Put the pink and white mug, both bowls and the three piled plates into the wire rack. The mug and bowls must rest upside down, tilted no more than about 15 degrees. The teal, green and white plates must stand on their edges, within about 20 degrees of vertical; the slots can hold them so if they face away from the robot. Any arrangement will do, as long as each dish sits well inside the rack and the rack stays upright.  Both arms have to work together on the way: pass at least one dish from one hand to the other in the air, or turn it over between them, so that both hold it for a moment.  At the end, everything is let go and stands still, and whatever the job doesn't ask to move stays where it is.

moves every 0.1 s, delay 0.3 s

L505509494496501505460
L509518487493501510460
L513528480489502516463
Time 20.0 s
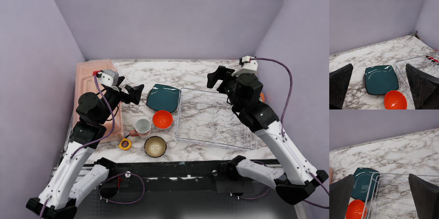C560 R559643373491518598596527504091 L470638362548489587587490451090

L512530475488502519490
L507529475487500521493
L504526474488499521500
L503527473488499521500
L504531474487500522500
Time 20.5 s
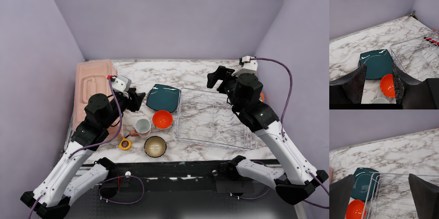C560 R559643373491518598596527504091 L477650355555510583584496445043

L503532474487500522500
L503531473487501522500
L498518482492499515500
L498516481492498513500
L499516479491498513500
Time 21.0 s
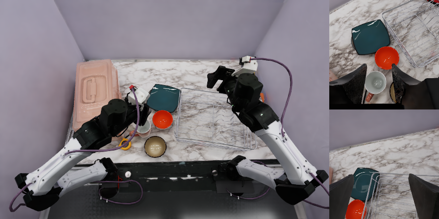C560 R559643373491518598596527504091 L484663344555539574578509438043

L500509482493498510500
L503511478492500511500
L502515478492499512500
L501511480494499510500
L503513477493500511500
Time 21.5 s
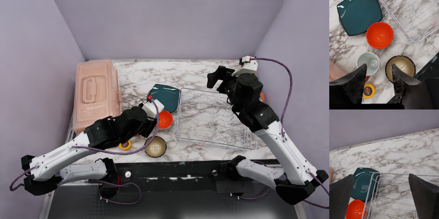C560 R559643373491518598596527504091 L487672336550556566572515433043

L502514476493499512500
L503510479494499511500
L503514476494499512500
L502516475493499513500
L502512476495499511500
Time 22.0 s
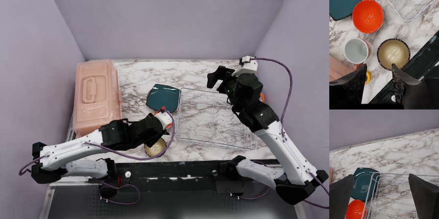C560 R559643373491518598596527504091 L491682325540573555564520426043

L503515474494499513500
L502517473494500514500
L502515474494500513500
L503521475495501514500
L503523477495502513500
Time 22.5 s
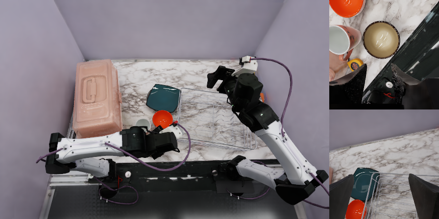C560 R559643373491518598596527504091 L494691315527584546557525422043

L503520481496502511500
L502521489498501508500
L500520496499499505500
L500521500
L500521500
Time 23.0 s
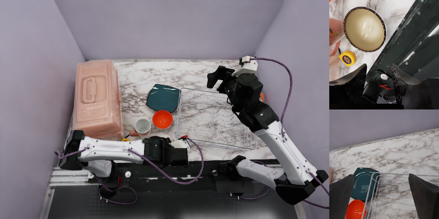C560 R559643373491518598596527504091 L496701307514590540548530418043

L501514501500499501500
L502511502
L502509502
L500511503
L499511503
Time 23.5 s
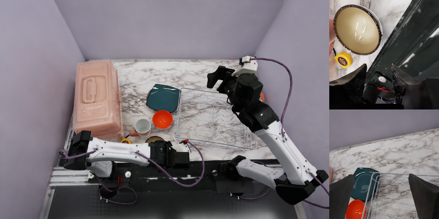C560 R559643373491518598596527504091 L496707306511591540547530417043

L499511504
L499510504
L499508504
L498505504
L498503504
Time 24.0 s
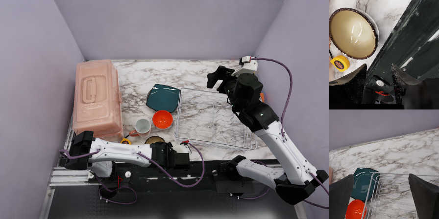C560 R559643373491518598596527504091 L497711306512591540548530417043

L497502504
L496502503
L496502503
L496502503
L497501502
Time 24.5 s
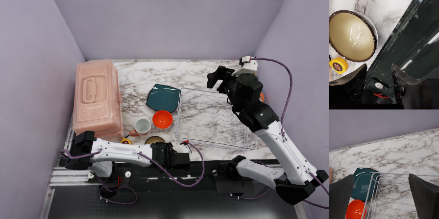C560 R559643373491518598596527504091 L498712307513591540548529417043

L497500501
L498500501
L498499501
L498499500
L498499500
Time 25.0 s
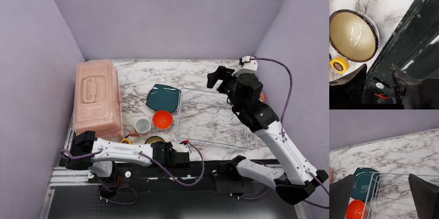C560 R559643373491518598596527504091 L497712307512591540548530418043

hold
L500511507
L501520512
L501521512
L508520511
L513517509500502495500
L514517509500501495500
L512516508500501496500
L512511505500501496500
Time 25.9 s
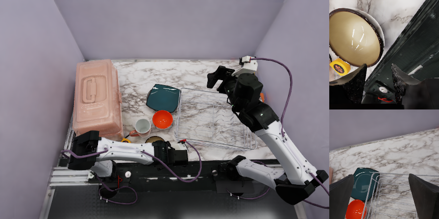C560 R559643373491518598596527504091 L495719311507591540548532418043

L512509504500501495500
L510508503500501495500
L510509504499500496500
L509509504499500497500
L510509504499500497500
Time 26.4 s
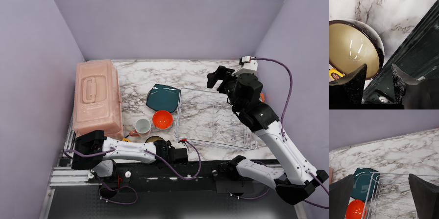C560 R559643373491518598596527504091 L496724314509591541548532418043

L509507501499501497500
L508504500499501497500
L507502499499501496500
L507501499499500497500
L506501499499500497500
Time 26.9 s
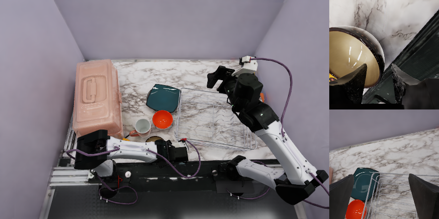C560 R559643373491518598596527504091 L497727315509591541548532418043

L507500499499500497500
L506500499499500497500
L505500499
L503500500
hold
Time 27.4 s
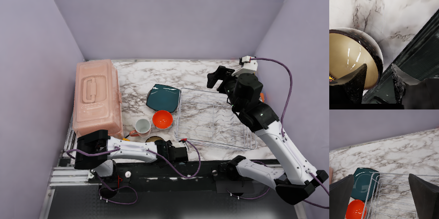C560 R559643373491518598596527504091 L497727315510591540548531418043

hold
hold
hold
hold
L499500500500500500460
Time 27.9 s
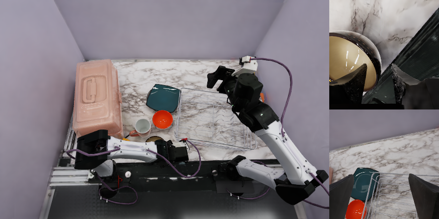C560 R559643373491518598596527504091 L498727315511591540549530418043

L499500500500500500460
L499500500500500500471
L499499501501500501493
L500498501501500500493
L500498501501500500493
R497504498499498505479 L500486501
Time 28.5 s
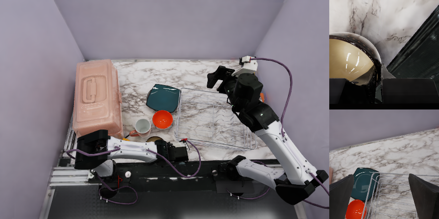C560 R559643373491518598596527504091 L498728314512591539548529417008

R494508496498497510479 L500473501
R491510494497496513484 L504459498499500499493
R490507493497495516500 L510447494496500496493
R492502493498496516500 L513445491495500493493
R492502493498496516500 L512446493490500491493
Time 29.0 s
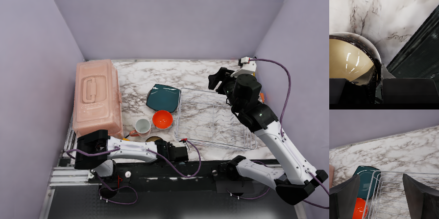C560 R557646372489520597595529505071 L498726314510592539548530417008

R490504492498495517500 L510448496487499490493
R490503492498495516500 L508453499486498490493
R491502492498495517500 L510452504485498487493
R490500493498495517500 L512451506484499484493
R492498494499496515500 L510460504486500486493
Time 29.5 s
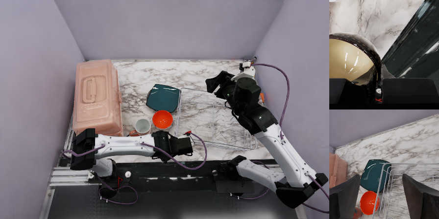C560 R554651370480524595589546507070 L503708314518594530553517417008

R491499494499496515500 L514458507486500483493
R490499493499496517500 L517458507485500481493
R490501492499496519500 L521455512483499478493
R489501492498495520500 L525453516482499476493
R489499492498495520500 L528458515482500475493
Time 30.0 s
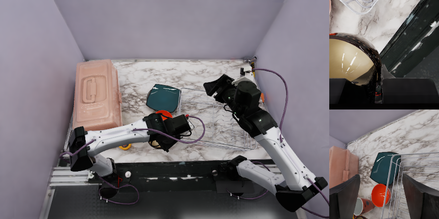C560 R552655367472526593581559508070 L506698319530594516559495420008

R488498492498495521500 L530462514481501475493
R488498492498494521500 L530465514481502475493
R488498491498494521500 L532462517481502473493
R488497491498494521500 L533459519482502471493
R487496491498494520500 L533457520483502469493
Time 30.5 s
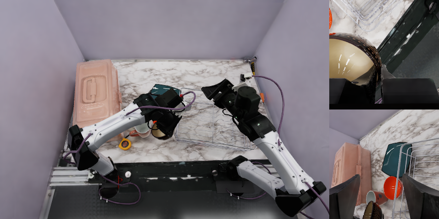C560 R549660364463526589567574506070 L510688329549587502563466430008

R488496491498494520500 L533456521483502469493
R489495491497494520500 L532454521483502468493
R490495491497494520500 L530451523482502468493
R490495490497494520500 L527450523482502468493
R490495490497494520500 L523448524481503468493
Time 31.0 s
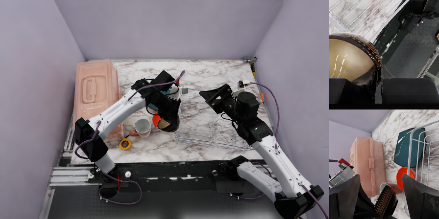C560 R546665361454525585551586502070 L516682340567573489557439445008

R490495489497494520500 L521447524481503468493
R490494490497494520500 L517445525481505468493
R491493490498494519500 L513445524481505469493
R493491493500495516500 L510450514486507474493
R494490494500496514500 L506454511490507477493
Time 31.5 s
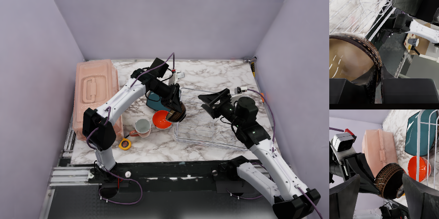C560 R543668358445522581532595496070 L522676353584551481543417465008

R495489494501496512500 L505457507493508479493
R496490495501497511500 L503459508494508480493
R497491495502497509500 L501463509495507482493
R498491497502498507500 L501466504497507485493
R499491497503498506500 L501468501499507486493
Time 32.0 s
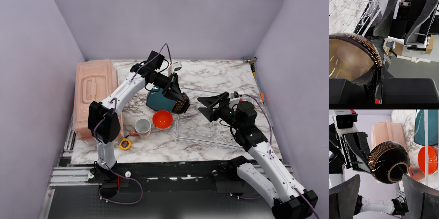C560 R542670356439518577520598492070 L524670361591535477530407477008

R499492497503498506500 L501468499500508487493
R499493497502498506500 L500468500500508487493
R499494497502498506500 L499470503500508487493
R499493497502498506500 L498472502499507487493
R499493497503499505500 L498473500499507488493
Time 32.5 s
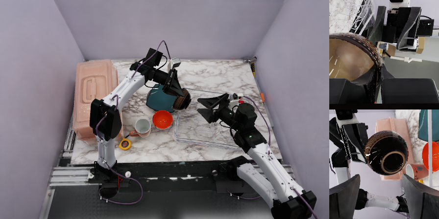C560 R541670355437516576514599491070 L524668366593528477524405481008

R499492498503499504500 L498473496500507489493
R499490498504499504500 L499475493500508490493
R500490499503499503500 L499477492500508490493
R499491499503499503500 L499477492500508490493
R500493499503499502500 L499477492501508491493
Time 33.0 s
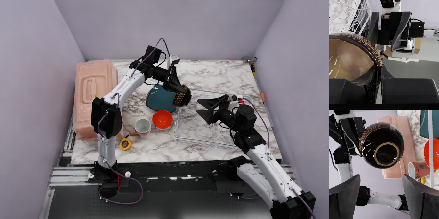C560 R541671354436514576510599490070 L524666369594525477521404482008

R500494499 L499479492501507492493
R500497499 L498483493500506493493
L498490493499505495493
L498495494499503497493
R500503501 L498498496
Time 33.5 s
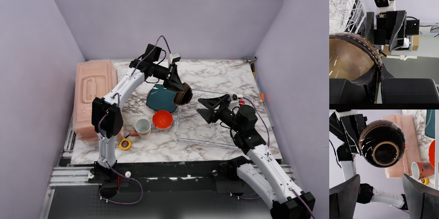C560 R541668354435510575508599493070 L524662368594519473514403480008

R500502501 L499500498
R500502501 L499501499
L499502499
L499502499
hold
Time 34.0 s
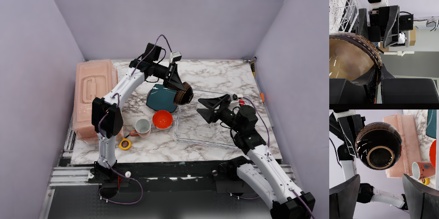C560 R541668354435510575508599493070 L524660367594516470510402480008

hold
L499498500
L499498499
L500498499
L500498499
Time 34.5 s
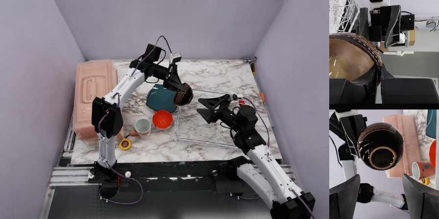C560 R541668354435510575508599493070 L524661367594516470511402482008

L500498500
hold
hold
hold
hold
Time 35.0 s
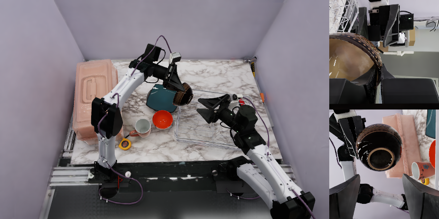C560 R541669354435510575508599493070 L524661367594516470511402481008

R499500502500499501500
R497501503501498502500
R495501505502497503500
R494500505503497504500
R494497505504496504500
R494494504505496505500
R494493504505496505500
R494494504505496505500
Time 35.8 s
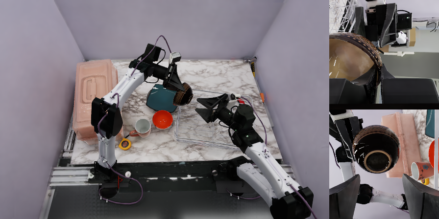C560 R540671356433510574506600492070 L524661367594516471511402481008

R494494504505497505500
R495494504506497505500
R494494506505498504500
R492493507505499503500
R492493508504500502500
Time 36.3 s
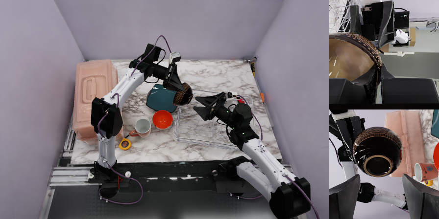C560 R538671358430505572502600495070 L524661367594516471511402481008

R494492505504501501500
R492491503504500501500
R491490503504500501500
R490490505503500501500
R491490506503501501500
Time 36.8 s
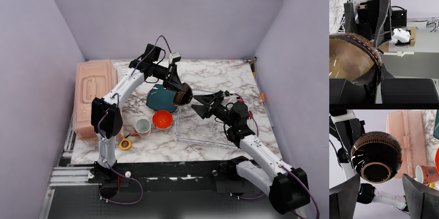C560 R536672360429502570500600497070 L524661367594516471511402481008

R494487505504501501500
R496484504505502502500
R497483503505501502500
R497483503505501502500
R498484503504501502500
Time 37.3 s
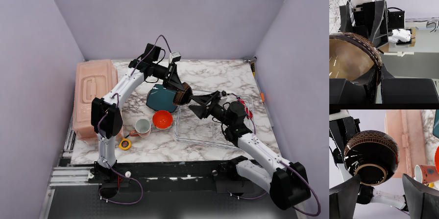C560 R533674361428504570501600495070 L524661367594516471511402481008

R498484503504501501500
R498485502504501501500
R498488501503501501500
R500496501
R501502501
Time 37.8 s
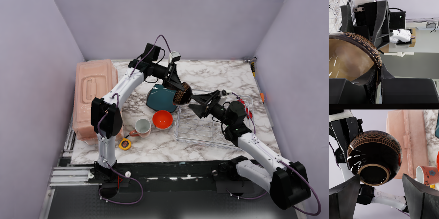C560 R533671362429501570499600498070 L523661368594516471511402481008

R501503500
R501503500
R501503500
R501502500
R501502500
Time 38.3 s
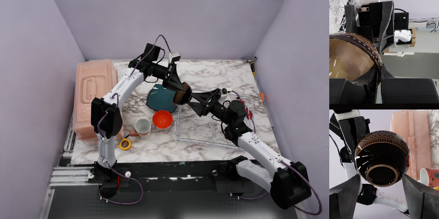C560 R533669362429499570499600500070 L523661368594516471511402481008

R501502500
R500502499
R500502499
R500502499
R501502500
R500502499
R499503500
R497504500
R498503501
R498503502
R498503502
R498503502
R498502502
R498502501
R498502501
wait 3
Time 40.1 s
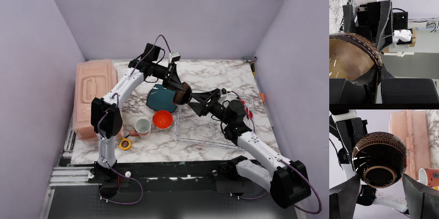C560 R532670363429501570499600498070 L523661368594516471511402481008

hold
hold
hold
hold
hold
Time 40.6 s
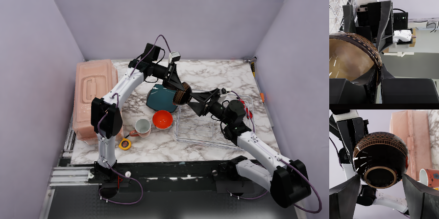C560 R532670363429499571499600500070 L523661368594516471511402481008

hold
R500502500500500500491
R500502501500500500491
R500502500500500500493
hold
R500499500500500500460
R500499500500500500460
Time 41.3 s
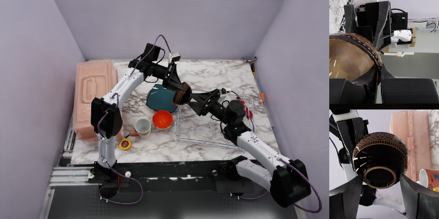C560 R532670363429500571499600499061 L523661368594516471511402481008

R500499500500500500460
R500499500500500500460
R500499500500500500460
hold
hold
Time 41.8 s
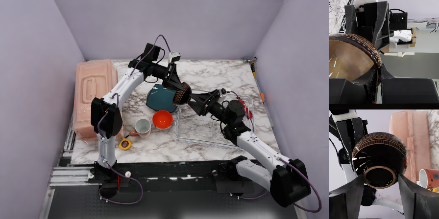C560 R532670363429500571499600499056 L523661368594516472511403481008

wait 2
L500500500499500500535
L500500499499500500535
L500500500499500500531
R500494500
R500492500503500501490 L500502501
R500492500503500501490 L500502501
R500492500503500501490 L500502500
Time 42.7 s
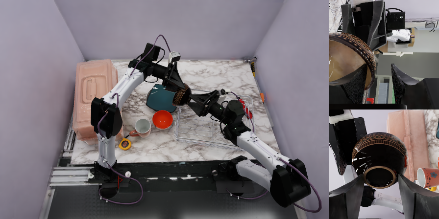C560 R532672363429503571500600496056 L523660367594516471511402482041

R500492500503500501490 L491501503502500500500
R500492500503500501490 L481500506503500500500
R500492500503500501490 L475498508504501499500
R500493500503500501490 L472498510504501499500
R504499505498502496490 L470508508500499505500
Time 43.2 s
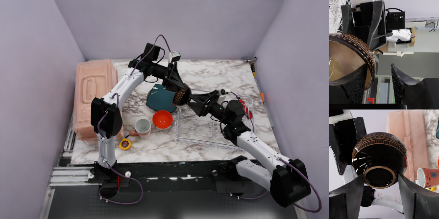C560 R532672363429503571500600496056 L522660367594516471511402481041

R508505510492504490490 L470518504496497512500
R511511515487506485490 L470524497494494518500
R514516517483508482490 L471528494494492524500
R516525517479509480490 L473532492496492527500
R517533517476510479490 L474532491499492528500
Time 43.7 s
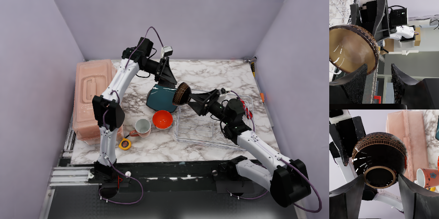C560 R532671364430505571503600496056 L514659372594519474513404475041

R517538516473510478490 L474533490501492528500
R518539513473509478490 L472531490503493528500
R519536510473509479490 L471530492504493528500
R520533507474508479490 L471531495504493528500
R522532504474508479490 L469534495503492529500
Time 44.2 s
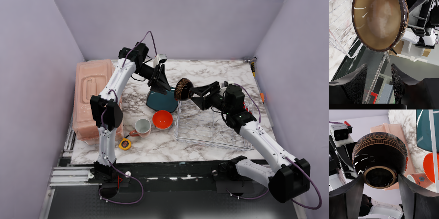C560 R535672371440529574521596479056 L506670371588543480540410482041

R522531502474508479490 L469535495502492529500
R523531500473508479490 L469534496503493529500
R524531498473508479490 L469532497504493528500
R525530496473508479490 L468532498504494528500
R526530493473508479490 L468532498504494529500
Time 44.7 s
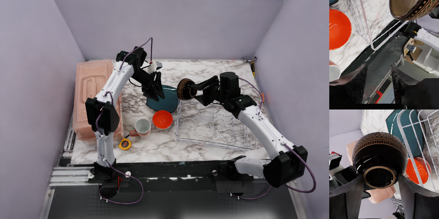C560 R539676377456557570537582456056 L497681368572568487566427483041

R526529491472507479490 L469532498505494529500
R527529490472507479490 L469533497504494529500
R528528488472507478490 L472535496504495526500
R529528486472507478490 L476534497504496523500
R526524482476506482490 L482525498503497518500
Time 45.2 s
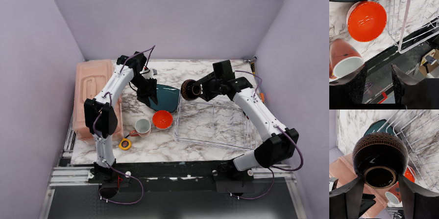C560 R544681383478580556548559435056 L487694367547588492587452487041

R525522479477505484490 L489522500503498512500
R524520476479505486490 L494518501503499508500
R522517478479505486490 L496520499502499506500
R521517480481505487490 L497517499502500505500
R519516479483504489490 L497510500503500505500
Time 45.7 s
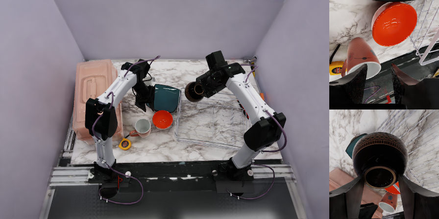C560 R549685386495590543552539424056 L482705366532595494594468489041

R518516477483504490490 L497508500502500504500
R518514477483504491490 L497507499502500504500
R517512479483504491490 L496509498501500504500
R517514480483504490490 L496510497501500504500
R518514478482504490490 L497510497501500504500
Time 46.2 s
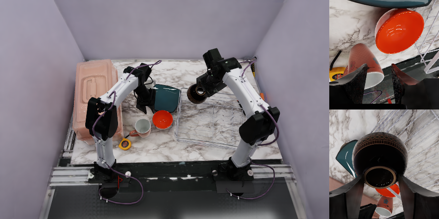C560 R551687386502593535553529420056 L483710366531595495594469489041

R519514477483504490490 L497509497501500504500
R518512476484504491490 L497505498501500504500
R517510475486504492490 L496502498501500504500
R516509476487504493490 L495501498501500504500
R515508477488503494490 L495501497500500505500
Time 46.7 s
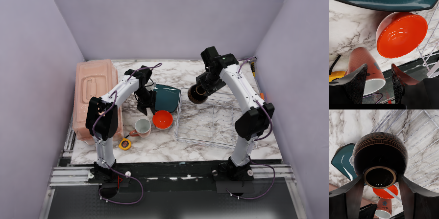C560 R551689387507595530554522418056 L483713366531595495594468489041

R515508478488503494490 L494501497500500505500
R514508479488503494490 L495500496500500504500
R511507481490502495490 L495500496499499503500
R508505483491501496490 L496499496
R506503486494500497490 L498498497
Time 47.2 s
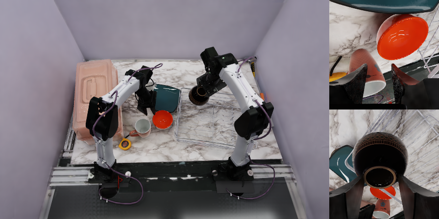C560 R553690385510596526553517417056 L483714367529596496595471488041

R505502489495500498490 L499498498
R503501494 L500498498
R501501497
hold
hold
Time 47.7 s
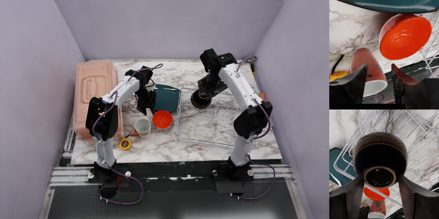C560 R555691382513597519552510415056 L482714366528596497595472489041

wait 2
R500510502498501499490
R501519502496501497490
R502531503494502495490
R502539502493502494490
R502544501495502495490 L504512498
R501542501497501497490 L508521495
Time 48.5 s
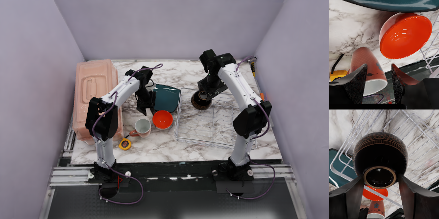C560 R555693381515597517552507415056 L482714366527596496595472489041

R501531502 L508522495
R500524506 L510522501
R500520508 L510519507504499498500
R501520507 L509520508504499498500
R501520505 L508520507503500499500
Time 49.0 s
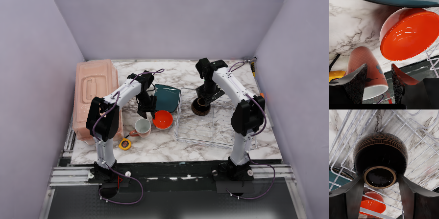C560 R556707381520598510551499414056 L483719362526596492596473489041

R501517503 L507516507
R502515502 L506516507
R503514502 L505517506
R504514502 L504519505
R504515502 L504520504
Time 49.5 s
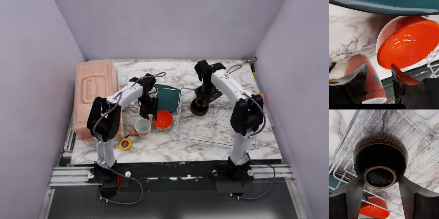C560 R555711383519598512551501414056 L485723362528596495595472489041

R504515501 L504521504
R504513500 L503520504
R504510499 L502517504
R504508498 L501514504
R504507498 L500513503
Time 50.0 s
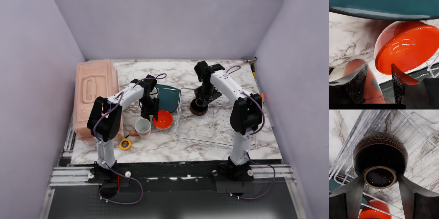C560 R555714385519597512550501413056 L487725362528596496595472488041

R504507497 L500513503
R504507497 L500513503
R504506497 L500512503
R504506497 L499508502
R504506497 L499503502
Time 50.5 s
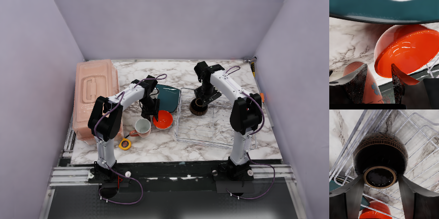C560 R555715385519597512550501413056 L487727363528596496595471488041

R503506497
R503506497
R503506497
R503506497
R503506497
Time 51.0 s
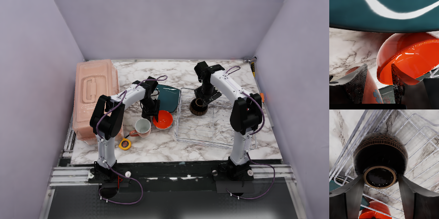C560 R555715385519597513551501414056 L487729363527596496595472488041

R503506497
R503506497
R503506497499500499517 L500499500500500500460
R503506497499500499517 L500499500500500500460
R503506496498500499516 L500499500500500500472
R501501498 L500499500500500500492
R501500498 L500499500500500500492
R501500498 L500499500500500500492
R501500498
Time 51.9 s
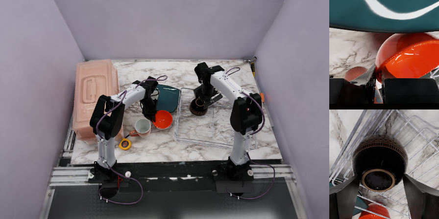C560 R556716385519597512550501414072 L487729363527596496595472488009

R501487498 L500495490
R501474498 L501491479
R499453497499499501500 L501474479
R496437498501498504500 L501456483500500498492
R492435493504496511500 L502440502502498492492
R490441486505494517500 L502428518504496487492
R489453482506493520500 L506426523505496482492
R486453485510493523500 L507430520504496479492
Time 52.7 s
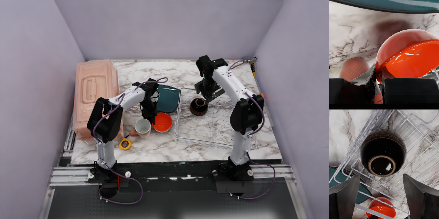C560 R555701387517597516552505414072 L486724359525597494596474488009

R484458488511493521500 L509441511503498480492
R481462492514493524500 L518444505503500477492
R479464497516492526500 L525444503504501474492
R479464497518492528500 L532443503506501470492
R478457499521492529500 L536442504507501467492
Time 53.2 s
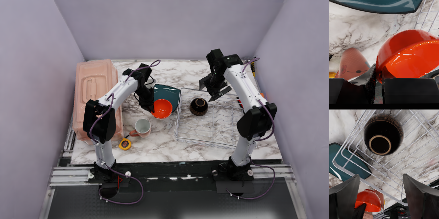C560 R555690381500598521554518418072 L487707367539592500592461495009

R477455500522491530500 L540443505508501466492
R476454500523490530500 L543446504508502465492
R476456500523490530500 L543451502507503465492
R476456498523489530500 L543454499506505465492
R477454497524489530500 L542452499506506465492
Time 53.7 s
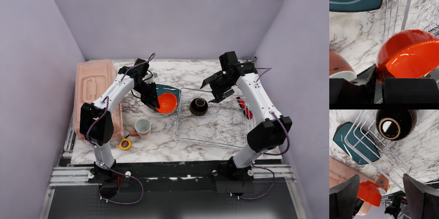C560 R554683377475591533550542424072 L496695368562579504579439493009

R478451497525488531500 L543448498507507465492
R480449496525488530500 L543444496508509465492
R480448494525487530500 L542441495509510464492
R481447492525487530500 L539439495509511465492
R483446489525487530500 L536438494509512465492
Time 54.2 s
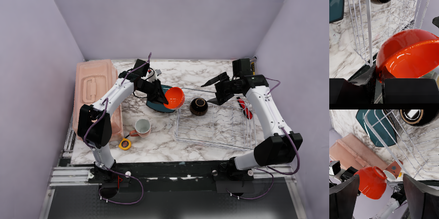C560 R552676375450574545538566435072 L508690369581559505559419494009

R485445487525486530500 L533436493510513466492
R487442485525486530500 L531436492511514466492
R489441481524484529500 L528438490511514468492
R491440478524483529500 L525441490511515470492
R495439473523482528500 L522446490511515473492
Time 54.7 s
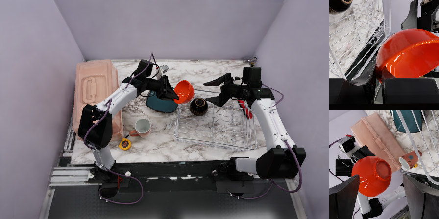C560 R551668372430548553520585451072 L520679370595531502531406489009

R498439468523481526500 L519452490511514475492
R501439466524481521500 L516454488512513476492
R503441465527481517500 L514453486515513476492
R502447465527483511500 L511455485518511476492
R502454466527484506500 L509456485520510477492
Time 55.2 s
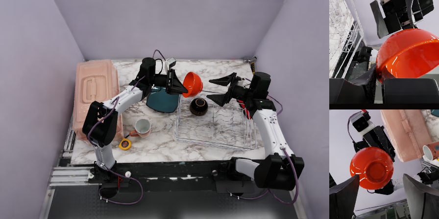C560 R552657368416516553497594466072 L530666370600504493503401483009

R498463469522487502500 L505459487519507481492
R496472473517489500500 L501462489517504485492
R495481477512491499500 L498468490513502489492
R495487480509492499500 L499474492511501492492
R495490483507493498500 L500478494509501493492
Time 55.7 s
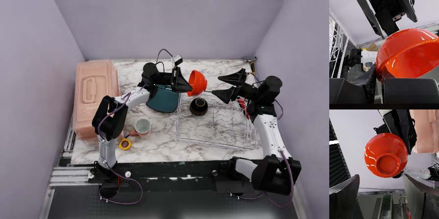C560 R555645364412497546489598485072 L534660368598488482483405475009

R496492484506494498500 L500479495508500494492
R496492486506495498500 L500481496507500494492
R497493490505496499500 L500488497505500496492
R498495495503498499500 L500493499502500498492
L500497500
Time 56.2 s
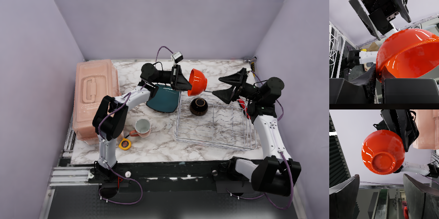C560 R554643360409495542490599489072 L534656367597484480478408468009

hold
R500500502
R501500503
R501499503
R501499502
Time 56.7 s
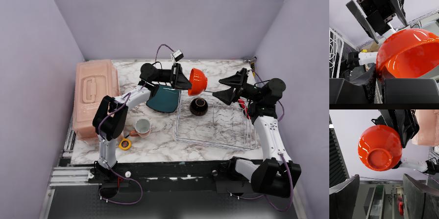C560 R554642358408495539491599492072 L534654366596482479476409466009

R500499502
hold
hold
R501500502
R501500502
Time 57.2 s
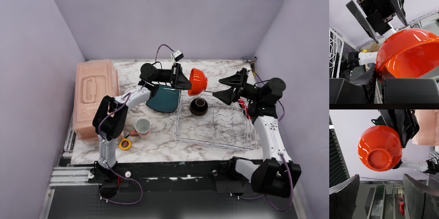C560 R554642358408495539491599491072 L534654366596482479476409466009

hold
R497499503
R495499504501502499500
R493499506501503499500
R491500507501503498500
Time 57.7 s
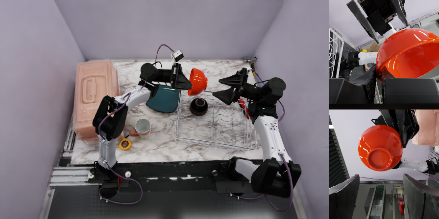C560 R554642358408495539491599492072 L534654366596483479476409466009

R488501508500503498500
R488500508500504497500
R486501509499504498500
R486502508497503499500
R486503507496502500500
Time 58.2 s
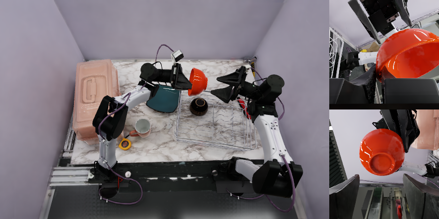C560 R551640360409496542493600495072 L534654366596483479477409467009

R490503506497502500500
R492502504
R492502503499500500500
R490501501
R489500500
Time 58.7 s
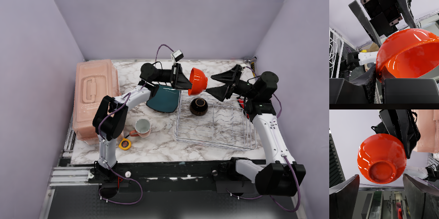C560 R546641361410498544494600493072 L534654366596483480476409467009

R490500500500498500500
R493500500
R496500501
R497500500
R497500500
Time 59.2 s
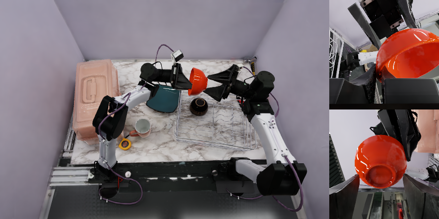C560 R543641362410498543494599492072 L534654366596483480476409467009

R497500500
R498500499
hold
hold
hold
hold
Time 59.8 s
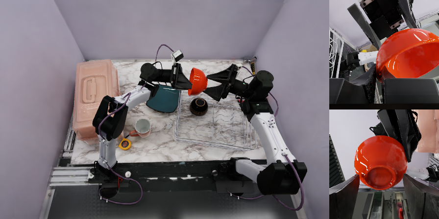C560 R543641362410498543494599491072 L534654366596483480476409467009

hold
R499500500500500500489
R498500500500500500489
R498500500500500500491
hold
R500500501500500500460
R500500501500500500460
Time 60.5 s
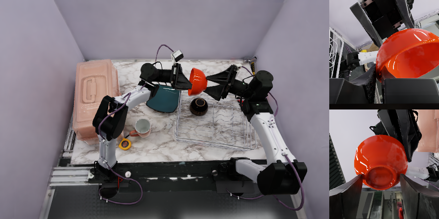C560 R542641362409498542494599491062 L534654366596483480477409467009

R499499501500500500460
R499499501500500500460
R500500501500500500460
R500500501
hold
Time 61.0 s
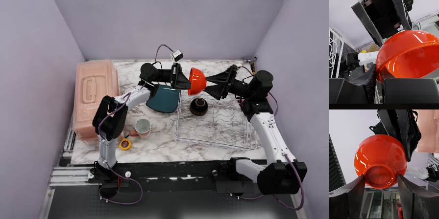C560 R542641362409498542494599492053 L534654367596482480477408467009

hold
hold
R500500500500500500514
R500500500500501500510
R500500500500501500510
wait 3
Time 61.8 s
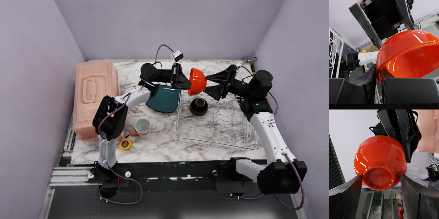C560 R542641362409498542494599491064 L534654366596482480476409467009

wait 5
R501499500500500500460
R501499500500500500460
R500499499500500500460
R500499499500500500460
R500499499500500500460
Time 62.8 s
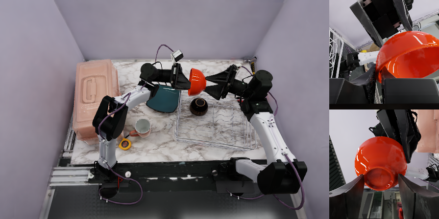C560 R542641362410499543494599491054 L533654367596483480477409467009

R500499499500500500460
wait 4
L501500500500500500534
L501500500500500500534
L501500500500500500530
R499498499
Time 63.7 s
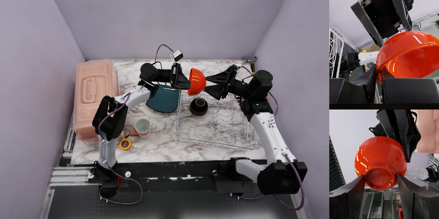C560 R542641362410499543494599491054 L534654367596483480477409467010

R499498498 L499500502
R499498498 L499500502
R499498499 L499500502
R499498499 L484503504499500501500
R499498498 L470505507498501501500
R499498498 L470506505
R499498499 L462512506503499501500
R500498499 L461517504508497502500
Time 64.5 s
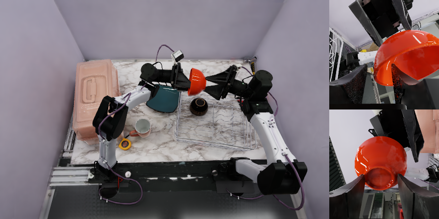C560 R542641362410499543494599490054 L533654366596483479476409467042

R500498499 L461521502511497503500
R500506499501501495490 L470520499512495504500
R500514500501503490490 L481520495514494506500
R501522500500505485490 L492523490511494508500
R503529500498507482490 L497525491508494510500
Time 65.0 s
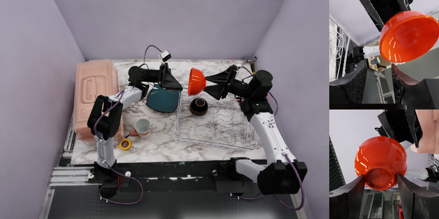C560 R542641362410499543495599491054 L518658370597485483480410460042

R505535500496508480490 L501530493505493512500
R507539499494508478490 L503537494502493514500
R508539498492507478490 L504541492500492516500
R509537495491506478490 L503543490500491518500
R509536493490505478490 L500544488501491521500
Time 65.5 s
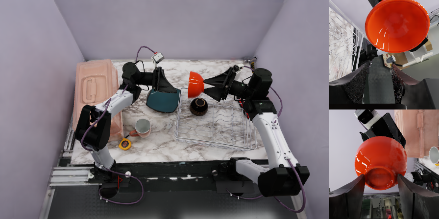C560 R542646362414512549510599494054 L515659365599494488489417446042

R510536492489505479490 L497545486502491523500
R509535491488504479490 L492544483502493526500
R510536492488504479490 L489540481503494528500
R509534492488503479490 L485534480504496529500
R508535493488503479490 L482528479505497530500
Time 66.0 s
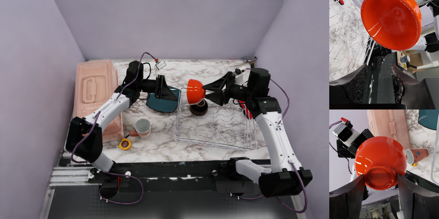C560 R545656361425537555535593486054 L515669360599516500513420441042

R507534493488502479490 L478524479506498530500
R506533493488502479490 L476523479505499530500
R506531493488502479490 L473522480505500530500
R506530492489502479490 L472520481505500530500
R507530492489501479490 L471518482505501530500
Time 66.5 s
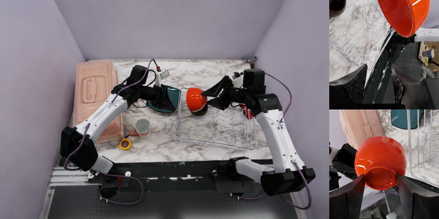C560 R546663358437557553555581477054 L510676353588547508541434437042

R508530491489501479490 L470516482505501529500
R508529492489502478490 L468514483506501529500
R508529492489502478490 L467513484506501529500
R508528491489502478490 L466511486506502529500
R510528491490502478490 L466509488506502529500
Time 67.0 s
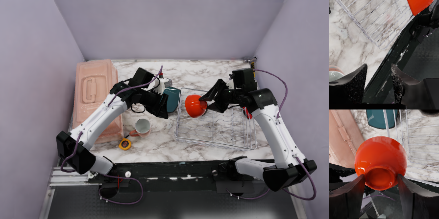C560 R546670356453574548571565471054 L501680346568573512559456432042

R511527490490502478490 L466510489505502529500
R511527490490502478490 L466511489505502529500
R511526490490503478490 L466512490505502529500
R511526490490503477490 L466514492505501529500
R512526489490504477490 L470520492504502527500
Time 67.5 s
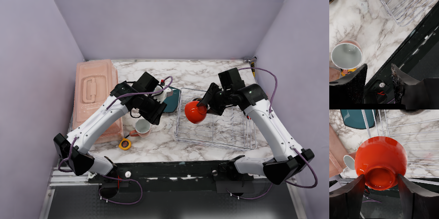C560 R546677353469585543584545470054 L490682341542589518567483428042

R513525489490504476490 L474527493503503526500
R514523489490504478490 L481535495500503520500
R515521489491504480490 L486539497498501515500
R515518490492503482490 L492535501498500510500
R515515490493503484490 L499529504499500505500
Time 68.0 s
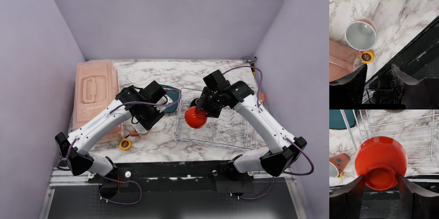C560 R545683351488592537591525468054 L482687337517596523565507424042

R514512491494503487490 L502521504
R514512491493502488490 L503519504
R514512491493502488490 L503518503
R513512490493501487490 L502519503
R513513490493501487490 L501519502
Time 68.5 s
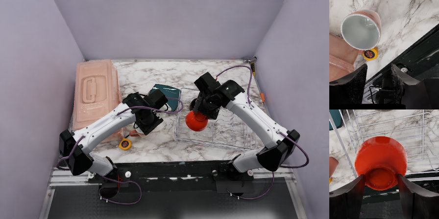C560 R545686350497594535593516467054 L479695337510597521564510424042

R513512490493501488490 L501518502
R514512490493502488490 L501518502
R514511491493502488490 L501516502
R514510491494502489490 L500513502
R514508492494502490490 L500511501
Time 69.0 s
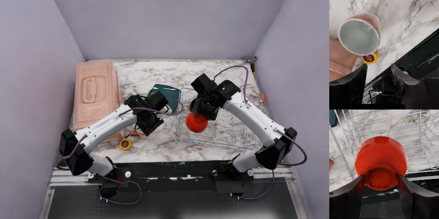C560 R545688349501594533594511468054 L480699337510597522564510424042

R515507492495502490490 L499510501
R515507492494502491490 L499510500498500503500
R515507492494502491490 L498510500498500503500
R513507493495501492490 L498509499498500503500
R511505494496501493490 L499508500
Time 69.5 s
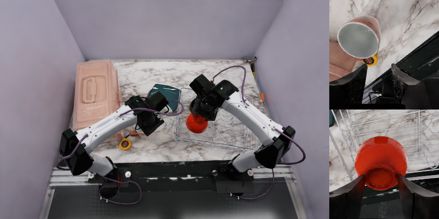C560 R545688349503595532594508467054 L480700338511597522564510424042

R508502496498501496490 L500505500
R505501497 L500502501
R502500499
hold
hold
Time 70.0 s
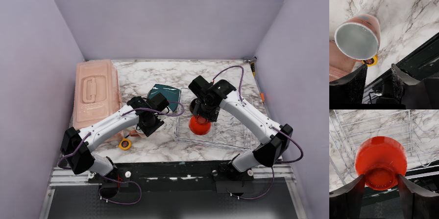C560 R548690347510595528594500466054 L480702338508597521564511424042

hold
R500510501501499502490
R501520501502498503490
R503532500503498504490
R502536500504497505490
R499534503506498507490 L500511503
R495531506506498507490 L501521507
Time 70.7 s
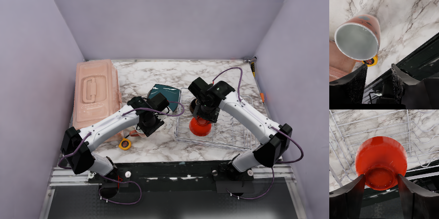C560 R549696346512596527594498466054 L480702338508597521564511424042

R493522506505498506490 L501523507
R492518505504498506490 L502523509
R493515502504498505490 L504519510
R494516499503498504490 L504518509
R495514497502498504490 L504517508
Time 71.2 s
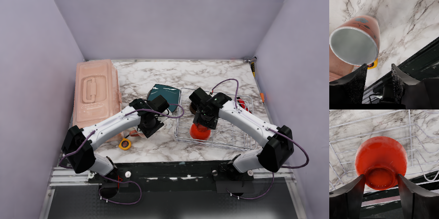C560 R550707346510595529594501466054 L480708338507598519563511423042

R496509499502499504490 L504513507
R495507498502499504490 L503510506
R495507497502499504490 L503509505
R496508495502498504490 L502510504
R496508494502498504490 L501511504
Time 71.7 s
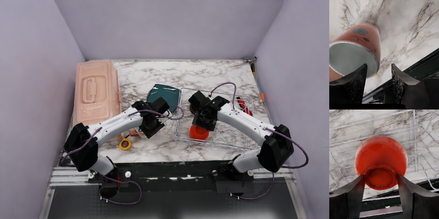C560 R550712346510595530594501466054 L481714340508598520563511423042

R495507494502498504490 L501511504
R494504496502498504490 L501508504
R495503497502499503490 L501505503
R495502497501499503490 L500503502
R496502497501499503490 L499502501
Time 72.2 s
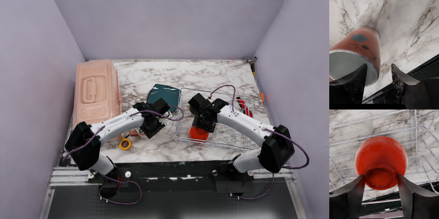C560 R550715345509595530594502467054 L481717341508598521563511423042

R496502497501499503490 L499502501
R496502497501499503490 L499502501
R496502497501499503490
R496503498
R497503498
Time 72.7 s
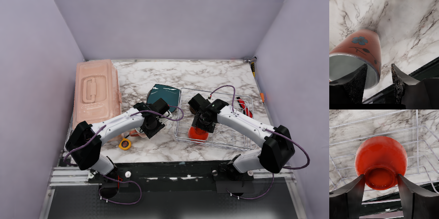C560 R550715345509595531594502467054 L481717342508597521563511423042

R497503499
R497503499
R497503499
R497503499
R497503500
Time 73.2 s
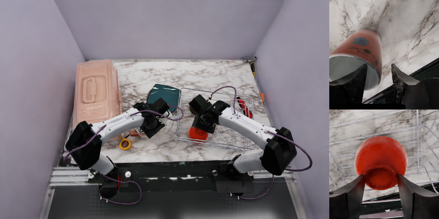C560 R550714344507594533594504467054 L481718342508597521563511423042

R498503500
R498503500
R498503500
R498503500
R498503500499500501520 L500500499500500500460
R498503500499500501520 L500500500500500500460
R498503500499500501519 L500500500500500500472
R502501499 L500499501501500500495
R503500499 L500498500501499500495
R503500499 L500499500501499500495
R503500499 L500498500
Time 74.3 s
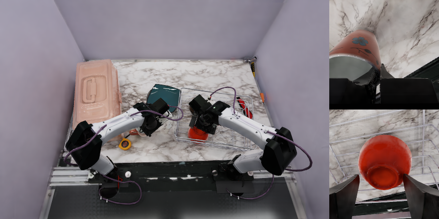C560 R548715344504594532594507468073 L481718342509598520563510423006

R503488499 L499486500
R503476499 L499474500
R509470497499497498500 L505460499499499497495
R516469495499495500500 L512447499498499493495
R522475492498493499500 L517445499498498490495
R529473488502493507500 L521448494495497484495
R531470488507493514500 L522453489491495480495
R524471489511493520500 L524455489489494477495
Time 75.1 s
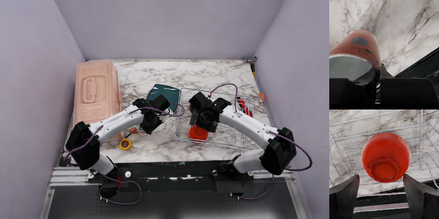C560 R550710344504595530595506469073 L484708342512597519563507423006

R514475491513492522500 L527454490490494474495
R499480496513490522518 L530453492490494472495
R491484501513490523518 L532453492491494471495
R488483503514491523513 L532451493490495470495
R486480504516491524500 L533449494491495469495
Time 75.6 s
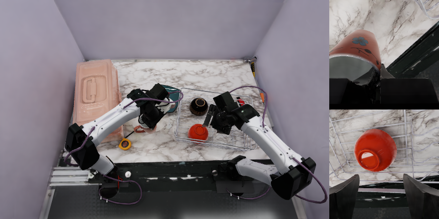C560 R559701340483590539592529473077 L490698340530595510568486428006

R485477504518491525500 L535447496491496467495
R484475504518491525500 L537446498491496466495
R484474504518491525500 L539445500491497465495
R483473503519491524500 L540445502491498465495
R484472502519491524500 L542446503490500465495
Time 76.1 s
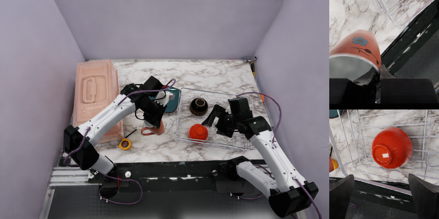C560 R557698340459577549581556481090 L497690339551586500568459439006

R484471501519491524500 L542448504489501465495
R485469501519492525500 L542450506488503465495
R486468500519492525500 L541453508487504466495
R486466499518492525500 L538454509486506467495
R486462498518491525500 L535454508485508467495
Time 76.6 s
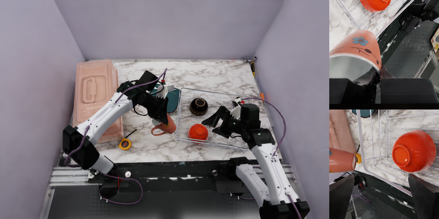C560 R554693340438554557563578493090 L507682340573568494557434451006

R487460497517490525500 L530453508484510468495
R488458496517490525500 L526451508484511468495
R491459495517491521500 L520452508486512471495
R493460493518491517500 L514453507489513473495
R495463493518493513500 L510455505493513476495
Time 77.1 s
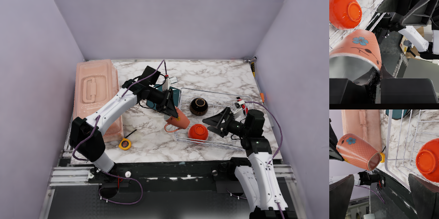C560 R551686340424527559537593506090 L518678346588545484538413467006

R497470494515494509500 L506457502496512480495
R498476495514496506500 L504458501499511482495
R500478495513497504500 L502459500501511483495
R501481495513498503500 L501461501502510484495
R501483496512498503500 L501463502502510485495
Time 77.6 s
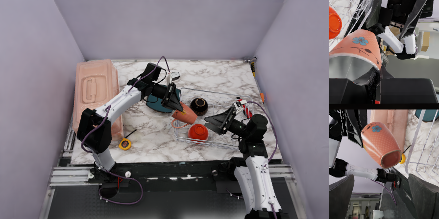C560 R549678338418507556521596519090 L523675351593529476524405478006

R501484496512498502500 L500465502503510486495
R501487496511499501500 L500466500503509487495
R501488496510500500500 L498468497504509488495
R501492497508500500500 L497469494504508490495
R501494498506500499500 L497472493504508491495
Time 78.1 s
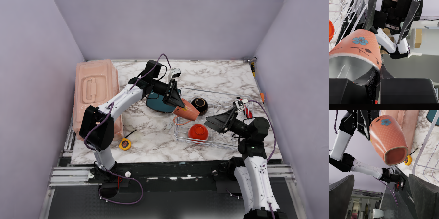C560 R549674338416498554515595526090 L524672354594521473516403480006

R501495499505500499500 L497473493504508491495
R501495499505501499500 L497473494504508491495
R501495499505501499500 L497475494503507492495
R501496499504501499500 L497482494502506494495
R501498501 L497491495500504497495
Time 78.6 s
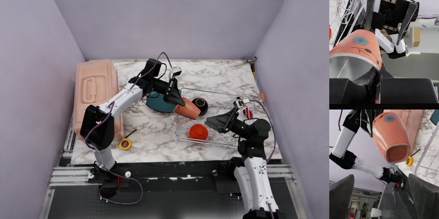C560 R549673337416495553514594531090 L524668354594517471511403479006

L498497496
L499499498
hold
hold
hold
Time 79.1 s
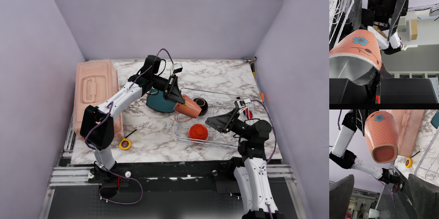C560 R549672337416494554515593533090 L524664353593512466504403476006

R496500503501501501500
R493500507503502501500
R491501511504503502500
R490503514504505503500
R491505517503507503500
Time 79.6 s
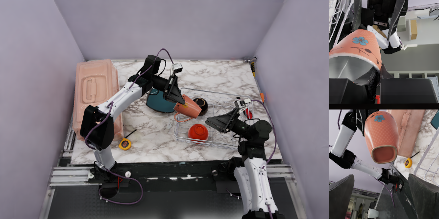C560 R548671336416493553515592536090 L524664353593512466504403476006

R491503518504507503500
R491501517505507503500
R491502516505506503500
R491502515506506503500
R492500515507507503500
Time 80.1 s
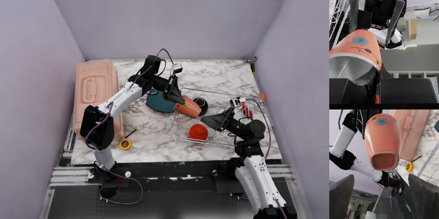C560 R543672340416489553513591539090 L524664353593512466505403477006

R490497514506506502500
R490495513504504502500
R490495511503503502500
R493493510503503502500
R493489507504503502500
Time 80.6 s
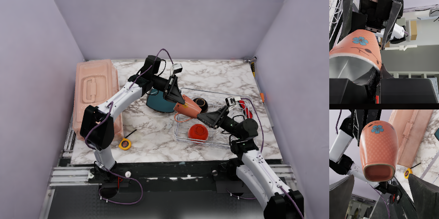C560 R538674344418487555512590541090 L524664353593513467505403477006

R493488506504502501500
R492488506504501501500
R492487508503501501500
R494487507503501502500
R496486505504501502500
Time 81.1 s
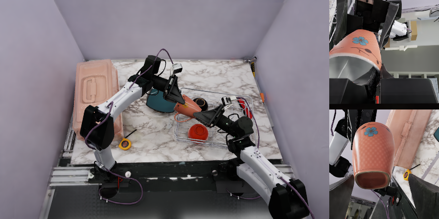C560 R535676346418487555513591540090 L524664353593513467506403477006

R498486503504501502500
R498487502504501502500
R499487502504501502500
R499488502504501502460
R499489502503501502460
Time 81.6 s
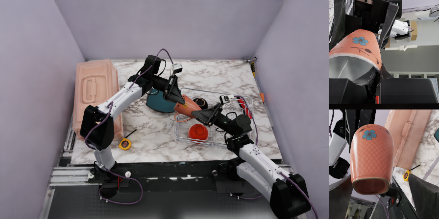C560 R534675347417488555513591540090 L524664353593513467506403477006

R499493501502501501460
R500498501500501500460 L500499498
R500498501500501500460 L500499498
R500498501500501500460 L500499498
L500499498
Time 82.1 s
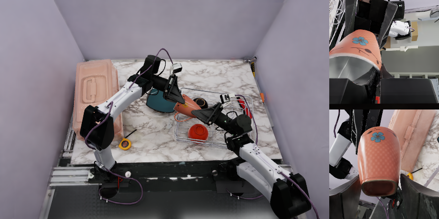C560 R534673347418485555512590543063 L524664354594513468506403476006

L500500498
hold
hold
hold
L500501499500500500533
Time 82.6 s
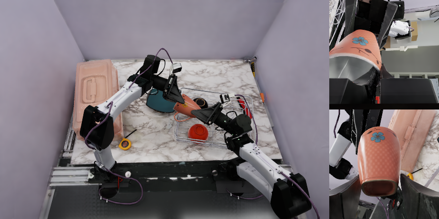C560 R533673347418485555512590543063 L524664354594513468505403477006

L500501499500500500533
L500501500500500500529
R501496498 L501504502
R500495498503499501490 L501506503
R500495498503499501490 L502506502
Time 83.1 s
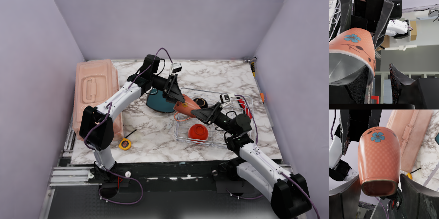C560 R534674348419487557514591540063 L523662353594512467504403476038

R500495497503499501490 L501506502
R500495498502499501490 L491504506501500500500
R500495498502499501490 L481504509502500499500
R500496498 L476503510503501499500
R500497497 L474503512503501499500
R502500498498499497490 L474507512496499504500
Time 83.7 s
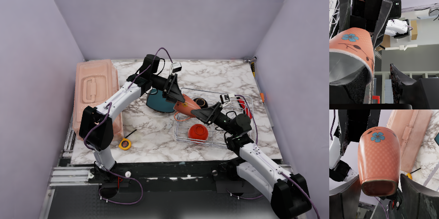C560 R534673348419487557513590541063 L522662353593512467503403475038

R505504500495500493490 L474514511489496508500
R506508504491501489490 L473521512483489513490
R507513508487502485490 L473524513482484515490
R505519511484503483490 L479526515485480514492
R505525511481503482490 L484525514488478514500
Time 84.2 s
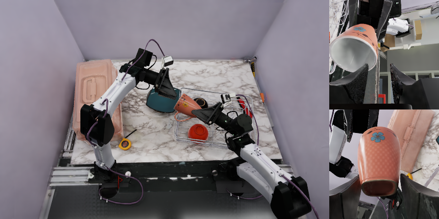C560 R535671347418487556515589542063 L513661359595514471506404473036

R504528510480503481490 L490522515493476511500
R505530511478504481490 L495519519498475509500
R505530512478505481490 L497521521499474507500
R505530511478505481490 L499522524499473506500
R505528508478505481490 L500523524499472504500
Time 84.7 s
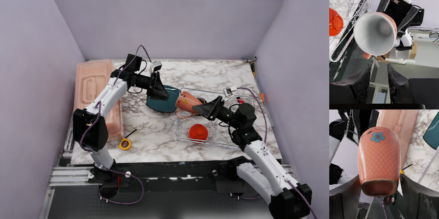C560 R536670351419504559529590533063 L506668361596524488522403488029

R505526506479504481490 L500523523499471503500
R503525503479503482490 L501523521499471502500
R503524501479502482490 L501521521500470501500
R504524500479502482490 L503520519500471499500
R504523499480502481490 L503521518501471498500
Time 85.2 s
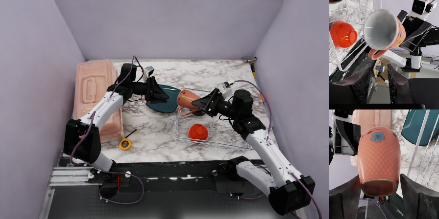C560 R538673357428532562549586513063 L505676365594530517531405500029

R505522498480501481490 L502521518501470498500
R505522496480501481490 L501520517501470497500
R506522495480501481490 L500519515501470496500
R507522493479501481490 L498518514502469495500
R507522492479501481490 L497518513502469495500
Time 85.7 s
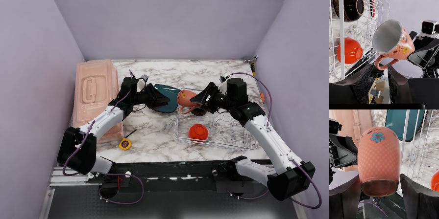C560 R538675362438554557564577497063 L507685366585531542530405510029

R507521491479501481490 L496518512502468495500
R508522490479501481490 L494517511502468494500
R509522488479501480490 L491516510503468493500
R510521487479501480490 L489516508503468493500
R510521486478502480490 L487515507503467492500
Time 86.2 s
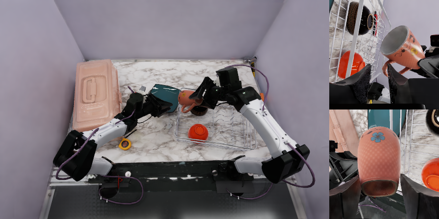C560 R538676365450570551575564485063 L509694365573530561524405518029

R511521485478502480490 L486516506502467492500
R512521484478502479490 L484520505501467492500
R512521482477502479490 L481524504501467493500
R512521481476502479490 L479524502501467493500
R512521479476502480490 L478525501502467492500
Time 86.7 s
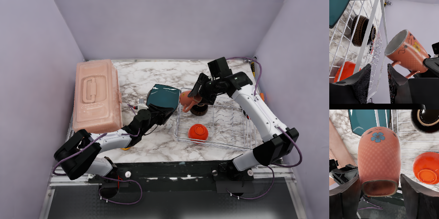C560 R538678368466585540585546475063 L511701362553525581511403523029

R513522477475502480490 L477524500502467491500
R513519474478501483490 L483530502502472493500
R514515473482501486490 L488531503502477495500
R514512472485501489490 L490525504502482497500
R514509473487501491490 L494517509503486497500
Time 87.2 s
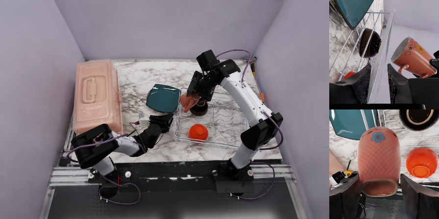C560 R537681371480594528591528469063 L511712358531523592498403525029

R512509475488501492490 L498506514504490496500
R511509477488500493490 L501506517504492496500
R510508478489500494490 L500508515503493498500
R510507481490500494490 L497506511502494499500
R508506484492500495490 L494505512502493500500
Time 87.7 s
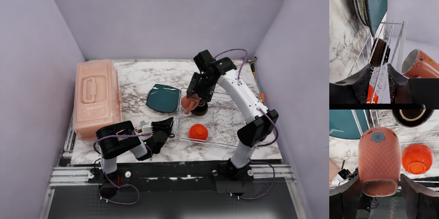C560 R538683369484596524591524467063 L512721359523523595495403525029

R507505487494500496490 L492505512502493500500
R505503491496500498490 L491508513502493501500
R503501495 L490510513501494501500
R502501497 L491509513501494502500
R501501499 L492507512501495502500
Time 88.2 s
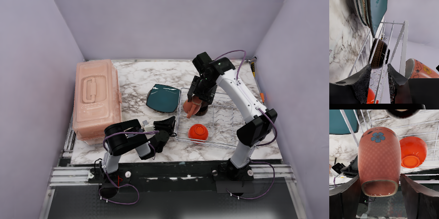C560 R540684365489598517592517466063 L514723362522521595491403523029

L494506509501496502500
L494506506501496502500
L494507504501496503500
L494506504500496503500
L494506504500497503500
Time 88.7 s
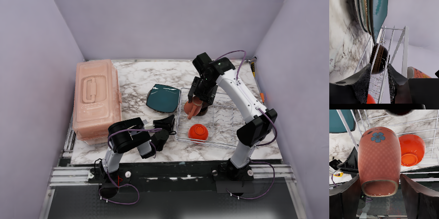C560 R540684364489598516592516465063 L513723364520520596490403523029

L493505504500497503500
L493505503500497503500
L495503502500497502500
L497501501
hold
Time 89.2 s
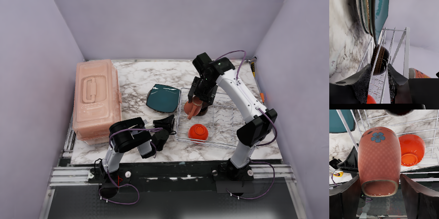C560 R540684364489598516593515465063 L513725365519521596491403523029

hold
hold
hold
hold
hold
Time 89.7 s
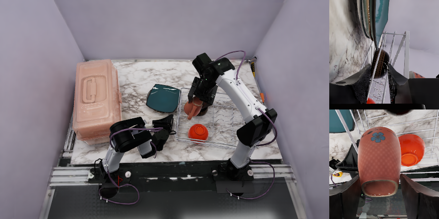C560 R540685364490598515593515465063 L512725366516520597491403522029

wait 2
L506502505
L511502511
L514503514
L512504515
R499509500497499498490 L507506510
R498519500494499495490 L504505505
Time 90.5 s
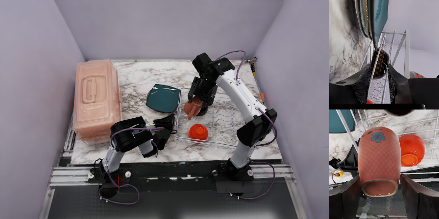C560 R540685364489598516593516465063 L514724367516520597490403521029

R497531501490498493490 L500505504
R495542502487497491490 L498505506
R495549502486497490490 L497504509
R496546502488498491490 L497504509
R497534501492498494490 L500502507
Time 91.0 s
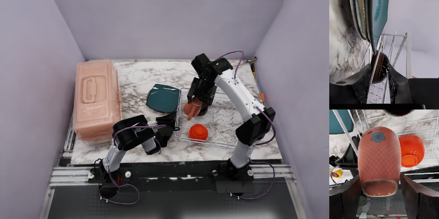C560 R540689365492599511593511465063 L516725371515520597490403522029

R497526501495498495490 L501501506
R497522500496498496490 L501500505
R496522499496498496490 L500500505
R496523498495499496490 L500500505
R497520497495499496490 L501499504
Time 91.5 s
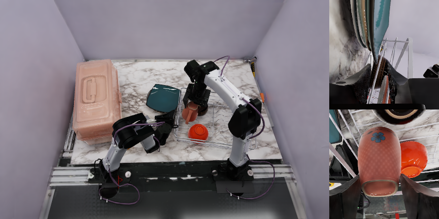C560 R538701366497600502594503465063 L514726374515521597491403522029

R498518497496499496490 L501498504
R498516496497499496490 L501497504
R497516496497499496490 L500497505
R497516496497499496490 L500497506
R497515497497499496490 L500496506
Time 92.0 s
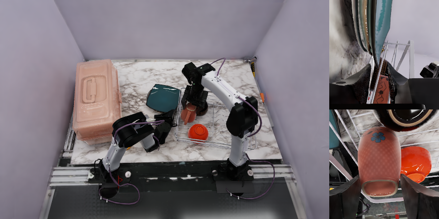C560 R537706367498600501594502466063 L513727375515522596492403523029

R499514496496500496490 L502495504502501498500
R501512496496500496490 L503495502502502498500
R502510495496500496490 L503495501502502498500
R502509494496500496490 L503495501502502498500
R502508494496500496490 L503495501502502498500
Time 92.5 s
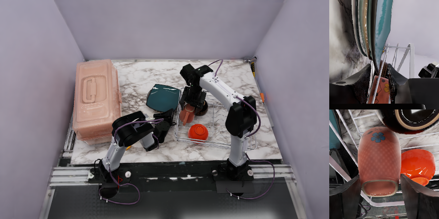C560 R535708367498600501594502466063 L512728376514522596493403523029

R502508494496500496490 L502496501
R502508494496500496490 L501497501
R503505495497500497490 L500498501
R503503496498500498490
R504502496498500498490
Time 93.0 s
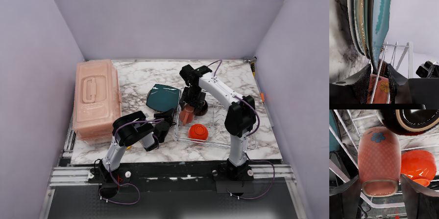C560 R535710367499600500594501466063 L513727377516520597492403522029

R504502496498500498490
R504502496498500498490
R503502496
R503502496
R503502497
R501502499
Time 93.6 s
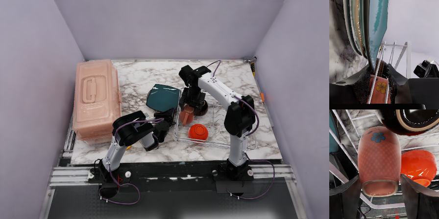C560 R535710367500600499594500466063 L513726377517520597491403521029

hold
hold
hold
R500501500500500500519 L499501500499499500472
R500501500500500500519 L499501500499499500472
R500501500500500500518 L499501500499499500482
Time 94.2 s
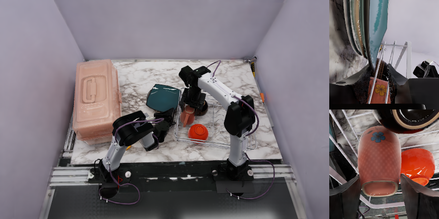C560 R535710366501600498594499466063 L513726377517520597491403521029

R498498504 L500495501501499498494
R497495506503500502500 L500495501501499498494
R497495506503500502500 L500495501501499498494
R497495506503500502500 L500495501
R497485506503500502500 L496488501
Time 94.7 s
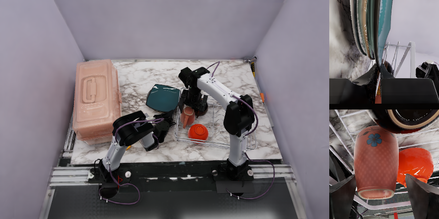C560 R536712365503600495594496466080 L513728376517522596493403523007

R497474506503500502500 L493481502
R498465504 L489472502
R501464500 L484463503500500498494
R503477495 L486462504502500497494
R504489493496500498500 L492463504503500495494
R504499493496500497500 L498469502504501495494
R503502495497500498500 L500474499503502496494
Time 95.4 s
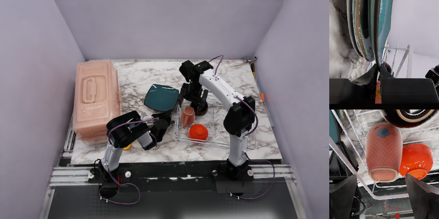C560 R534700368499600501594502466080 L508724377514526595496404527007

R501501498 L499472500504502495494
L499470501505501494494
L500470503506501493494
L502472502506501493494
L502474502506501493494
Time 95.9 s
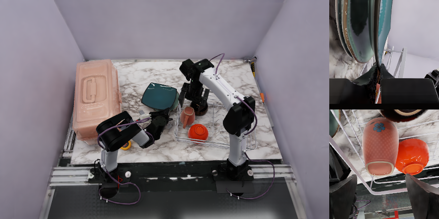C560 R536700366501600498594499466080 L507722377514528595497404529007

L503473502506501493494
L503472502507501493494
L503473502507500493494
L502479502506500494494
L502487502504500496494
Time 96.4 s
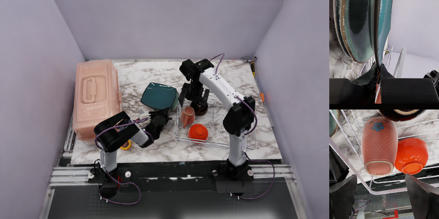C560 R536700366501600498594498466080 L507720377515528595497404529007

L501493501503500498494
L500496501
hold
hold
hold
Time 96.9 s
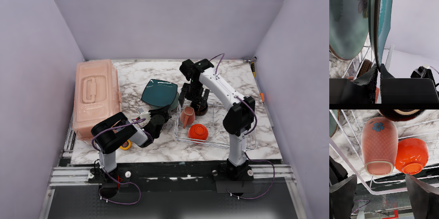C560 R536700366501600498594498466080 L507715378516523596491403524007

L500502500
L500502500
L500502500
L500502500
L500502500
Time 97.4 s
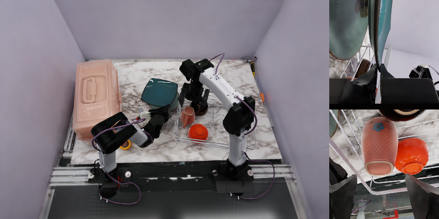C560 R536700366501600498594498466080 L508714378517522596491403523007

L500502500
L500502500
R505496505503495501482 L498498502499502501494
R509494509505491502482 L497495504499503501494
R512492512507489503487 L496493504499505501494
R517486516511484505500 L496486505499509502494
R521479519515480507500 L497481504499513503494
R519480515514483506500 L501486502499512503494
R514481509511488505500 L504493498498510502494
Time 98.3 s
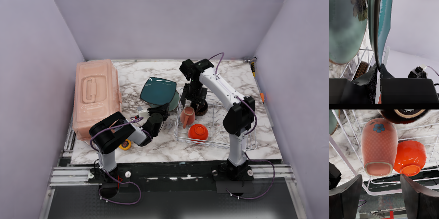C560 R537700367500600500596500474063 L505712380517521596492403523007

R507487504508492503500 L509502494498508502494
R505493502505495502500 L510507494497507502494
R504495502504497502500 L508504495498505502494
R504494501504498502500 L507502496499504501494
R503493501503499502500 L506501496499503500494
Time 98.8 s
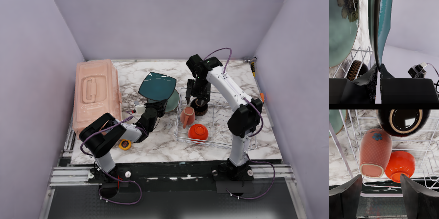C560 R541697371496600508599505486063 L503708382523522595495403524007

R502493501503499502500 L504499498
R501495501 L502498499
L501497500
L500497501
R500502500 L500497501
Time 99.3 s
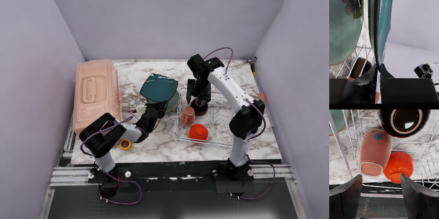C560 R541695371494599512599507489063 L504709381526524594497403526007

R500502499 L500497501
R499502499 L500497501
R499502499 L500497501
R499502499 L500497501
R499502499 L500497501
R499502499 L500497501
L500497501
L500497501
L500497501
R505494503504493502500 L498486504501506500494
R510487505509487503500 L495474507501512501494
R513480506513482505500 L495465508501517502494
R514470505518479507500 L494461510502518503494
R511465503520477508500 L503466505501520504494
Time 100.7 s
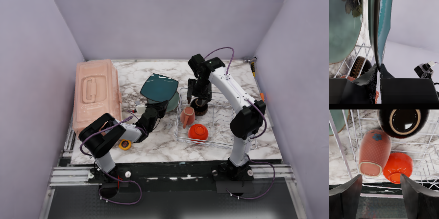C560 R543696371494599512599507492063 L504707381530524593496404526007

R509467501520476508500 L512474498500522505494
R506470499519476507500 L516482492499524506494
R504473498519475506500 L517485489498524506494
R503474497519475506500 L514486488499524505494
R502474496520475506500 L513484487500523504494
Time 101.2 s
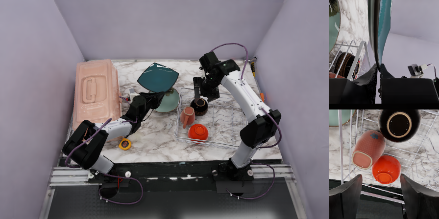C560 R549686370481595527598514516063 L500693384543522587500403524007

R501473495521476507500 L510483486501523503494
R500474494521476507500 L509482484502523502494
R498475493521476507500 L507483482502524501494
R497476493521475507500 L506483481503524501494
R495478493522475506500 L504484479503524501494
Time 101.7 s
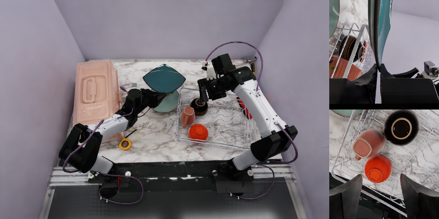C560 R552679365467587537589515544063 L502691381560528575510404528007

R493479492522475506500 L503484478503525501494
R491481491522475506500 L501484476503525500494
R490482490522476506500 L500484475504525500494
R489484490522476506500 L499485473504525499494
R488485489522476506500 L498485471503526499494
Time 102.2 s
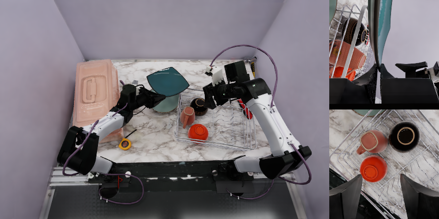C560 R553673359452576543574508567063 L501689375574530560516405527007

R487485489523475506500 L498485470503526499494
R487486488523475506500 L497484469503526499494
R486487487523475506500 L496485467503526499494
R485487486523476506500 L495486465502527499494
R484488486523476506500 L495488463502527499494
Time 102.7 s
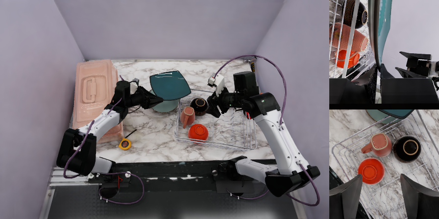C560 R552671352439566544557497582063 L498686370584529546521405522007

R484489485524476506500 L494489460501527499494
R484489485524476506500 L494492457500527499494
R484490484524476506500 L493493454499527499494
R484489484523476507500 L493494452498527498494
R484491483523476507500 L493494450496527498494
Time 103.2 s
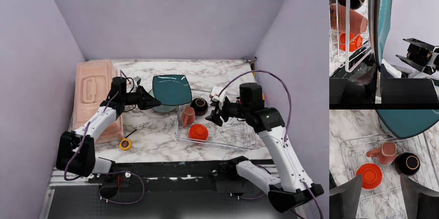C560 R549671344424552539533478592063 L496683361592529527527404512007

R484491482523476507500 L493494448494526496494
R483492481523476506500 L494494446492526495494
R483492480523476506500 L495494446490525494494
R483493479523476506500 L497492446488524493494
R484495479523476507500 L498489449485521492494
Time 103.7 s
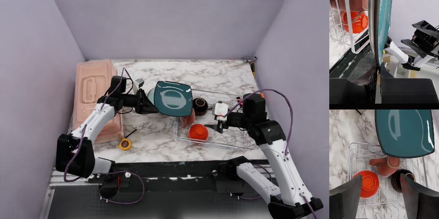C560 R546672336413540530512459590063 L494683351593534510534406501007

R484495478523476507500 L500487451483520491494
R485495477523476507500 L501486454480518491494
R485495476523477507500 L501484458479516490494
R485496476522477508500 L502482466479513489494
R485497475522476508500 L502482472480510488494
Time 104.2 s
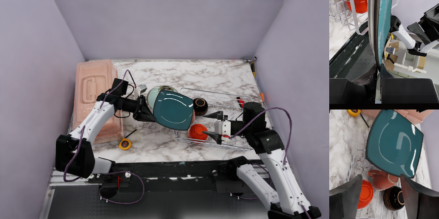C560 R543673329407530518496440580063 L492685342592540497539408495007

R484497475522476508500 L503480477481508487494
R485498475522476508500 L504479480482507487494
R486498474522477508500 L504478481482506487494
R487498475521478509500 L504478482482506487494
R490497481516483507500 L504478482482506487494
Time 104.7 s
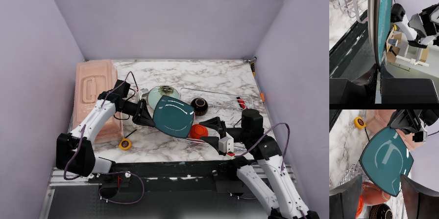C560 R539675321402521501483420558063 L491686337590542489542409495007

R491497482514484507500 L504479482484505488494
R492496484512486506500 L503479483486504488494
R492499483511486506500 L502480485489503489494
R493499486508488505500 L502482488491502490494
R494499487507489505500 L501485491493502492494
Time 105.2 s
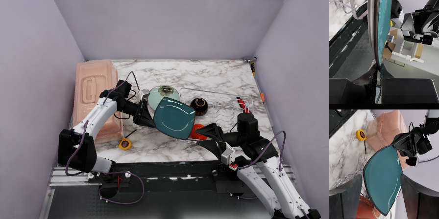C560 R536676315402517488479411540063 L492685336591539484539408500007

R495498488506490505500 L501489494495501494494
R494500487505489504500 L500492496497501496494
R494501486505489504500 L500495498
R495499488504491504500 L500498499
R497499492502493503500
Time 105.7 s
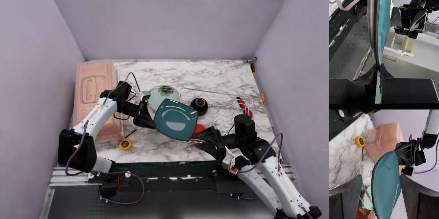C560 R534677311403515480479406528063 L492681332593530479532406507007

R498497494501495503500
R498496495500495502500
R498497495499496502500
R498497495499496502500
R498497496498496501500
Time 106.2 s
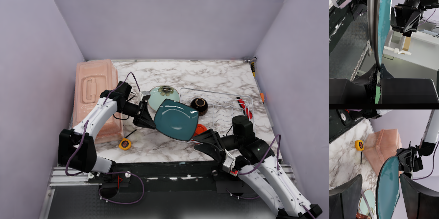C560 R534678310404515476480405523063 L492680332593528479531405509007

R499499497498497501500
hold
hold
hold
hold
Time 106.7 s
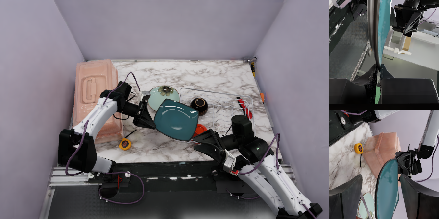C560 R533677309405513473480405523063 L492680332593528479531405508007

hold
R499501502499500500500
R498503505497500501500
R497505507496499502500
R496507510494499503500
R496509510493499502500
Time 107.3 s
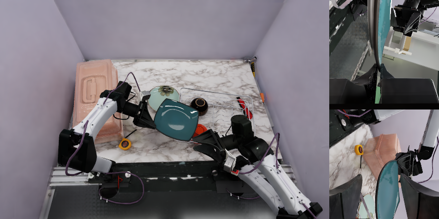C560 R533677308405512471481405523063 L492680332594528479530405508007

R496507510494500502500
R497504509496500502500
R497504509496500502500
R497505509496501502500
R498506509495501501500
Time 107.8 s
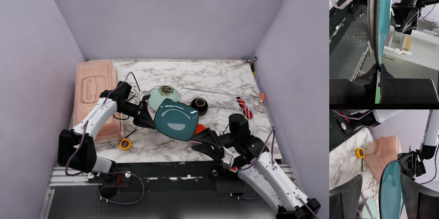C560 R532679310406508468482406528063 L492680332594528479530405507007

R498505509496501501500
R498502509
R497505510499502501500
R496507512
R495507513
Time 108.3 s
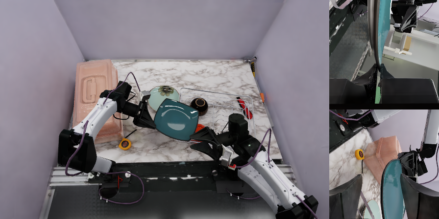C560 R531680312406505467484406531063 L492680332594528479530405507007

R494505513
R495506512
R495506512500502500500
R495507511
R495508511
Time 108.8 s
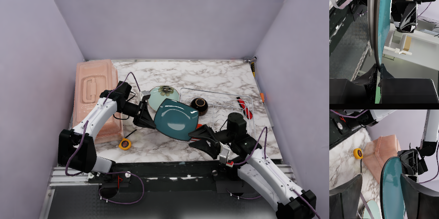C560 R529682315406504467485406532063 L492680332594528479530405507007

R496507508
R497504505
R498503503
R499504503
R499505504499503499460
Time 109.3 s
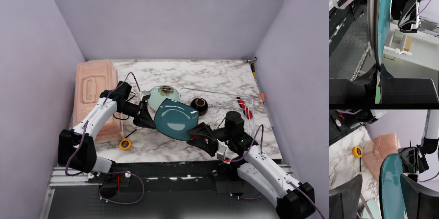C560 R528683318406504467485406532063 L492680332593529479531405507007

R499506504499503499460
R499505504499503499460
R499503504500502499476
R500500504501502499480
R500500502500501499494
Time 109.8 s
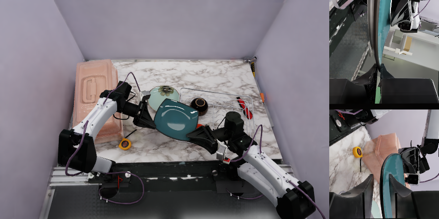C560 R528684318406503467485407533020 L492680332593529479531405507007

hold
R500498500 L500498499496499500494
L500498499496499500494
L500498499496499500494
L500498499496500500494
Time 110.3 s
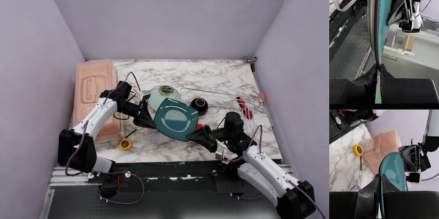C560 R527684318405504469485407532005 L493681332593530479531405504007

L500499499497500500494
L500499499497500500494
hold
L500499499498500499524
L500499499498500499524
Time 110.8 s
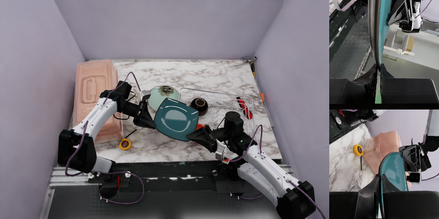C560 R528684318405504469485407533005 L493681332593530479531405505007

L500499499498500499522
R500496501503500502497 L499504500
R500496501503500502497 L500504500
R500496501503500502497 L500504500
R500497501503500502497 L500504500
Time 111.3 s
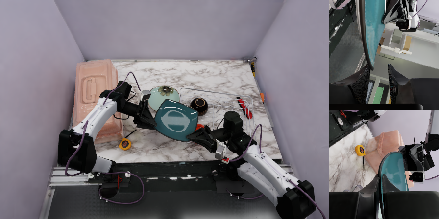C560 R528685318405505469484408535005 L493680332594527479529405506031

R500497501503500502497 L493502502502500501500
R500497501504500502497 L486501504504501501500
R500498500503500501497 L480500504505502501500
R500498500503500501497 L477502507507502501500
R505493504498502500497 L474503507501499507500
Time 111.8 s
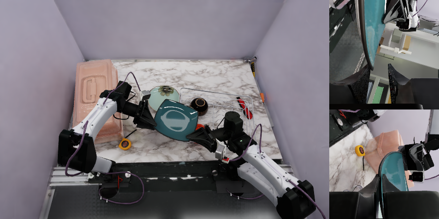C560 R527685318405504469484408536004 L492679332594526478528404507031

R510488508494505499497 L473503506495497513500
R514482514490508498497 L477511509495494518500
R516474516488510497497 L480521511498493522500
R515467516488509498497 L485533513500491524500
R514466514488508498497 L487538517504489525500
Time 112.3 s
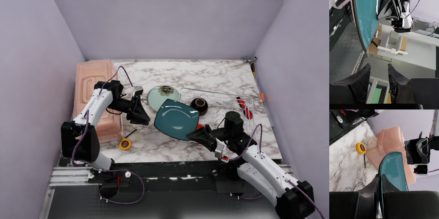C560 R529686320404505473484410541004 L485675336595525483527404509031

R514470513486508498497 L490542521506486525500
R514474513483508498497 L491546525505484526500
R514475513483508498497 L494547529505482525500
R514475513483509498497 L496546532506481525500
R514474513483509498497 L498544533507479524500
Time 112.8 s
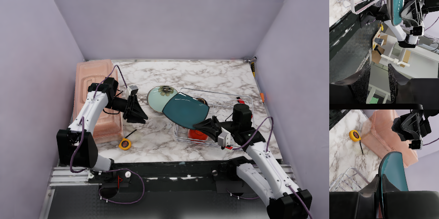C560 R535678330401507489488418557004 L482679339592539493540410515031

R514475513484510498497 L501542534508479523500
R515476513483510498497 L502540536509477521500
R515477513483511498497 L502539538509475520500
R516477513482511498497 L502538539510474519500
R516477512482511498497 L502535540511473518500
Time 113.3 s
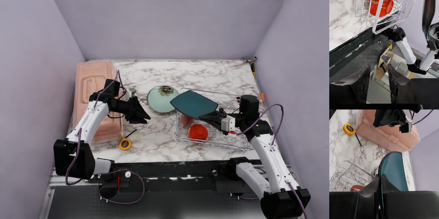C560 R540671338401511503495432573004 L483689344583555509552418522031

R516477512482510498497 L502533540512472516500
R517478511482510498497 L501531540512471514500
R517479509482511498497 L500530539512470513500
R518481508482511498497 L499528540513469511500
R518483506482511498497 L498526539514468510500
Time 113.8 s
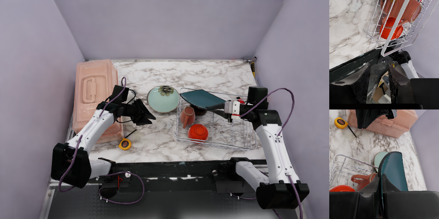C560 R548665347403518518506449586004 L488700349570566527558425532031

R518484507481511497497 L496524538515468509500
R518488506481511496497 L496520538515467507500
R517490504480511495497 L496516538516467506500
R517495502481511493497 L496513536516467505500
R516498500481510492497 L495511535516467504500
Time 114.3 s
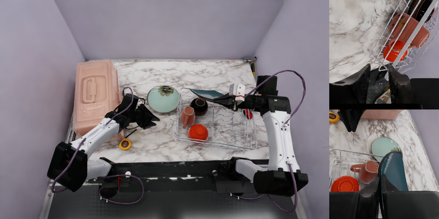C560 R555661354408528528517463591004 L492710351558570542556429542031

R516502498481510490497 L494511534516466503500
R516505497482509489497 L493512533515466503500
R515508495482508487497 L491511531515466503500
R514510493483507487497 L489508530516466502500
R514512492483507486497 L485505529516466501500
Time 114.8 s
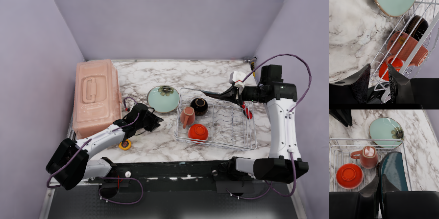C560 R563661359418547534526478594004 L497717354543568559546427551031

R512513490483505485497 L482504528516466501500
R510512489483504485497 L480501528516466501500
R509512490484504486497 L479498527516466501500
R507511489485503488497 L479495525514470502500
R506510487486503489497 L480491525512474503500
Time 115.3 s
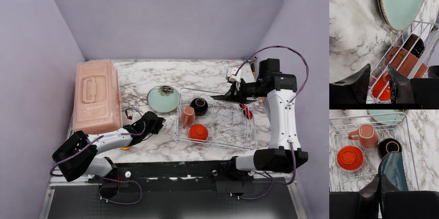C560 R568666361430564531529486595004 L499721356529565570534424556031

R504505487489502493497 L481491529512478503500
R502501486492502496497 L483492531511482504500
R501497486494502498497 L484495531511485505500
R500496487494502499497 L485493530511487505500
R499495487494502500497 L486491530512487503500
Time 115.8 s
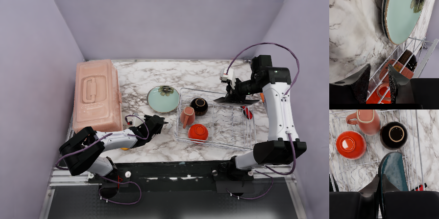C560 R571671361440576524529492595004 L499724359515563576521423560031

R498495487495502500497 L487490529513488503500
R498496487495501500497 L487491527513489503500
R498499489495501500497 L487493527513489503500
R500499492497501500497 L486492525512489503500
R500499496 L486492522512490504500
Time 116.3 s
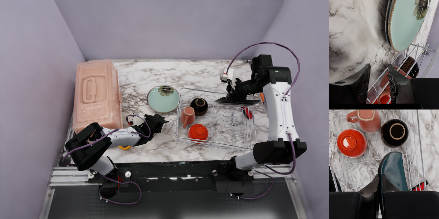C560 R571670360441577524530494595004 L498727362513563576520423561031

L486490519511490505500
L485490518511490505500
L484491517510490506500
L484491517510490506500
L484492517510491506500
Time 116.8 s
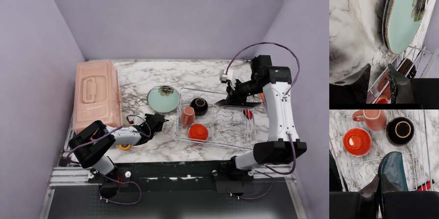C560 R571670358441578521531498595004 L499728364513562577518422560031

L485492515509491505500
L486493512508492505500
L488494508506493504500
L491496505504495503500
L493499503502497503500
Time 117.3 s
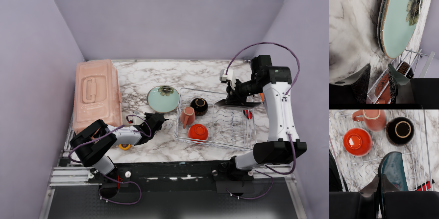C560 R571670358441578521531498595004 L498727366510558581517419556031

L496500501
L498501500
hold
L500501499
L500502499
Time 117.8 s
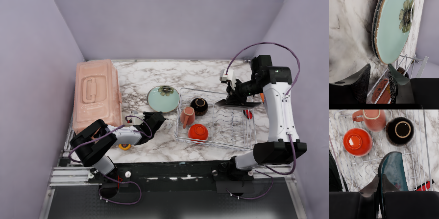C560 R571670358441578522531497595004 L495725368503554584517417553031

L500502499
L500502499
L500501499
L500501499
L500501499
L501501498
R499507502496499500497 L499504504
R498513504494498500497 L497507511
R498519510491498500497 L496508515
R499525516488499501497 L498507517
R500528520487500502497 L504500512502502497500
R500526522487502503497 L508495508503502496500
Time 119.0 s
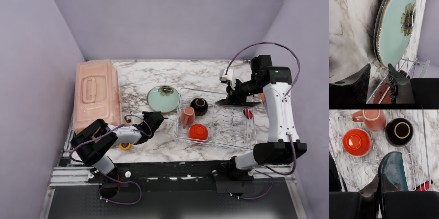C560 R570670358441578521530497595004 L492728370501556583519419555031

R503520523490504504497 L509492505503502496500
R505515524492507506497 L509492504503502496500
R506517522493506506497 L509494506502502497500
R505517519493506506497 L509496508502501497500
R503514514494504505497 L508496509502501497500
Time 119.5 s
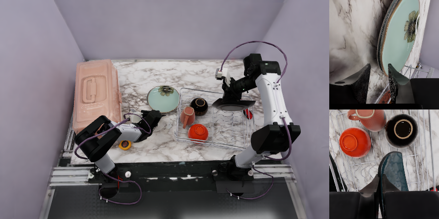C560 R570680366441580511531509595004 L491730373501557582519419556031

R500513512495503505497 L507497509502501497500
R500512511496502505497 L506496508502501498500
R500512511496502505497 L507496509
R501513511496502504497 L507496508
R501511509496502504497 L506495507502500497500
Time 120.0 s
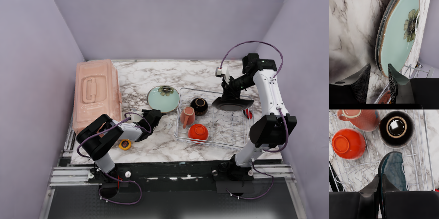C560 R572685371440580510534514593004 L492730374502557582519419555031

R500511507498501504497 L505496507
R500511505499501504497 L505496508
R500513504500501504497 L506497509
R500514503500501503497 L506497508
R500510502500501503497 L505496506
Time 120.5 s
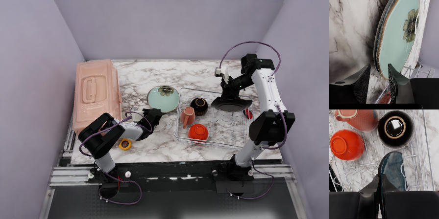C560 R572687372440579508534516593004 L493731376502556583519419555031

R500504501500501503497 L505494505
R501504501500501503497 L504494505
R501504501500501503497 L504494504
R501504501500501503497 L504494504
R501504501500501503497 L504495504
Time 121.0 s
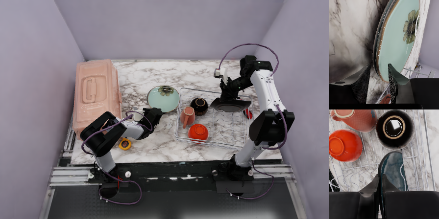C560 R572690373440579509534516593004 L493731377503556583518418555031

R500504501500501503497 L503497502
R500504502499501503497 L502499501
R500504502
R500504502
R500504502
R500504502
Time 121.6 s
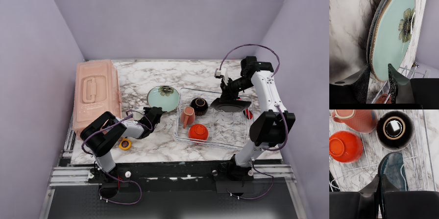C560 R572690373438578510535516592004 L495730378504555584517417553031

R500504502
R500504501
R500504501499500500517 L500500500500500500470
R500504501499500500517 L500500500500500500470
R501503501499500499515 L500500500500500500480
R501501495 L501496501
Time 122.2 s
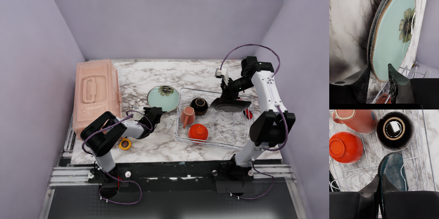C560 R572690373437577510535516592005 L495730378504555583517417554020

R500499493 L501496501
R500499493 L501497501
R500499493 L501497501
R494490497497500499500 L501491501
R488481502497501499500 L501486501
R489466503500501498500 L501481500
R490455502504501498500 L501477500
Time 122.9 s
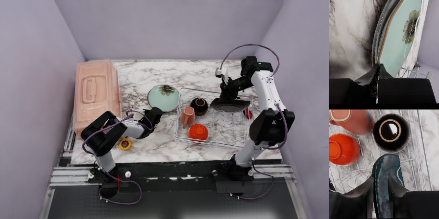C560 R572691375437577511535516592021 L494731378503556583518418554004

R495459497503501498500 L502477501
R497461486504503498500 L503475502503500498497
R496463476504504498500 L504474503504500497497
R495462471506504497500 L505472503504500496497
R489453468512504497500 L504473501505499496497
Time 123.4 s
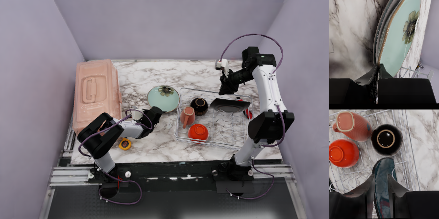C560 R569678378438576516535509593021 L493730376502558581520420557004

R484448467515504497500 L504474500505499495497
R482454471515504498500 L503475500506499494497
R476461477517504498534 L502477497506499494497
R472468484519504498534 L502479494506499494497
R474476490517503498525 L501481493506499494497
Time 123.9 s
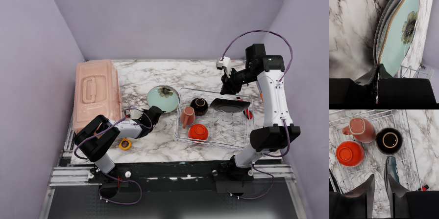C560 R565665368440576526536497593021 L491728374501560580522422558004

R471476494519503499500 L500485492506498494497
R470476498522503500500 L498488493506497494497
R472480499520503500500 L498490494506497495497
R470477497524503502500 L499492496506497495497
R470473497527503503500 L499495497505497496497
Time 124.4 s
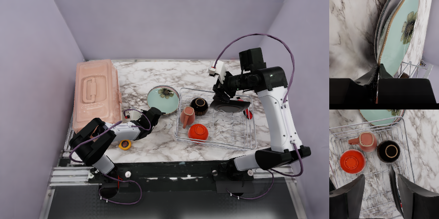C560 R553658361441572537533479592054 L491726372503560580522421558004

R476476499523503504500 L500495498505498496497
R474475497525503505500 L500494499505498496497
R473477498527503506500 L500494499505498497497
R467485493530501505500 L500493499504498497521
R465485490530499507500 L500493499504498497521
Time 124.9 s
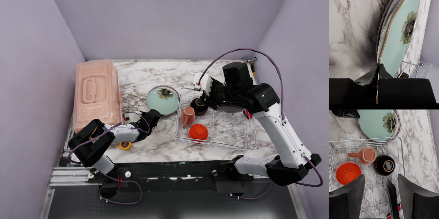C560 R541655355439564546525460588054 L491727370503559581520420557004

R478480500526503509500 L500494499504498497518
R484479505523505510500 L496500497
R486479506520504510500 L494504497
R485483502517502509500 L495504498
R486484500515501509500 L496504498
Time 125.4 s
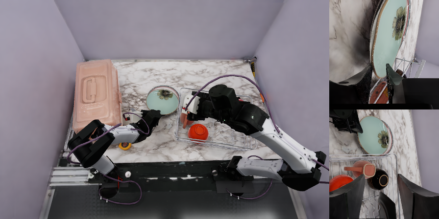C560 R528659348435551556518439577054 L492724371505554584517417553024

R492480502512502509500 L497504498
R494480502511503509500 L497504498
R495480501510502509500 L498504498
R495483499509502509500 L498505498
R495486499508501508500 L498504498
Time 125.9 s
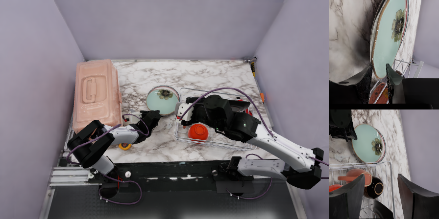C560 R523661347432544559517431570054 L491724371503554584515416553024

R495485499508502508500 L499504498
R494485499508501508500 L499504499
R496483500507502508500 L499503499
R499482501506502508500 L500502499
R501480502506503508500
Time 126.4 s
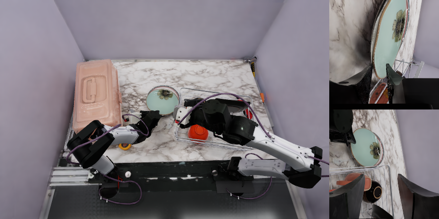C560 R521662345431540560517428568054 L491724371503554584516417553024

R502481502505503507500
R502482502505503507500
R502483502504503507500
R501484501504502506500
R501489501503501504500
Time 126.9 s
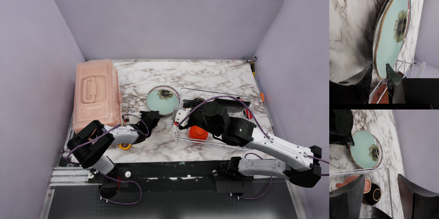C560 R520662345430538561517427566054 L491725370503555584517417554024

R500495501
hold
R500503500
R500503500
R500503500
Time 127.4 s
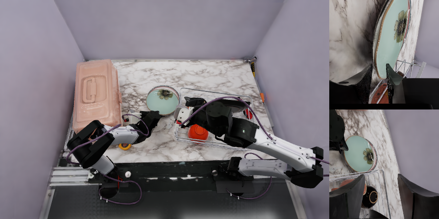C560 R520657346429530564523425562054 L491725370503555584517417554024

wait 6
L501503502
L502505504
L502505504
L504505505
L505503506
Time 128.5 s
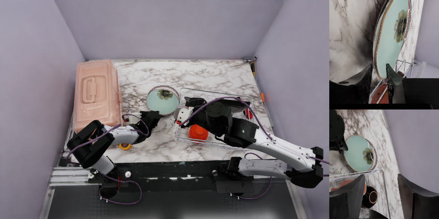C560 R520658346429531564523425562054 L491726370503555583517418554024

L505501507
L506501508
L506500509
L505499509
L505496508
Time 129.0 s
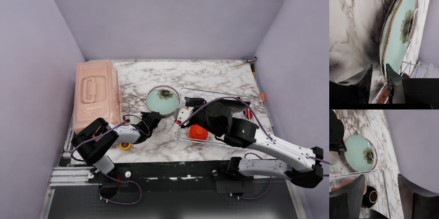C560 R520658345429531563523425562054 L491729370503557582518419555024

L503495507
L503495507
L503495506
L503495506
L502495506
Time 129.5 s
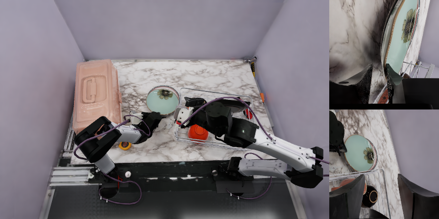C560 R520658345429531563523425562054 L492730371503556582518418555024

L502495506502500499476
L502495505501500500476
L502497503501501500485
L501499500500501501495
L501499499500501501495
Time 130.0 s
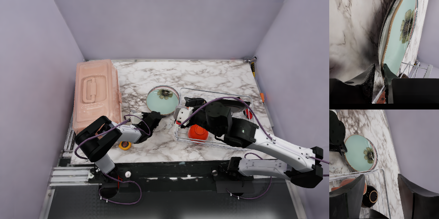C560 R520658346429532563522425562054 L493729372503555583516417554006

L501499499500500501495
hold
hold
hold
hold
hold
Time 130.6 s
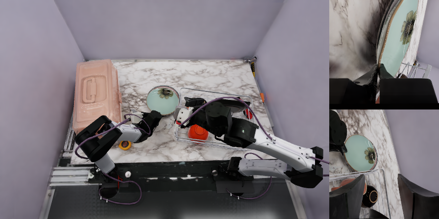C560 R520658346429532563522425562054 L493729373503555583517418554006

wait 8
L496489501501500500496
L493478502502500500496
L484461505508500500496
L479447508514500500496
L483435522515499498496
L489430532514497498496
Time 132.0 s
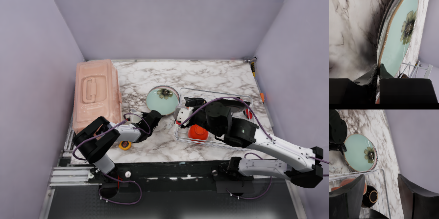C560 R520658346429532563522425562054 L491727371502557582522420555006

L504427533510502497496
L517420532507508494496
L519432522507508491496
L525435510504514489496
L529441500502518489496
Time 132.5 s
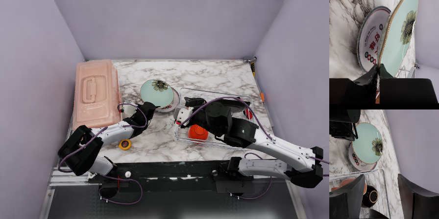C560 R520658346429532563522425562054 L485710378498552586529419550006

L535443494499523490496
L539438492499525488496
L542437489499526487496
L542438487499527487496
L541440484499527487496
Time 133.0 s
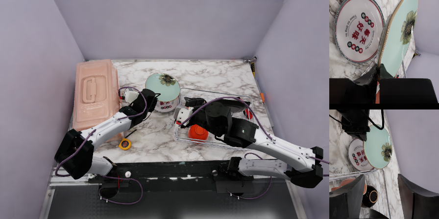C560 R520658346429532563522425562054 L491697378513558580539422550006

L540443483499527487496
L540446482498527487496
L541449482497528487496
L539453484496526488496
L537455485496524488496
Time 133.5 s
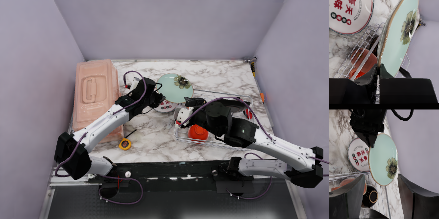C560 R520658346429531563523425562054 L501683371536564568549425544006

L532459487497521488496
L529461489498518488496
L524467493500513488496
L520471497501509488496
L517474500503507488496
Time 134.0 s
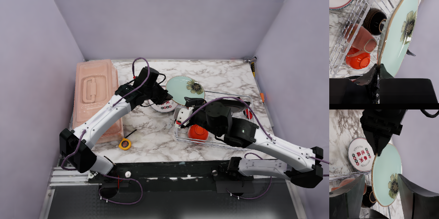C560 R520658346429531563523425562054 L509675366550569552558428539006

L517474502503506487496
L518472503504505486496
L519471504504505486496
L518472505505505487496
L516474506505503488496
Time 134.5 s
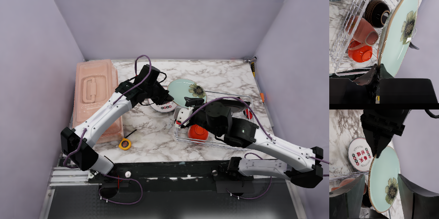C560 R520658346429531563523425562054 L509675364552571547560430539006

L513479506505502490496
L509485506504501492496
L506490505503501495496
L503493504503500497496
L501497502
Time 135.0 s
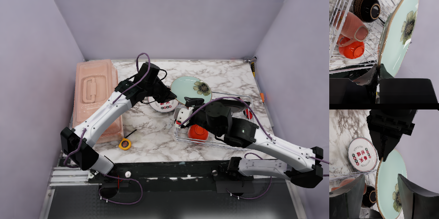C560 R520658346429531563523425562054 L513670364560565547555424535006

hold
hold
L499502499
L499502499
L499503499
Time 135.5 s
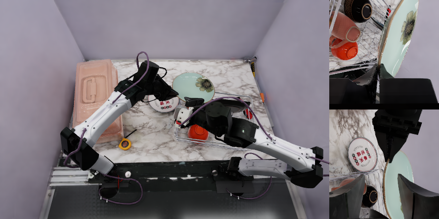C560 R520658346429531563523425562054 L514667365562562548552422533006

L499502499
L499503499
L498503500
L498502500
L498502500
L499502499
L499502499
L499502499
L499502499
R502504504501500500500 L499502499
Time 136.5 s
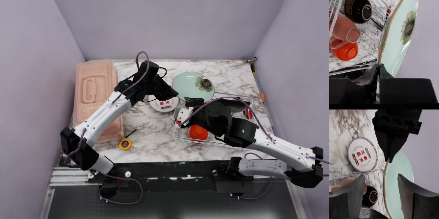C560 R520658346429531563523425562054 L514667366561562549553422533006

R504508508503500500500 L499502498
R506513511504500501500 L499502498
R507518511505499500500 L499502498
R506517510504498500500 L499502499
R504511509504497501500 L499502499
R503507508503497502500 L499502499
R502507505502497502500 L500502499
R502507503502497501500 L500501499
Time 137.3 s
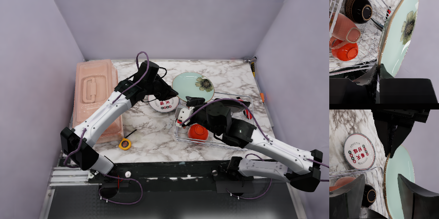C560 R523662350431530566523423560054 L514668366561562549553422533006

R502507503
R503509504501499500500
R504510505
R503509502
R502509500
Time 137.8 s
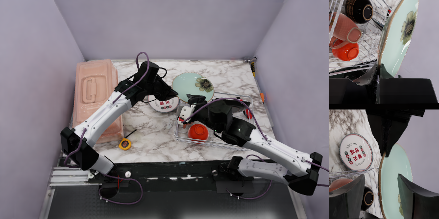C560 R524664354430528566524422558054 L514668366561562549553422534006

R501508498
R500508498
R501508498
R501508498500499500460
R501507498500499500460
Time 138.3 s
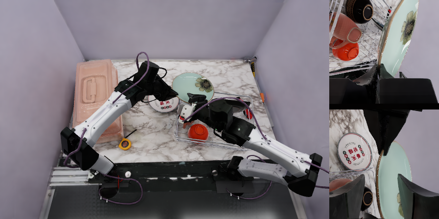C560 R524664355430527566524422558054 L514668366561563548553422534005

R501502499501500500460
R500498500501500501484
R500498500500500501491
R500499500500500500495
R501499500500500500495
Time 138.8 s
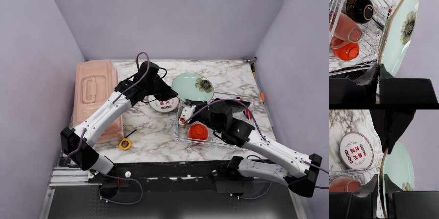C560 R525666354429528565523422558006 L513668365561563548554422533006

R500499500500500500495
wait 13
L500498500500500499526
L500498500500500499526
L500499500500500500522
R500496501 L498508498498501503500
R500496501 L498510498497501504500
R500496501 L498510499498501504500
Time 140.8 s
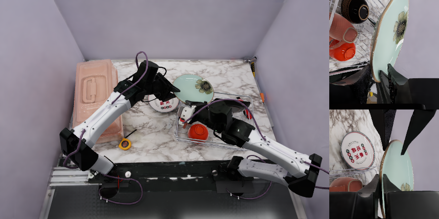C560 R525667354430529565523423559006 L514665366563560550550420532031

R500496501 L499510498498501504500
R499496501 L491502492498501503500
R499496501 L484495487498501503500
R499495501 L471489482498497503500
R499494502502500502495 L460484478498493504500
R499493502503501502495 L465490483498493504500
R509489497498501503495 L470514491497487505500
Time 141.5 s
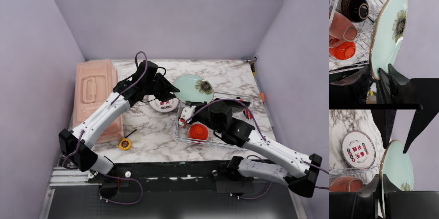C560 R525668354430530564522423560006 L513665365563560549550420532031

R518485491493501503495 L475538501496481506500
R530480484487501503495 L479558507495477507500
R537474476483502504495 L482562510496476506500
R534476474484501505495 L489548511499480504500
R532484469482501503495 L490543513501480503500
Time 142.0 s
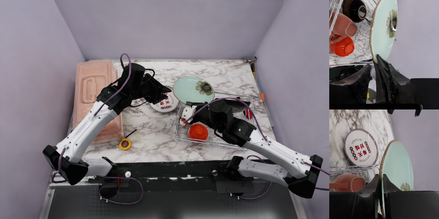C560 R527668353430534563521426563006 L503660359559557558546418534031

R532493467478500500495 L490542514502480503500
R530498467478500499495 L490542512502481503500
R532496465477502498495 L490547511502480503500
R531496463477503497495 L488548511503479502500
R527498464478502497495 L488544510503481502500
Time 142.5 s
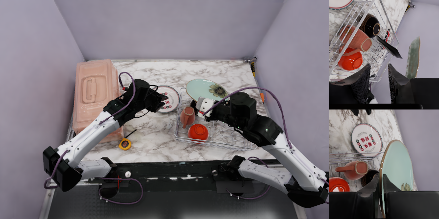C560 R541655345431541559528439575006 L501676361544558569539419544031

R526502466477504496495 L486546510503480502500
R526509467475504494495 L485547511504478501500
R519513472477503494495 L487543508503481502500
R518518477477504494495 L485550506503481503500
R516524480477504493495 L484552507503480503500
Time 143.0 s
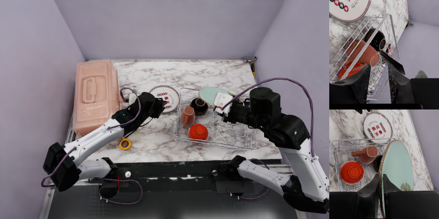C560 R552649336434552554531453583006 L500689363532554578529416546031

R513522483479504494495 L483549505503482504500
R512527488478505494495 L482553504502482504500
R512530490477505494495 L482551504503483503500
R510526492480505495495 L483545503502485504500
R511531494479505493495 L483549502501488505500
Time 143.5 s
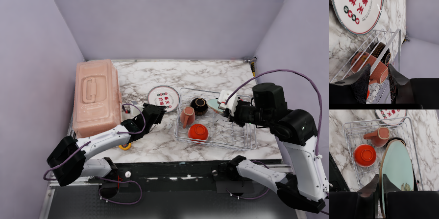C560 R558653332442567547534468588006 L499703364520551584520414548031

R510532493479504494495 L484543502501490505500
R510530493480503495495 L484541501501491506500
R511533493479504494495 L484540502499493507500
R509533490479503494495 L485533504500494506500
R507532488479502495495 L484531504499495506500
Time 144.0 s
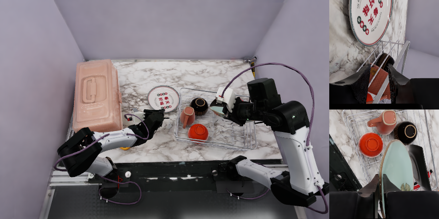C560 R562659334449576541540479589006 L499714366512549586514413547031

R507530487480502496495 L483531503499495507500
R506525486483502497495 L481529501498495507500
R505523485483501497495 L480528501498495508500
R505522484484501498495 L480529501497496508500
R505523484483502497495 L480530501497496509500
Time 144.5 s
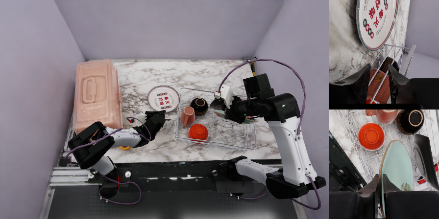C560 R565666337455583534544488589006 L501719368512547588511412545031

R506524484482502497495 L479532501496496510500
R505523483482502497495 L480532499496497510500
R505521483483502498495 L481530497496497510500
R504518481484501498495 L482527495496498510500
R502516480486501499495 L482526493495498510500
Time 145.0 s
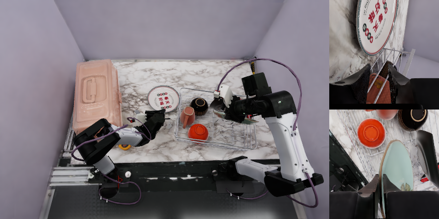C560 R566669338457585531546491588006 L500722371510545589509411545031

R502515479486501499495 L481525493495498510500
R501515479486501499495 L481526492495498510500
R501514479486501499495 L481526492495498510500
R501513480487501499495 L483524493495498509500
R501509483489501499495 L487517496497498507500
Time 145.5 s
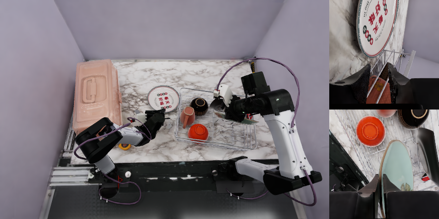C560 R567670338458586530546492588006 L500722371510545589509411544031

R501506488492501500495 L491509499498498505500
R501503492495501500495 L494504500499498503500
R501502496 L496502500
R500501498
hold
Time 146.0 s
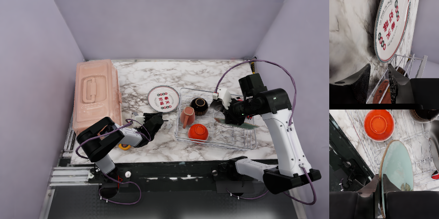C560 R567673334458589521546501589006 L496728370506549587515414548031

L501498500
L502498500
L502498500
L502498501
L502497501
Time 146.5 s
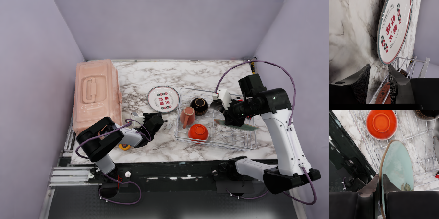C560 R567673333458589519547503588006 L495729369504550587516414549031

L502498501
L502498501
R499504507497500499495 L501500506
R498508514494501498495 L498503512501501499500
R497514521490501497495 L497505516
R496516525488501497495 L498504518
R496515527490499497495 L504500512501503498500
R496512528492498498495 L508495508502504498500
R501513524492497500495 L512495508502504498500
R505514521492496501495 L513497511502504498500
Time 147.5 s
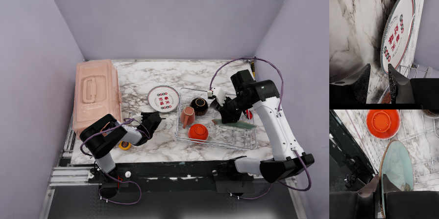C560 R566679339462592508547512587006 L491732373500551586515415550031

R507516517492497502495 L513499515502504498500
R505515515492497502495 L513498516502504497500
R502509509495498502495 L512495514502504497500
R501509506497498502495 L513494513502504497500
R500507504 L513494512502504497500
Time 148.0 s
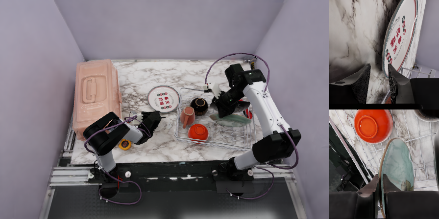C560 R567688350463593496547522585006 L491734375501551586516415551031

R500509503 L512495512502503497500
R500511503 L511495510502503498500
R501511502 L511496509502503498500
R501510501 L510497509502503498500
R501510499501499500495 L510498510502503498500
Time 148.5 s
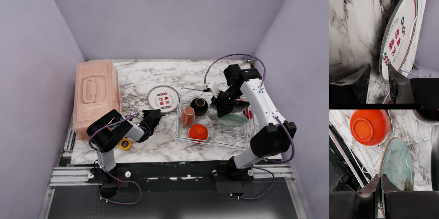C560 R567692352462592493546525585006 L493734378502551586516415550031

R501510499 L509498510501503499500
R501508498 L508499509501503499500
R501507498 L507499507500503499500
R501507499 L507499505500503499500
R502506500 L507499504500503499500
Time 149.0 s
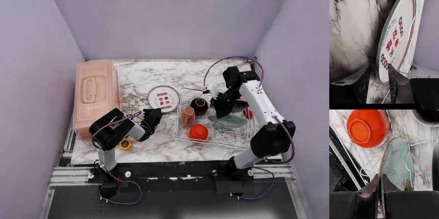C560 R567695351461592494546525585006 L494734380502550587515414549030

R502506500 L507499504500503500500
R502506500 L507499504500503500500
R502506500 L506499503500503500500
R502506500 L504499501
R502506500 L502499500
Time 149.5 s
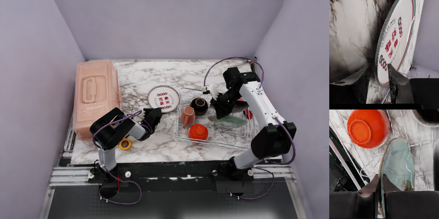C560 R567695351461592494546525585006 L495735381503550587515414549030

R502506500
R502506501
R502506501
R502505501
R502505501
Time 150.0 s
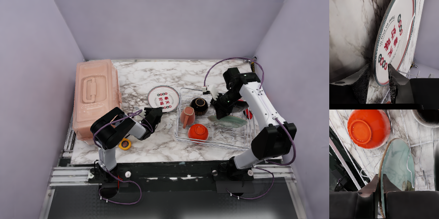C560 R567696351461592494546525585006 L495735382504550587516414549030

R502506501499499499515 L500499500501500499470
R502506501499499499515 L500499500500500499470
R502505501500499499514 L500499500501500499481
R502500501 L500496501
R502497499 L500495502
R502497499 L500495502
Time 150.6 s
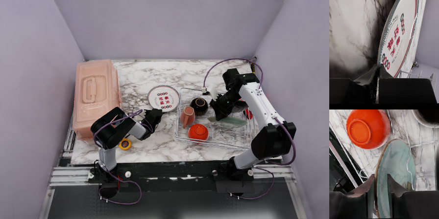C560 R567697351461592494545525586020 L495735381505551586517415549005

R502497499 L500495502
R495489504500501499500 L498488502
R488481509 L495481502
R479477511501505503500 L492470503
R472478510501509507500 L488459503502500499496
R469481506502513512500 L485449507503499500496
R467480508505515517500 L483442511504498500496
R472481507506512516500 L489454511504498500496
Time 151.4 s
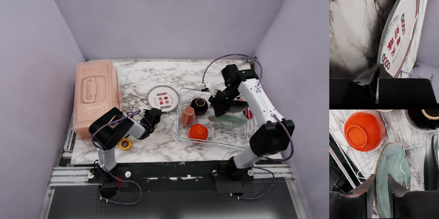C560 R565693355461592497547523586021 L493733381504553585519416551005

R476467506508510515500 L495453517503499501496
R480456504508509514500 L502448523503500501496
R482440504510508513534 L504438524503503500496
R484427504512507513534 L503426524505504498496
R487421497513506512524 L506421516506507495496
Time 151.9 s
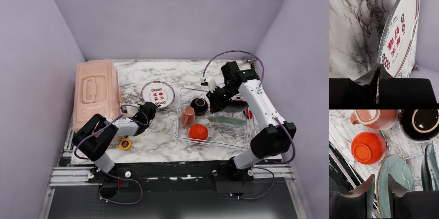C560 R559689359453588508555523580021 L487724383500556583524419554005

R490422490511506512500 L509422509505510494496
R491425485510507512500 L516428500504513494496
R492426484510507512500 L522432494503516494496
R491434485510507512500 L525440491503516494496
R491441487509506511500 L527445490503516493496
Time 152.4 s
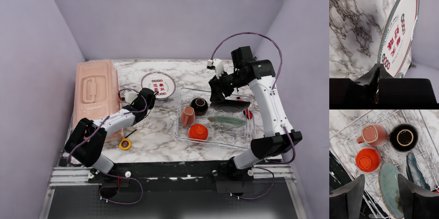C560 R557666364447580528559512580054 L487707388505556583527419553005

R491455490506505510500 L525449490503514493496
R490457493508505509500 L527449489504514493496
R490458494510505508500 L529446489504515492496
R491463494510505507500 L528446491506513491496
R492460493514505504500 L533442488506516491496
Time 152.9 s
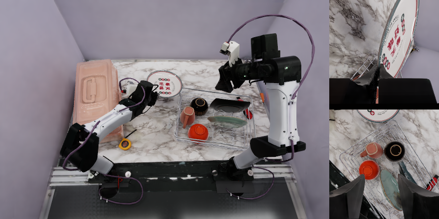C560 R557640363443567548566502576054 L492698384519561577536423553005

R494459493517506502500 L536442485506517491496
R490461491521505498500 L539440482505519491496
R490466490523504495500 L541440481504520491496
R486478489524501493500 L540443480503521492496
R486482488526500492500 L539448479502521493496
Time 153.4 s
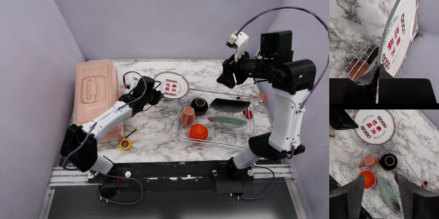C560 R554626360444555561568488573054 L500691380531563571542424549005

R486490488528499492500 L539454478501521494496
R484491491529498492500 L539459476500522494496
R483499494529498493500 L538460474500522494496
R482501496529498494500 L538458473500522494496
R482507496529498495500 L537456472500522493496
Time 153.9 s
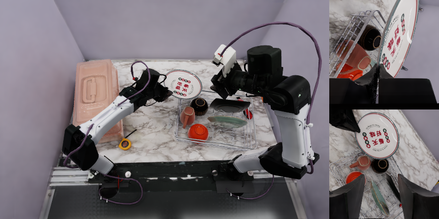C560 R546630351447552567556463574054 L510679374547564561550424541005

R483506494529497496500 L537456472500522493496
R483506492528497498500 L534458472500521493496
R484503492525497501500 L530462473500519493496
R487497495520499504500 L524466476500516493496
R489494496516500506500 L520469479500513493496
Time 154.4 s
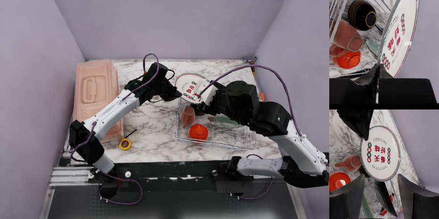C560 R539643345446543572537435566054 L521672368558566548558425533005

R490493496513500507500 L518469481501512493496
R490496494511499507500 L517469483501511493496
R492496494509499506500 L517469484502510492496
R495491496507500507500 L515470486502509492496
R496490496505500508500 L514471486502508492496
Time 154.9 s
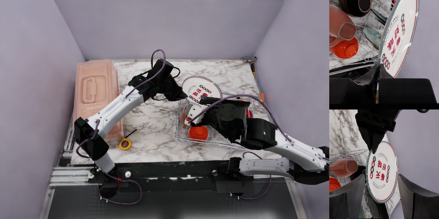C560 R534650341444533575529422556054 L525670364563567539562426528005

R496492496504500508500 L514471487502508492496
R495495495504499507500 L515470487502508492496
R495497494504499506500 L515470486502508492496
R495497494503499506500 L515470486501508492496
R495496494503499507500 L514471486501508492496
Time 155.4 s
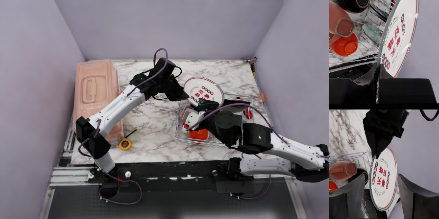C560 R533651340442530576528419552054 L526669363564568537563427526005

R497493496502500507500 L513472487501507492496
R498491497502500508500 L512473488502506491496
R499489498501500508500 L512473488502506491496
R499490498501500507500 L511473488502506491496
R499491497501500507500 L511473488502506491496
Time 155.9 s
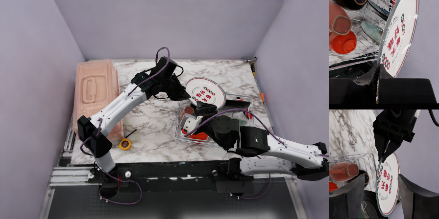C560 R531654339441528576526418551054 L528668362564568535563427525005

R499492498501500507500 L510474490502505492496
R499493498500500506500 L508476493502504493496
R500495499500501505500 L504482497502502495496
R499497499 L501491500501500497496
L499497501
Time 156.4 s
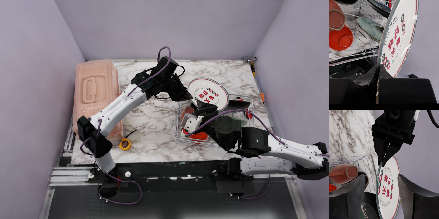C560 R531652339440525576528418550054 L530665360568566532562425523005

L499499502
L499499502
L498499502
L498500501
L498500501
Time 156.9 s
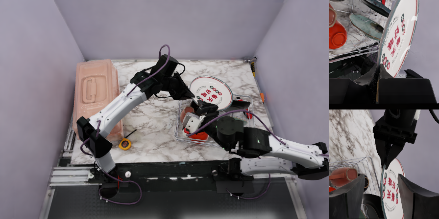C560 R531651338440523577532419549054 L531662359571563532559422521005

L498500501
L498501501
L498502501
L498502500
L499503500
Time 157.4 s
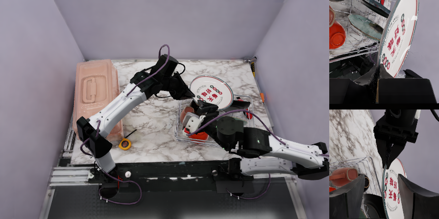C560 R531651338440523577533419549054 L531661359572562532559422521005

L499504500
L499505501
L499505501
L500503501
hold
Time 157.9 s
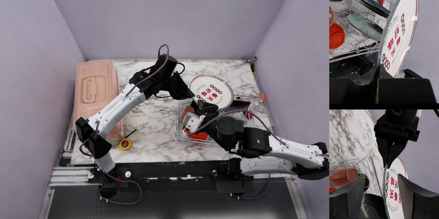C560 R531651338440523577533419549054 L531661359572562532558422521005

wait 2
R503505504500499498500
R506508507
R508512510501498497500
R509513511501497497500
R505507506501496499500
R503502505501495501500
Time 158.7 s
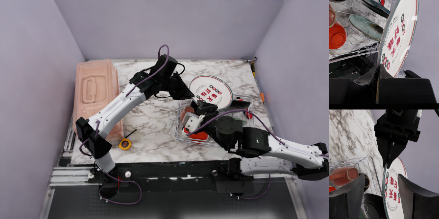C560 R532653340441525577531419550054 L531661359571562533559422521005

R501501505502495502500
R502502506502496502500
R501500504502497503500
R500497503502497503500
R500497504502497504500
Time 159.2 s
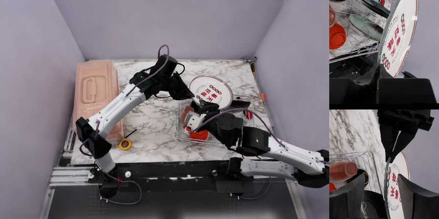C560 R536657343442527577528418550054 L531661359571562533559422521005

R503498506502499503500
R503498506502499503500
R501496503502498503500
R499495501502498503500
R498494500502498503500
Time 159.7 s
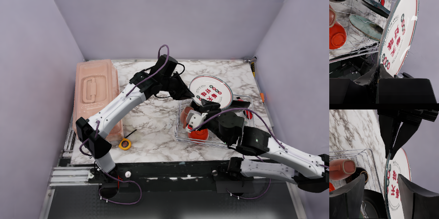C560 R537659345442527577528418550054 L531661359571562533559422521005

R498494500502498503500
R498494501502498503460
R499494501502498503460
R499495500502498503460
R499497500501499502484
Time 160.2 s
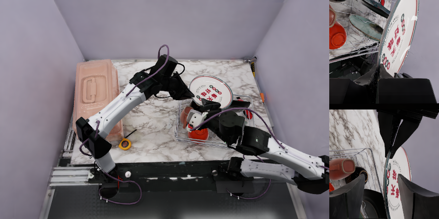C560 R537659345442527577528418550044 L531661359571562533559422521005

R498499499501499501491
R498500499500499500495
R498500500500499500495
R499500500500499500495
hold
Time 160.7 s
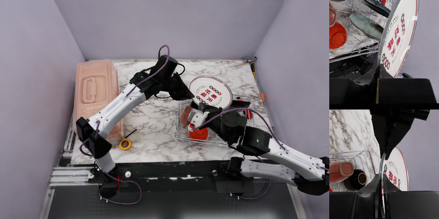C560 R537658346441524577531418549006 L531662359571563532559422521005

R498500499
R498500499
R498500499
R498500499
hold
L500499500500500500526
L500499500500500500526
L500500499500500500523
R502499501 L498507499
R502499501 L498508499
R502499501 L498508500
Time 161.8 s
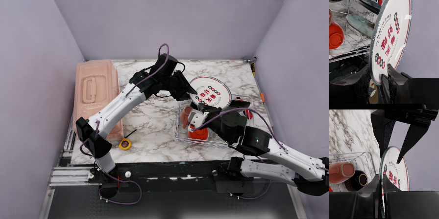C560 R537658346439524576530419550006 L531659359572561533558421520030

R502499501 L498508500
R502499501 L487499495
R502499501 L476490489
R502499501 L476489488499500502500
R502499501 L465482485503501503500
R502499501 L457479484506501504500
R502500501 L453478483508501505500
R504495495493501502495 L448486486513501509500
R506490489486500505495 L448499490516500513500
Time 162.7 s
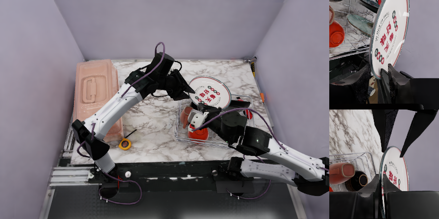C560 R537659345439525575529419551006 L526654359573559535556419518030

R508485481480499507495 L451512496518499516540
R510479477477498509495 L453521500519498518540
R511481472475498509495 L458523505520498518540
R512487470473498507495 L461520509522498517522
R513491469472499505495 L463517510523497516518
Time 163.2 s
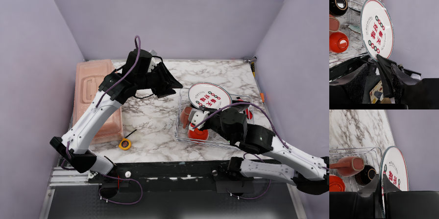C560 R538658341438537569529428564006 L510643355572549549557418498068

R513492468472499504495 L463514510524497516508
R514491467473499503495 L464512510524496516500
R515491465473499503495 L465511511524496516500
R515491464474500503495 L466512512524496516500
R516493463474500502495 L467514512523496516500
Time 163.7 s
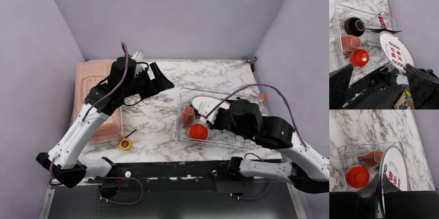C560 R542653331435553554530453583006 L498643357566539565566428477090

R517498464474499501495 L467513512523495516500
R518502465474498499495 L469511511523495516500
R523515474477499496495 L470510510523495516500
R526526480479499494495 L471510510522494516500
R520524486485498495495 L478513509515495514500
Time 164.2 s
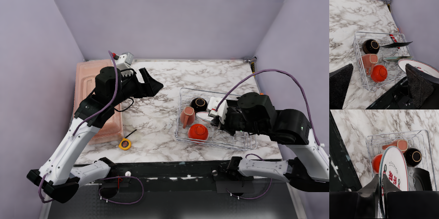C560 R547651321435566536531479593006 L488640360560522577573445459090

R520529490488498494495 L480513509514495513500
R518529491490498495495 L481514509513495513500
R517528494491499496495 L481518509511495513500
R517525496492501496495 L482517507511494512500
R513520495493499497495 L484515507510495511500
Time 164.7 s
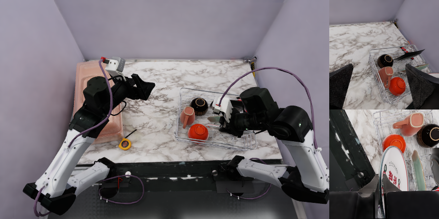C560 R556660320443577527535494593006 L480637361556505583579464450090

R510517495494499499495 L486517507508495510500
R509515494495499499495 L486518508506495510500
R505511492495498500495 L490520507502496509500
R503508491495498500495 L491521507501496508500
R503507492495499501495 L492522507500496508500
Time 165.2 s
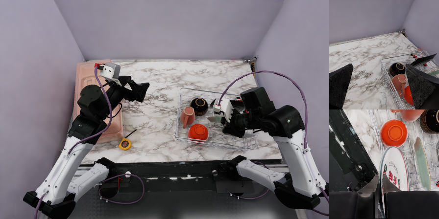C560 R562669322449582525541497591006 L475634361552493585582478448090

R504509493495500501495 L491524507500496508500
R505510493494501500495 L491524507500496508500
R504509493495501500495 L491523507501496508500
R503507492495500501495 L492523507500496507500
R502505492495500501495 L495524507498497507500
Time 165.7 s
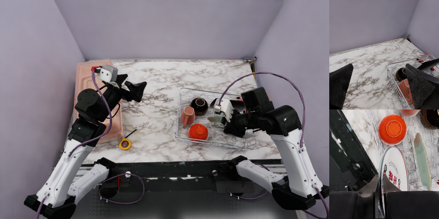C560 R564671323451583525542498591006 L473633361550487586584483449090

R500503492496499502495 L497525507496498506500
R498502490496499502495 L498526507494498506500
R498502490496499502495 L498528507493498506500
R498502490496499502495 L498528507492498507500
R499501491496500502495 L498526506493498506500
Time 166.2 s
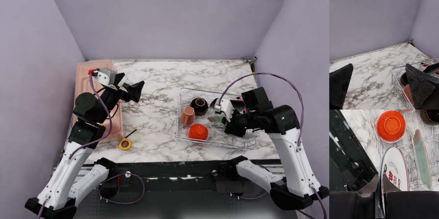C560 R565673324452584524543498590006 L471631361548481586585488449090

R499501491496499502495 L498520504494499505500
R499501492497499501495 L499515503495499503500
R500501494 L500509501497500501500
R500501496 L501503500
hold
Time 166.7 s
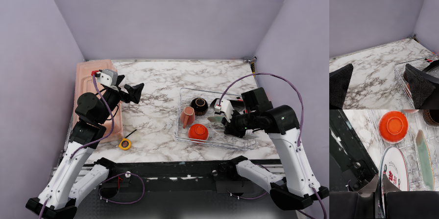C560 R564673322451584522542501591006 L470637362547487587587490451090

hold
L501498500
L501498500
L501498500
L501498500
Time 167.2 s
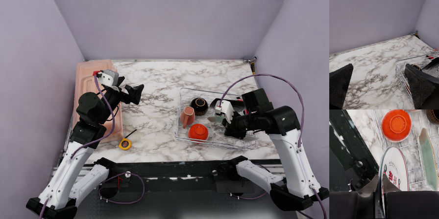C560 R565673321451584521542502591006 L470638362548489587587490451090

L500498500
L500498500
L500498500
L500498500
R499502508497501499495 L500498500
R498505514493502498495
R496509521489502496495
R494510526488502496495
R493510527488502496495
R494509527489502496496
R496506524494496500496
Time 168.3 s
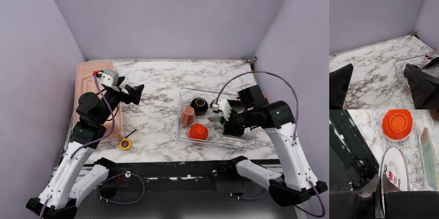C560 R563677325454588512543510590006 L470638362548489587587490451090

R499506522496491503496
R508509517497492506496
R515511512498494508496
R514515511498495506496
R511520512498494504496
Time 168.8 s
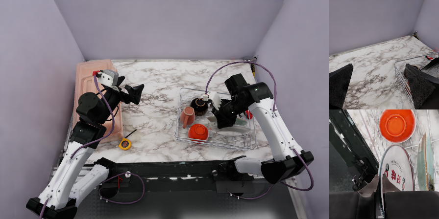C560 R562683334456590498543523587005 L470638362548488587586489451090

R505519510498493501496
R504525512498494499496
R503529511498494498496
R505532510499494497496
R505524509500495498496
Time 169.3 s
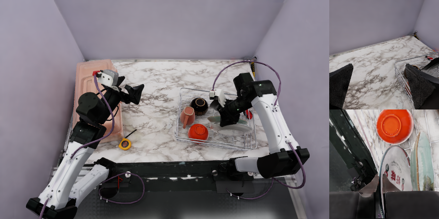C560 R565684337449586498543528586005 L470638362548488587586489451090

R504513505503497498496
R504509503503498499496
R504510502503498498496
R504509501504498498496
R503509501504498499496
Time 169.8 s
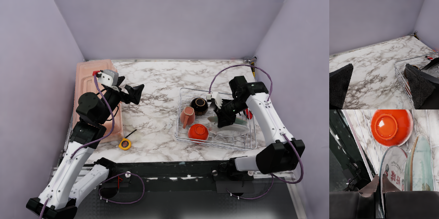C560 R565694339450586493540530587005 L470638362548488587586489451090

R504509502503498499496
R504509502502497498496
R504509502501496498496
R504509502501496498496
R504509502501496498496
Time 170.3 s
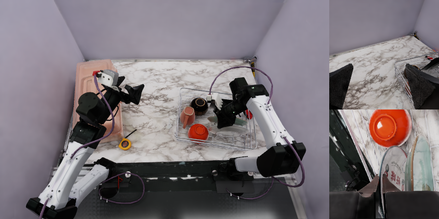C560 R565694338450586496541528587005 L470638362548488587586489451090

R504509502501496498496
R504508502501496498496
R504508502501496498496
R504508502501496498496
R504508502501497498496
R504508502501497498496
R504508502501496498496
R504508502501496498496
R504508502501496498516
R504508502501497498516
R504508502501497498514
R503504500
R503502498
R503502498
R502502498
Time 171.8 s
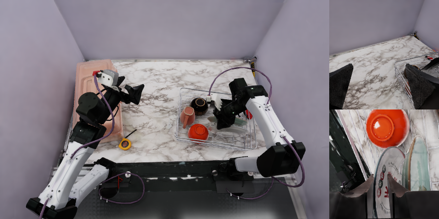C560 R566696339450587497539526589020 L470638362548488587586489451090

R495492503
R488482508498501499500
R480470515499505500500
R474460520501508501500
R474459516501511502500
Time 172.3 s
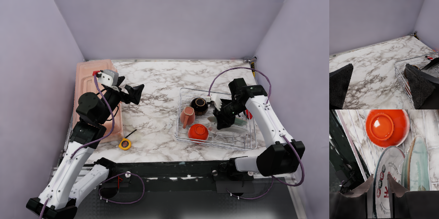C560 R566696340452588494538527589020 L470638362548488587586489451090

R479461513503516504500
R483464511504521506500
R487466511508524507500
R488463513512525508500
R489460515517525510540
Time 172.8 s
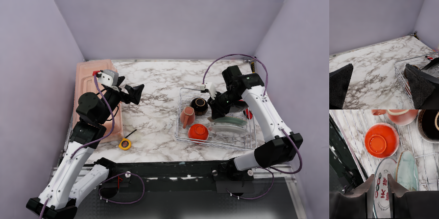C560 R558685348451587503545523586020 L470638362548488587586489451090

R491458516519526511540
R493460518519526511540
R493465518517525511532
R494468519516525512528
R496468520517525512515
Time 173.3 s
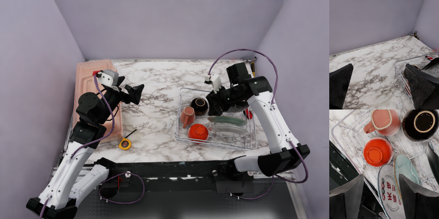C560 R556677352450583526564515575060 L470638362548488587586489451090

R497465521518525513500
R498462521520525513500
R499460521520525514500
R500460521520525514500
R501459522521525515500
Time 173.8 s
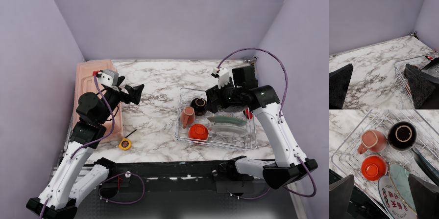C560 R556670357455573552581509558090 L470638362548488587586489451090

R503459522521524516500
R504458521522524516500
R506456521522524517500
R506455520523524517500
R507455519522524517500
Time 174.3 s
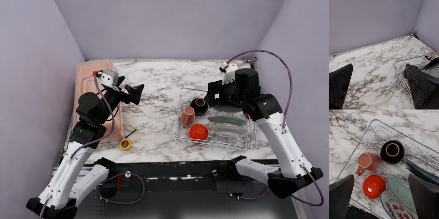C560 R557662364466556575593509536090 L470638362548488587586489451090

R506460515519519515500
R505461513518516515500
R505464510516514514500
R503465508516513514500
R502466505515510513500
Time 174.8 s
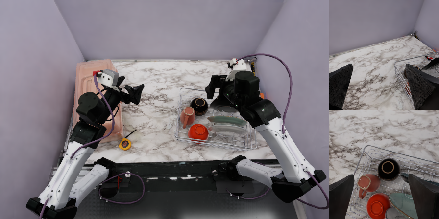C560 R558655369480540589598513517090 L470638362548488587586489451090

R502468505514509512500
R502468504514508512500
R500468504514508513500
R499470503513507512500
R500472501511505511500
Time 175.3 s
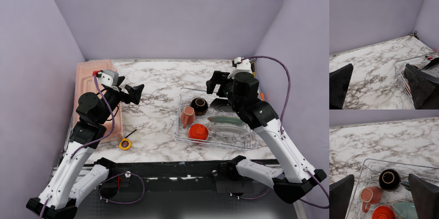C560 R559651372487530594598517508090 L470638362548488587586489451090

R501474500510504510500
R501477499508503509500
R500479498507502508500
R500480497507501508500
R499480497507501508500
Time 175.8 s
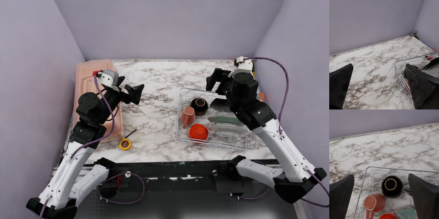C560 R559649373491525596598520504090 L470638362548488587586489451090

R499481497506501507500
R500486498505501505500
R500493500502500503500
R500497501
hold
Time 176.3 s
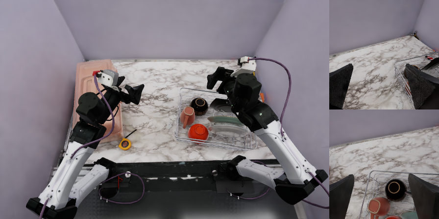C560 R559645373491520598597525504090 L470638362548488587586489451090

hold
hold
hold
hold
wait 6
R500503500
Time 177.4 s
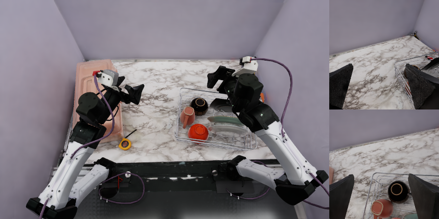C560 R559643373490518598596528504090 L470638362548488587586489451090

R500503500
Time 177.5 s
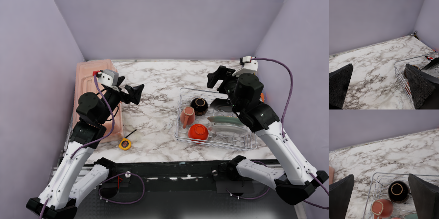C560 R558643373490518598596528505090 L470638362548488587586489451090

done
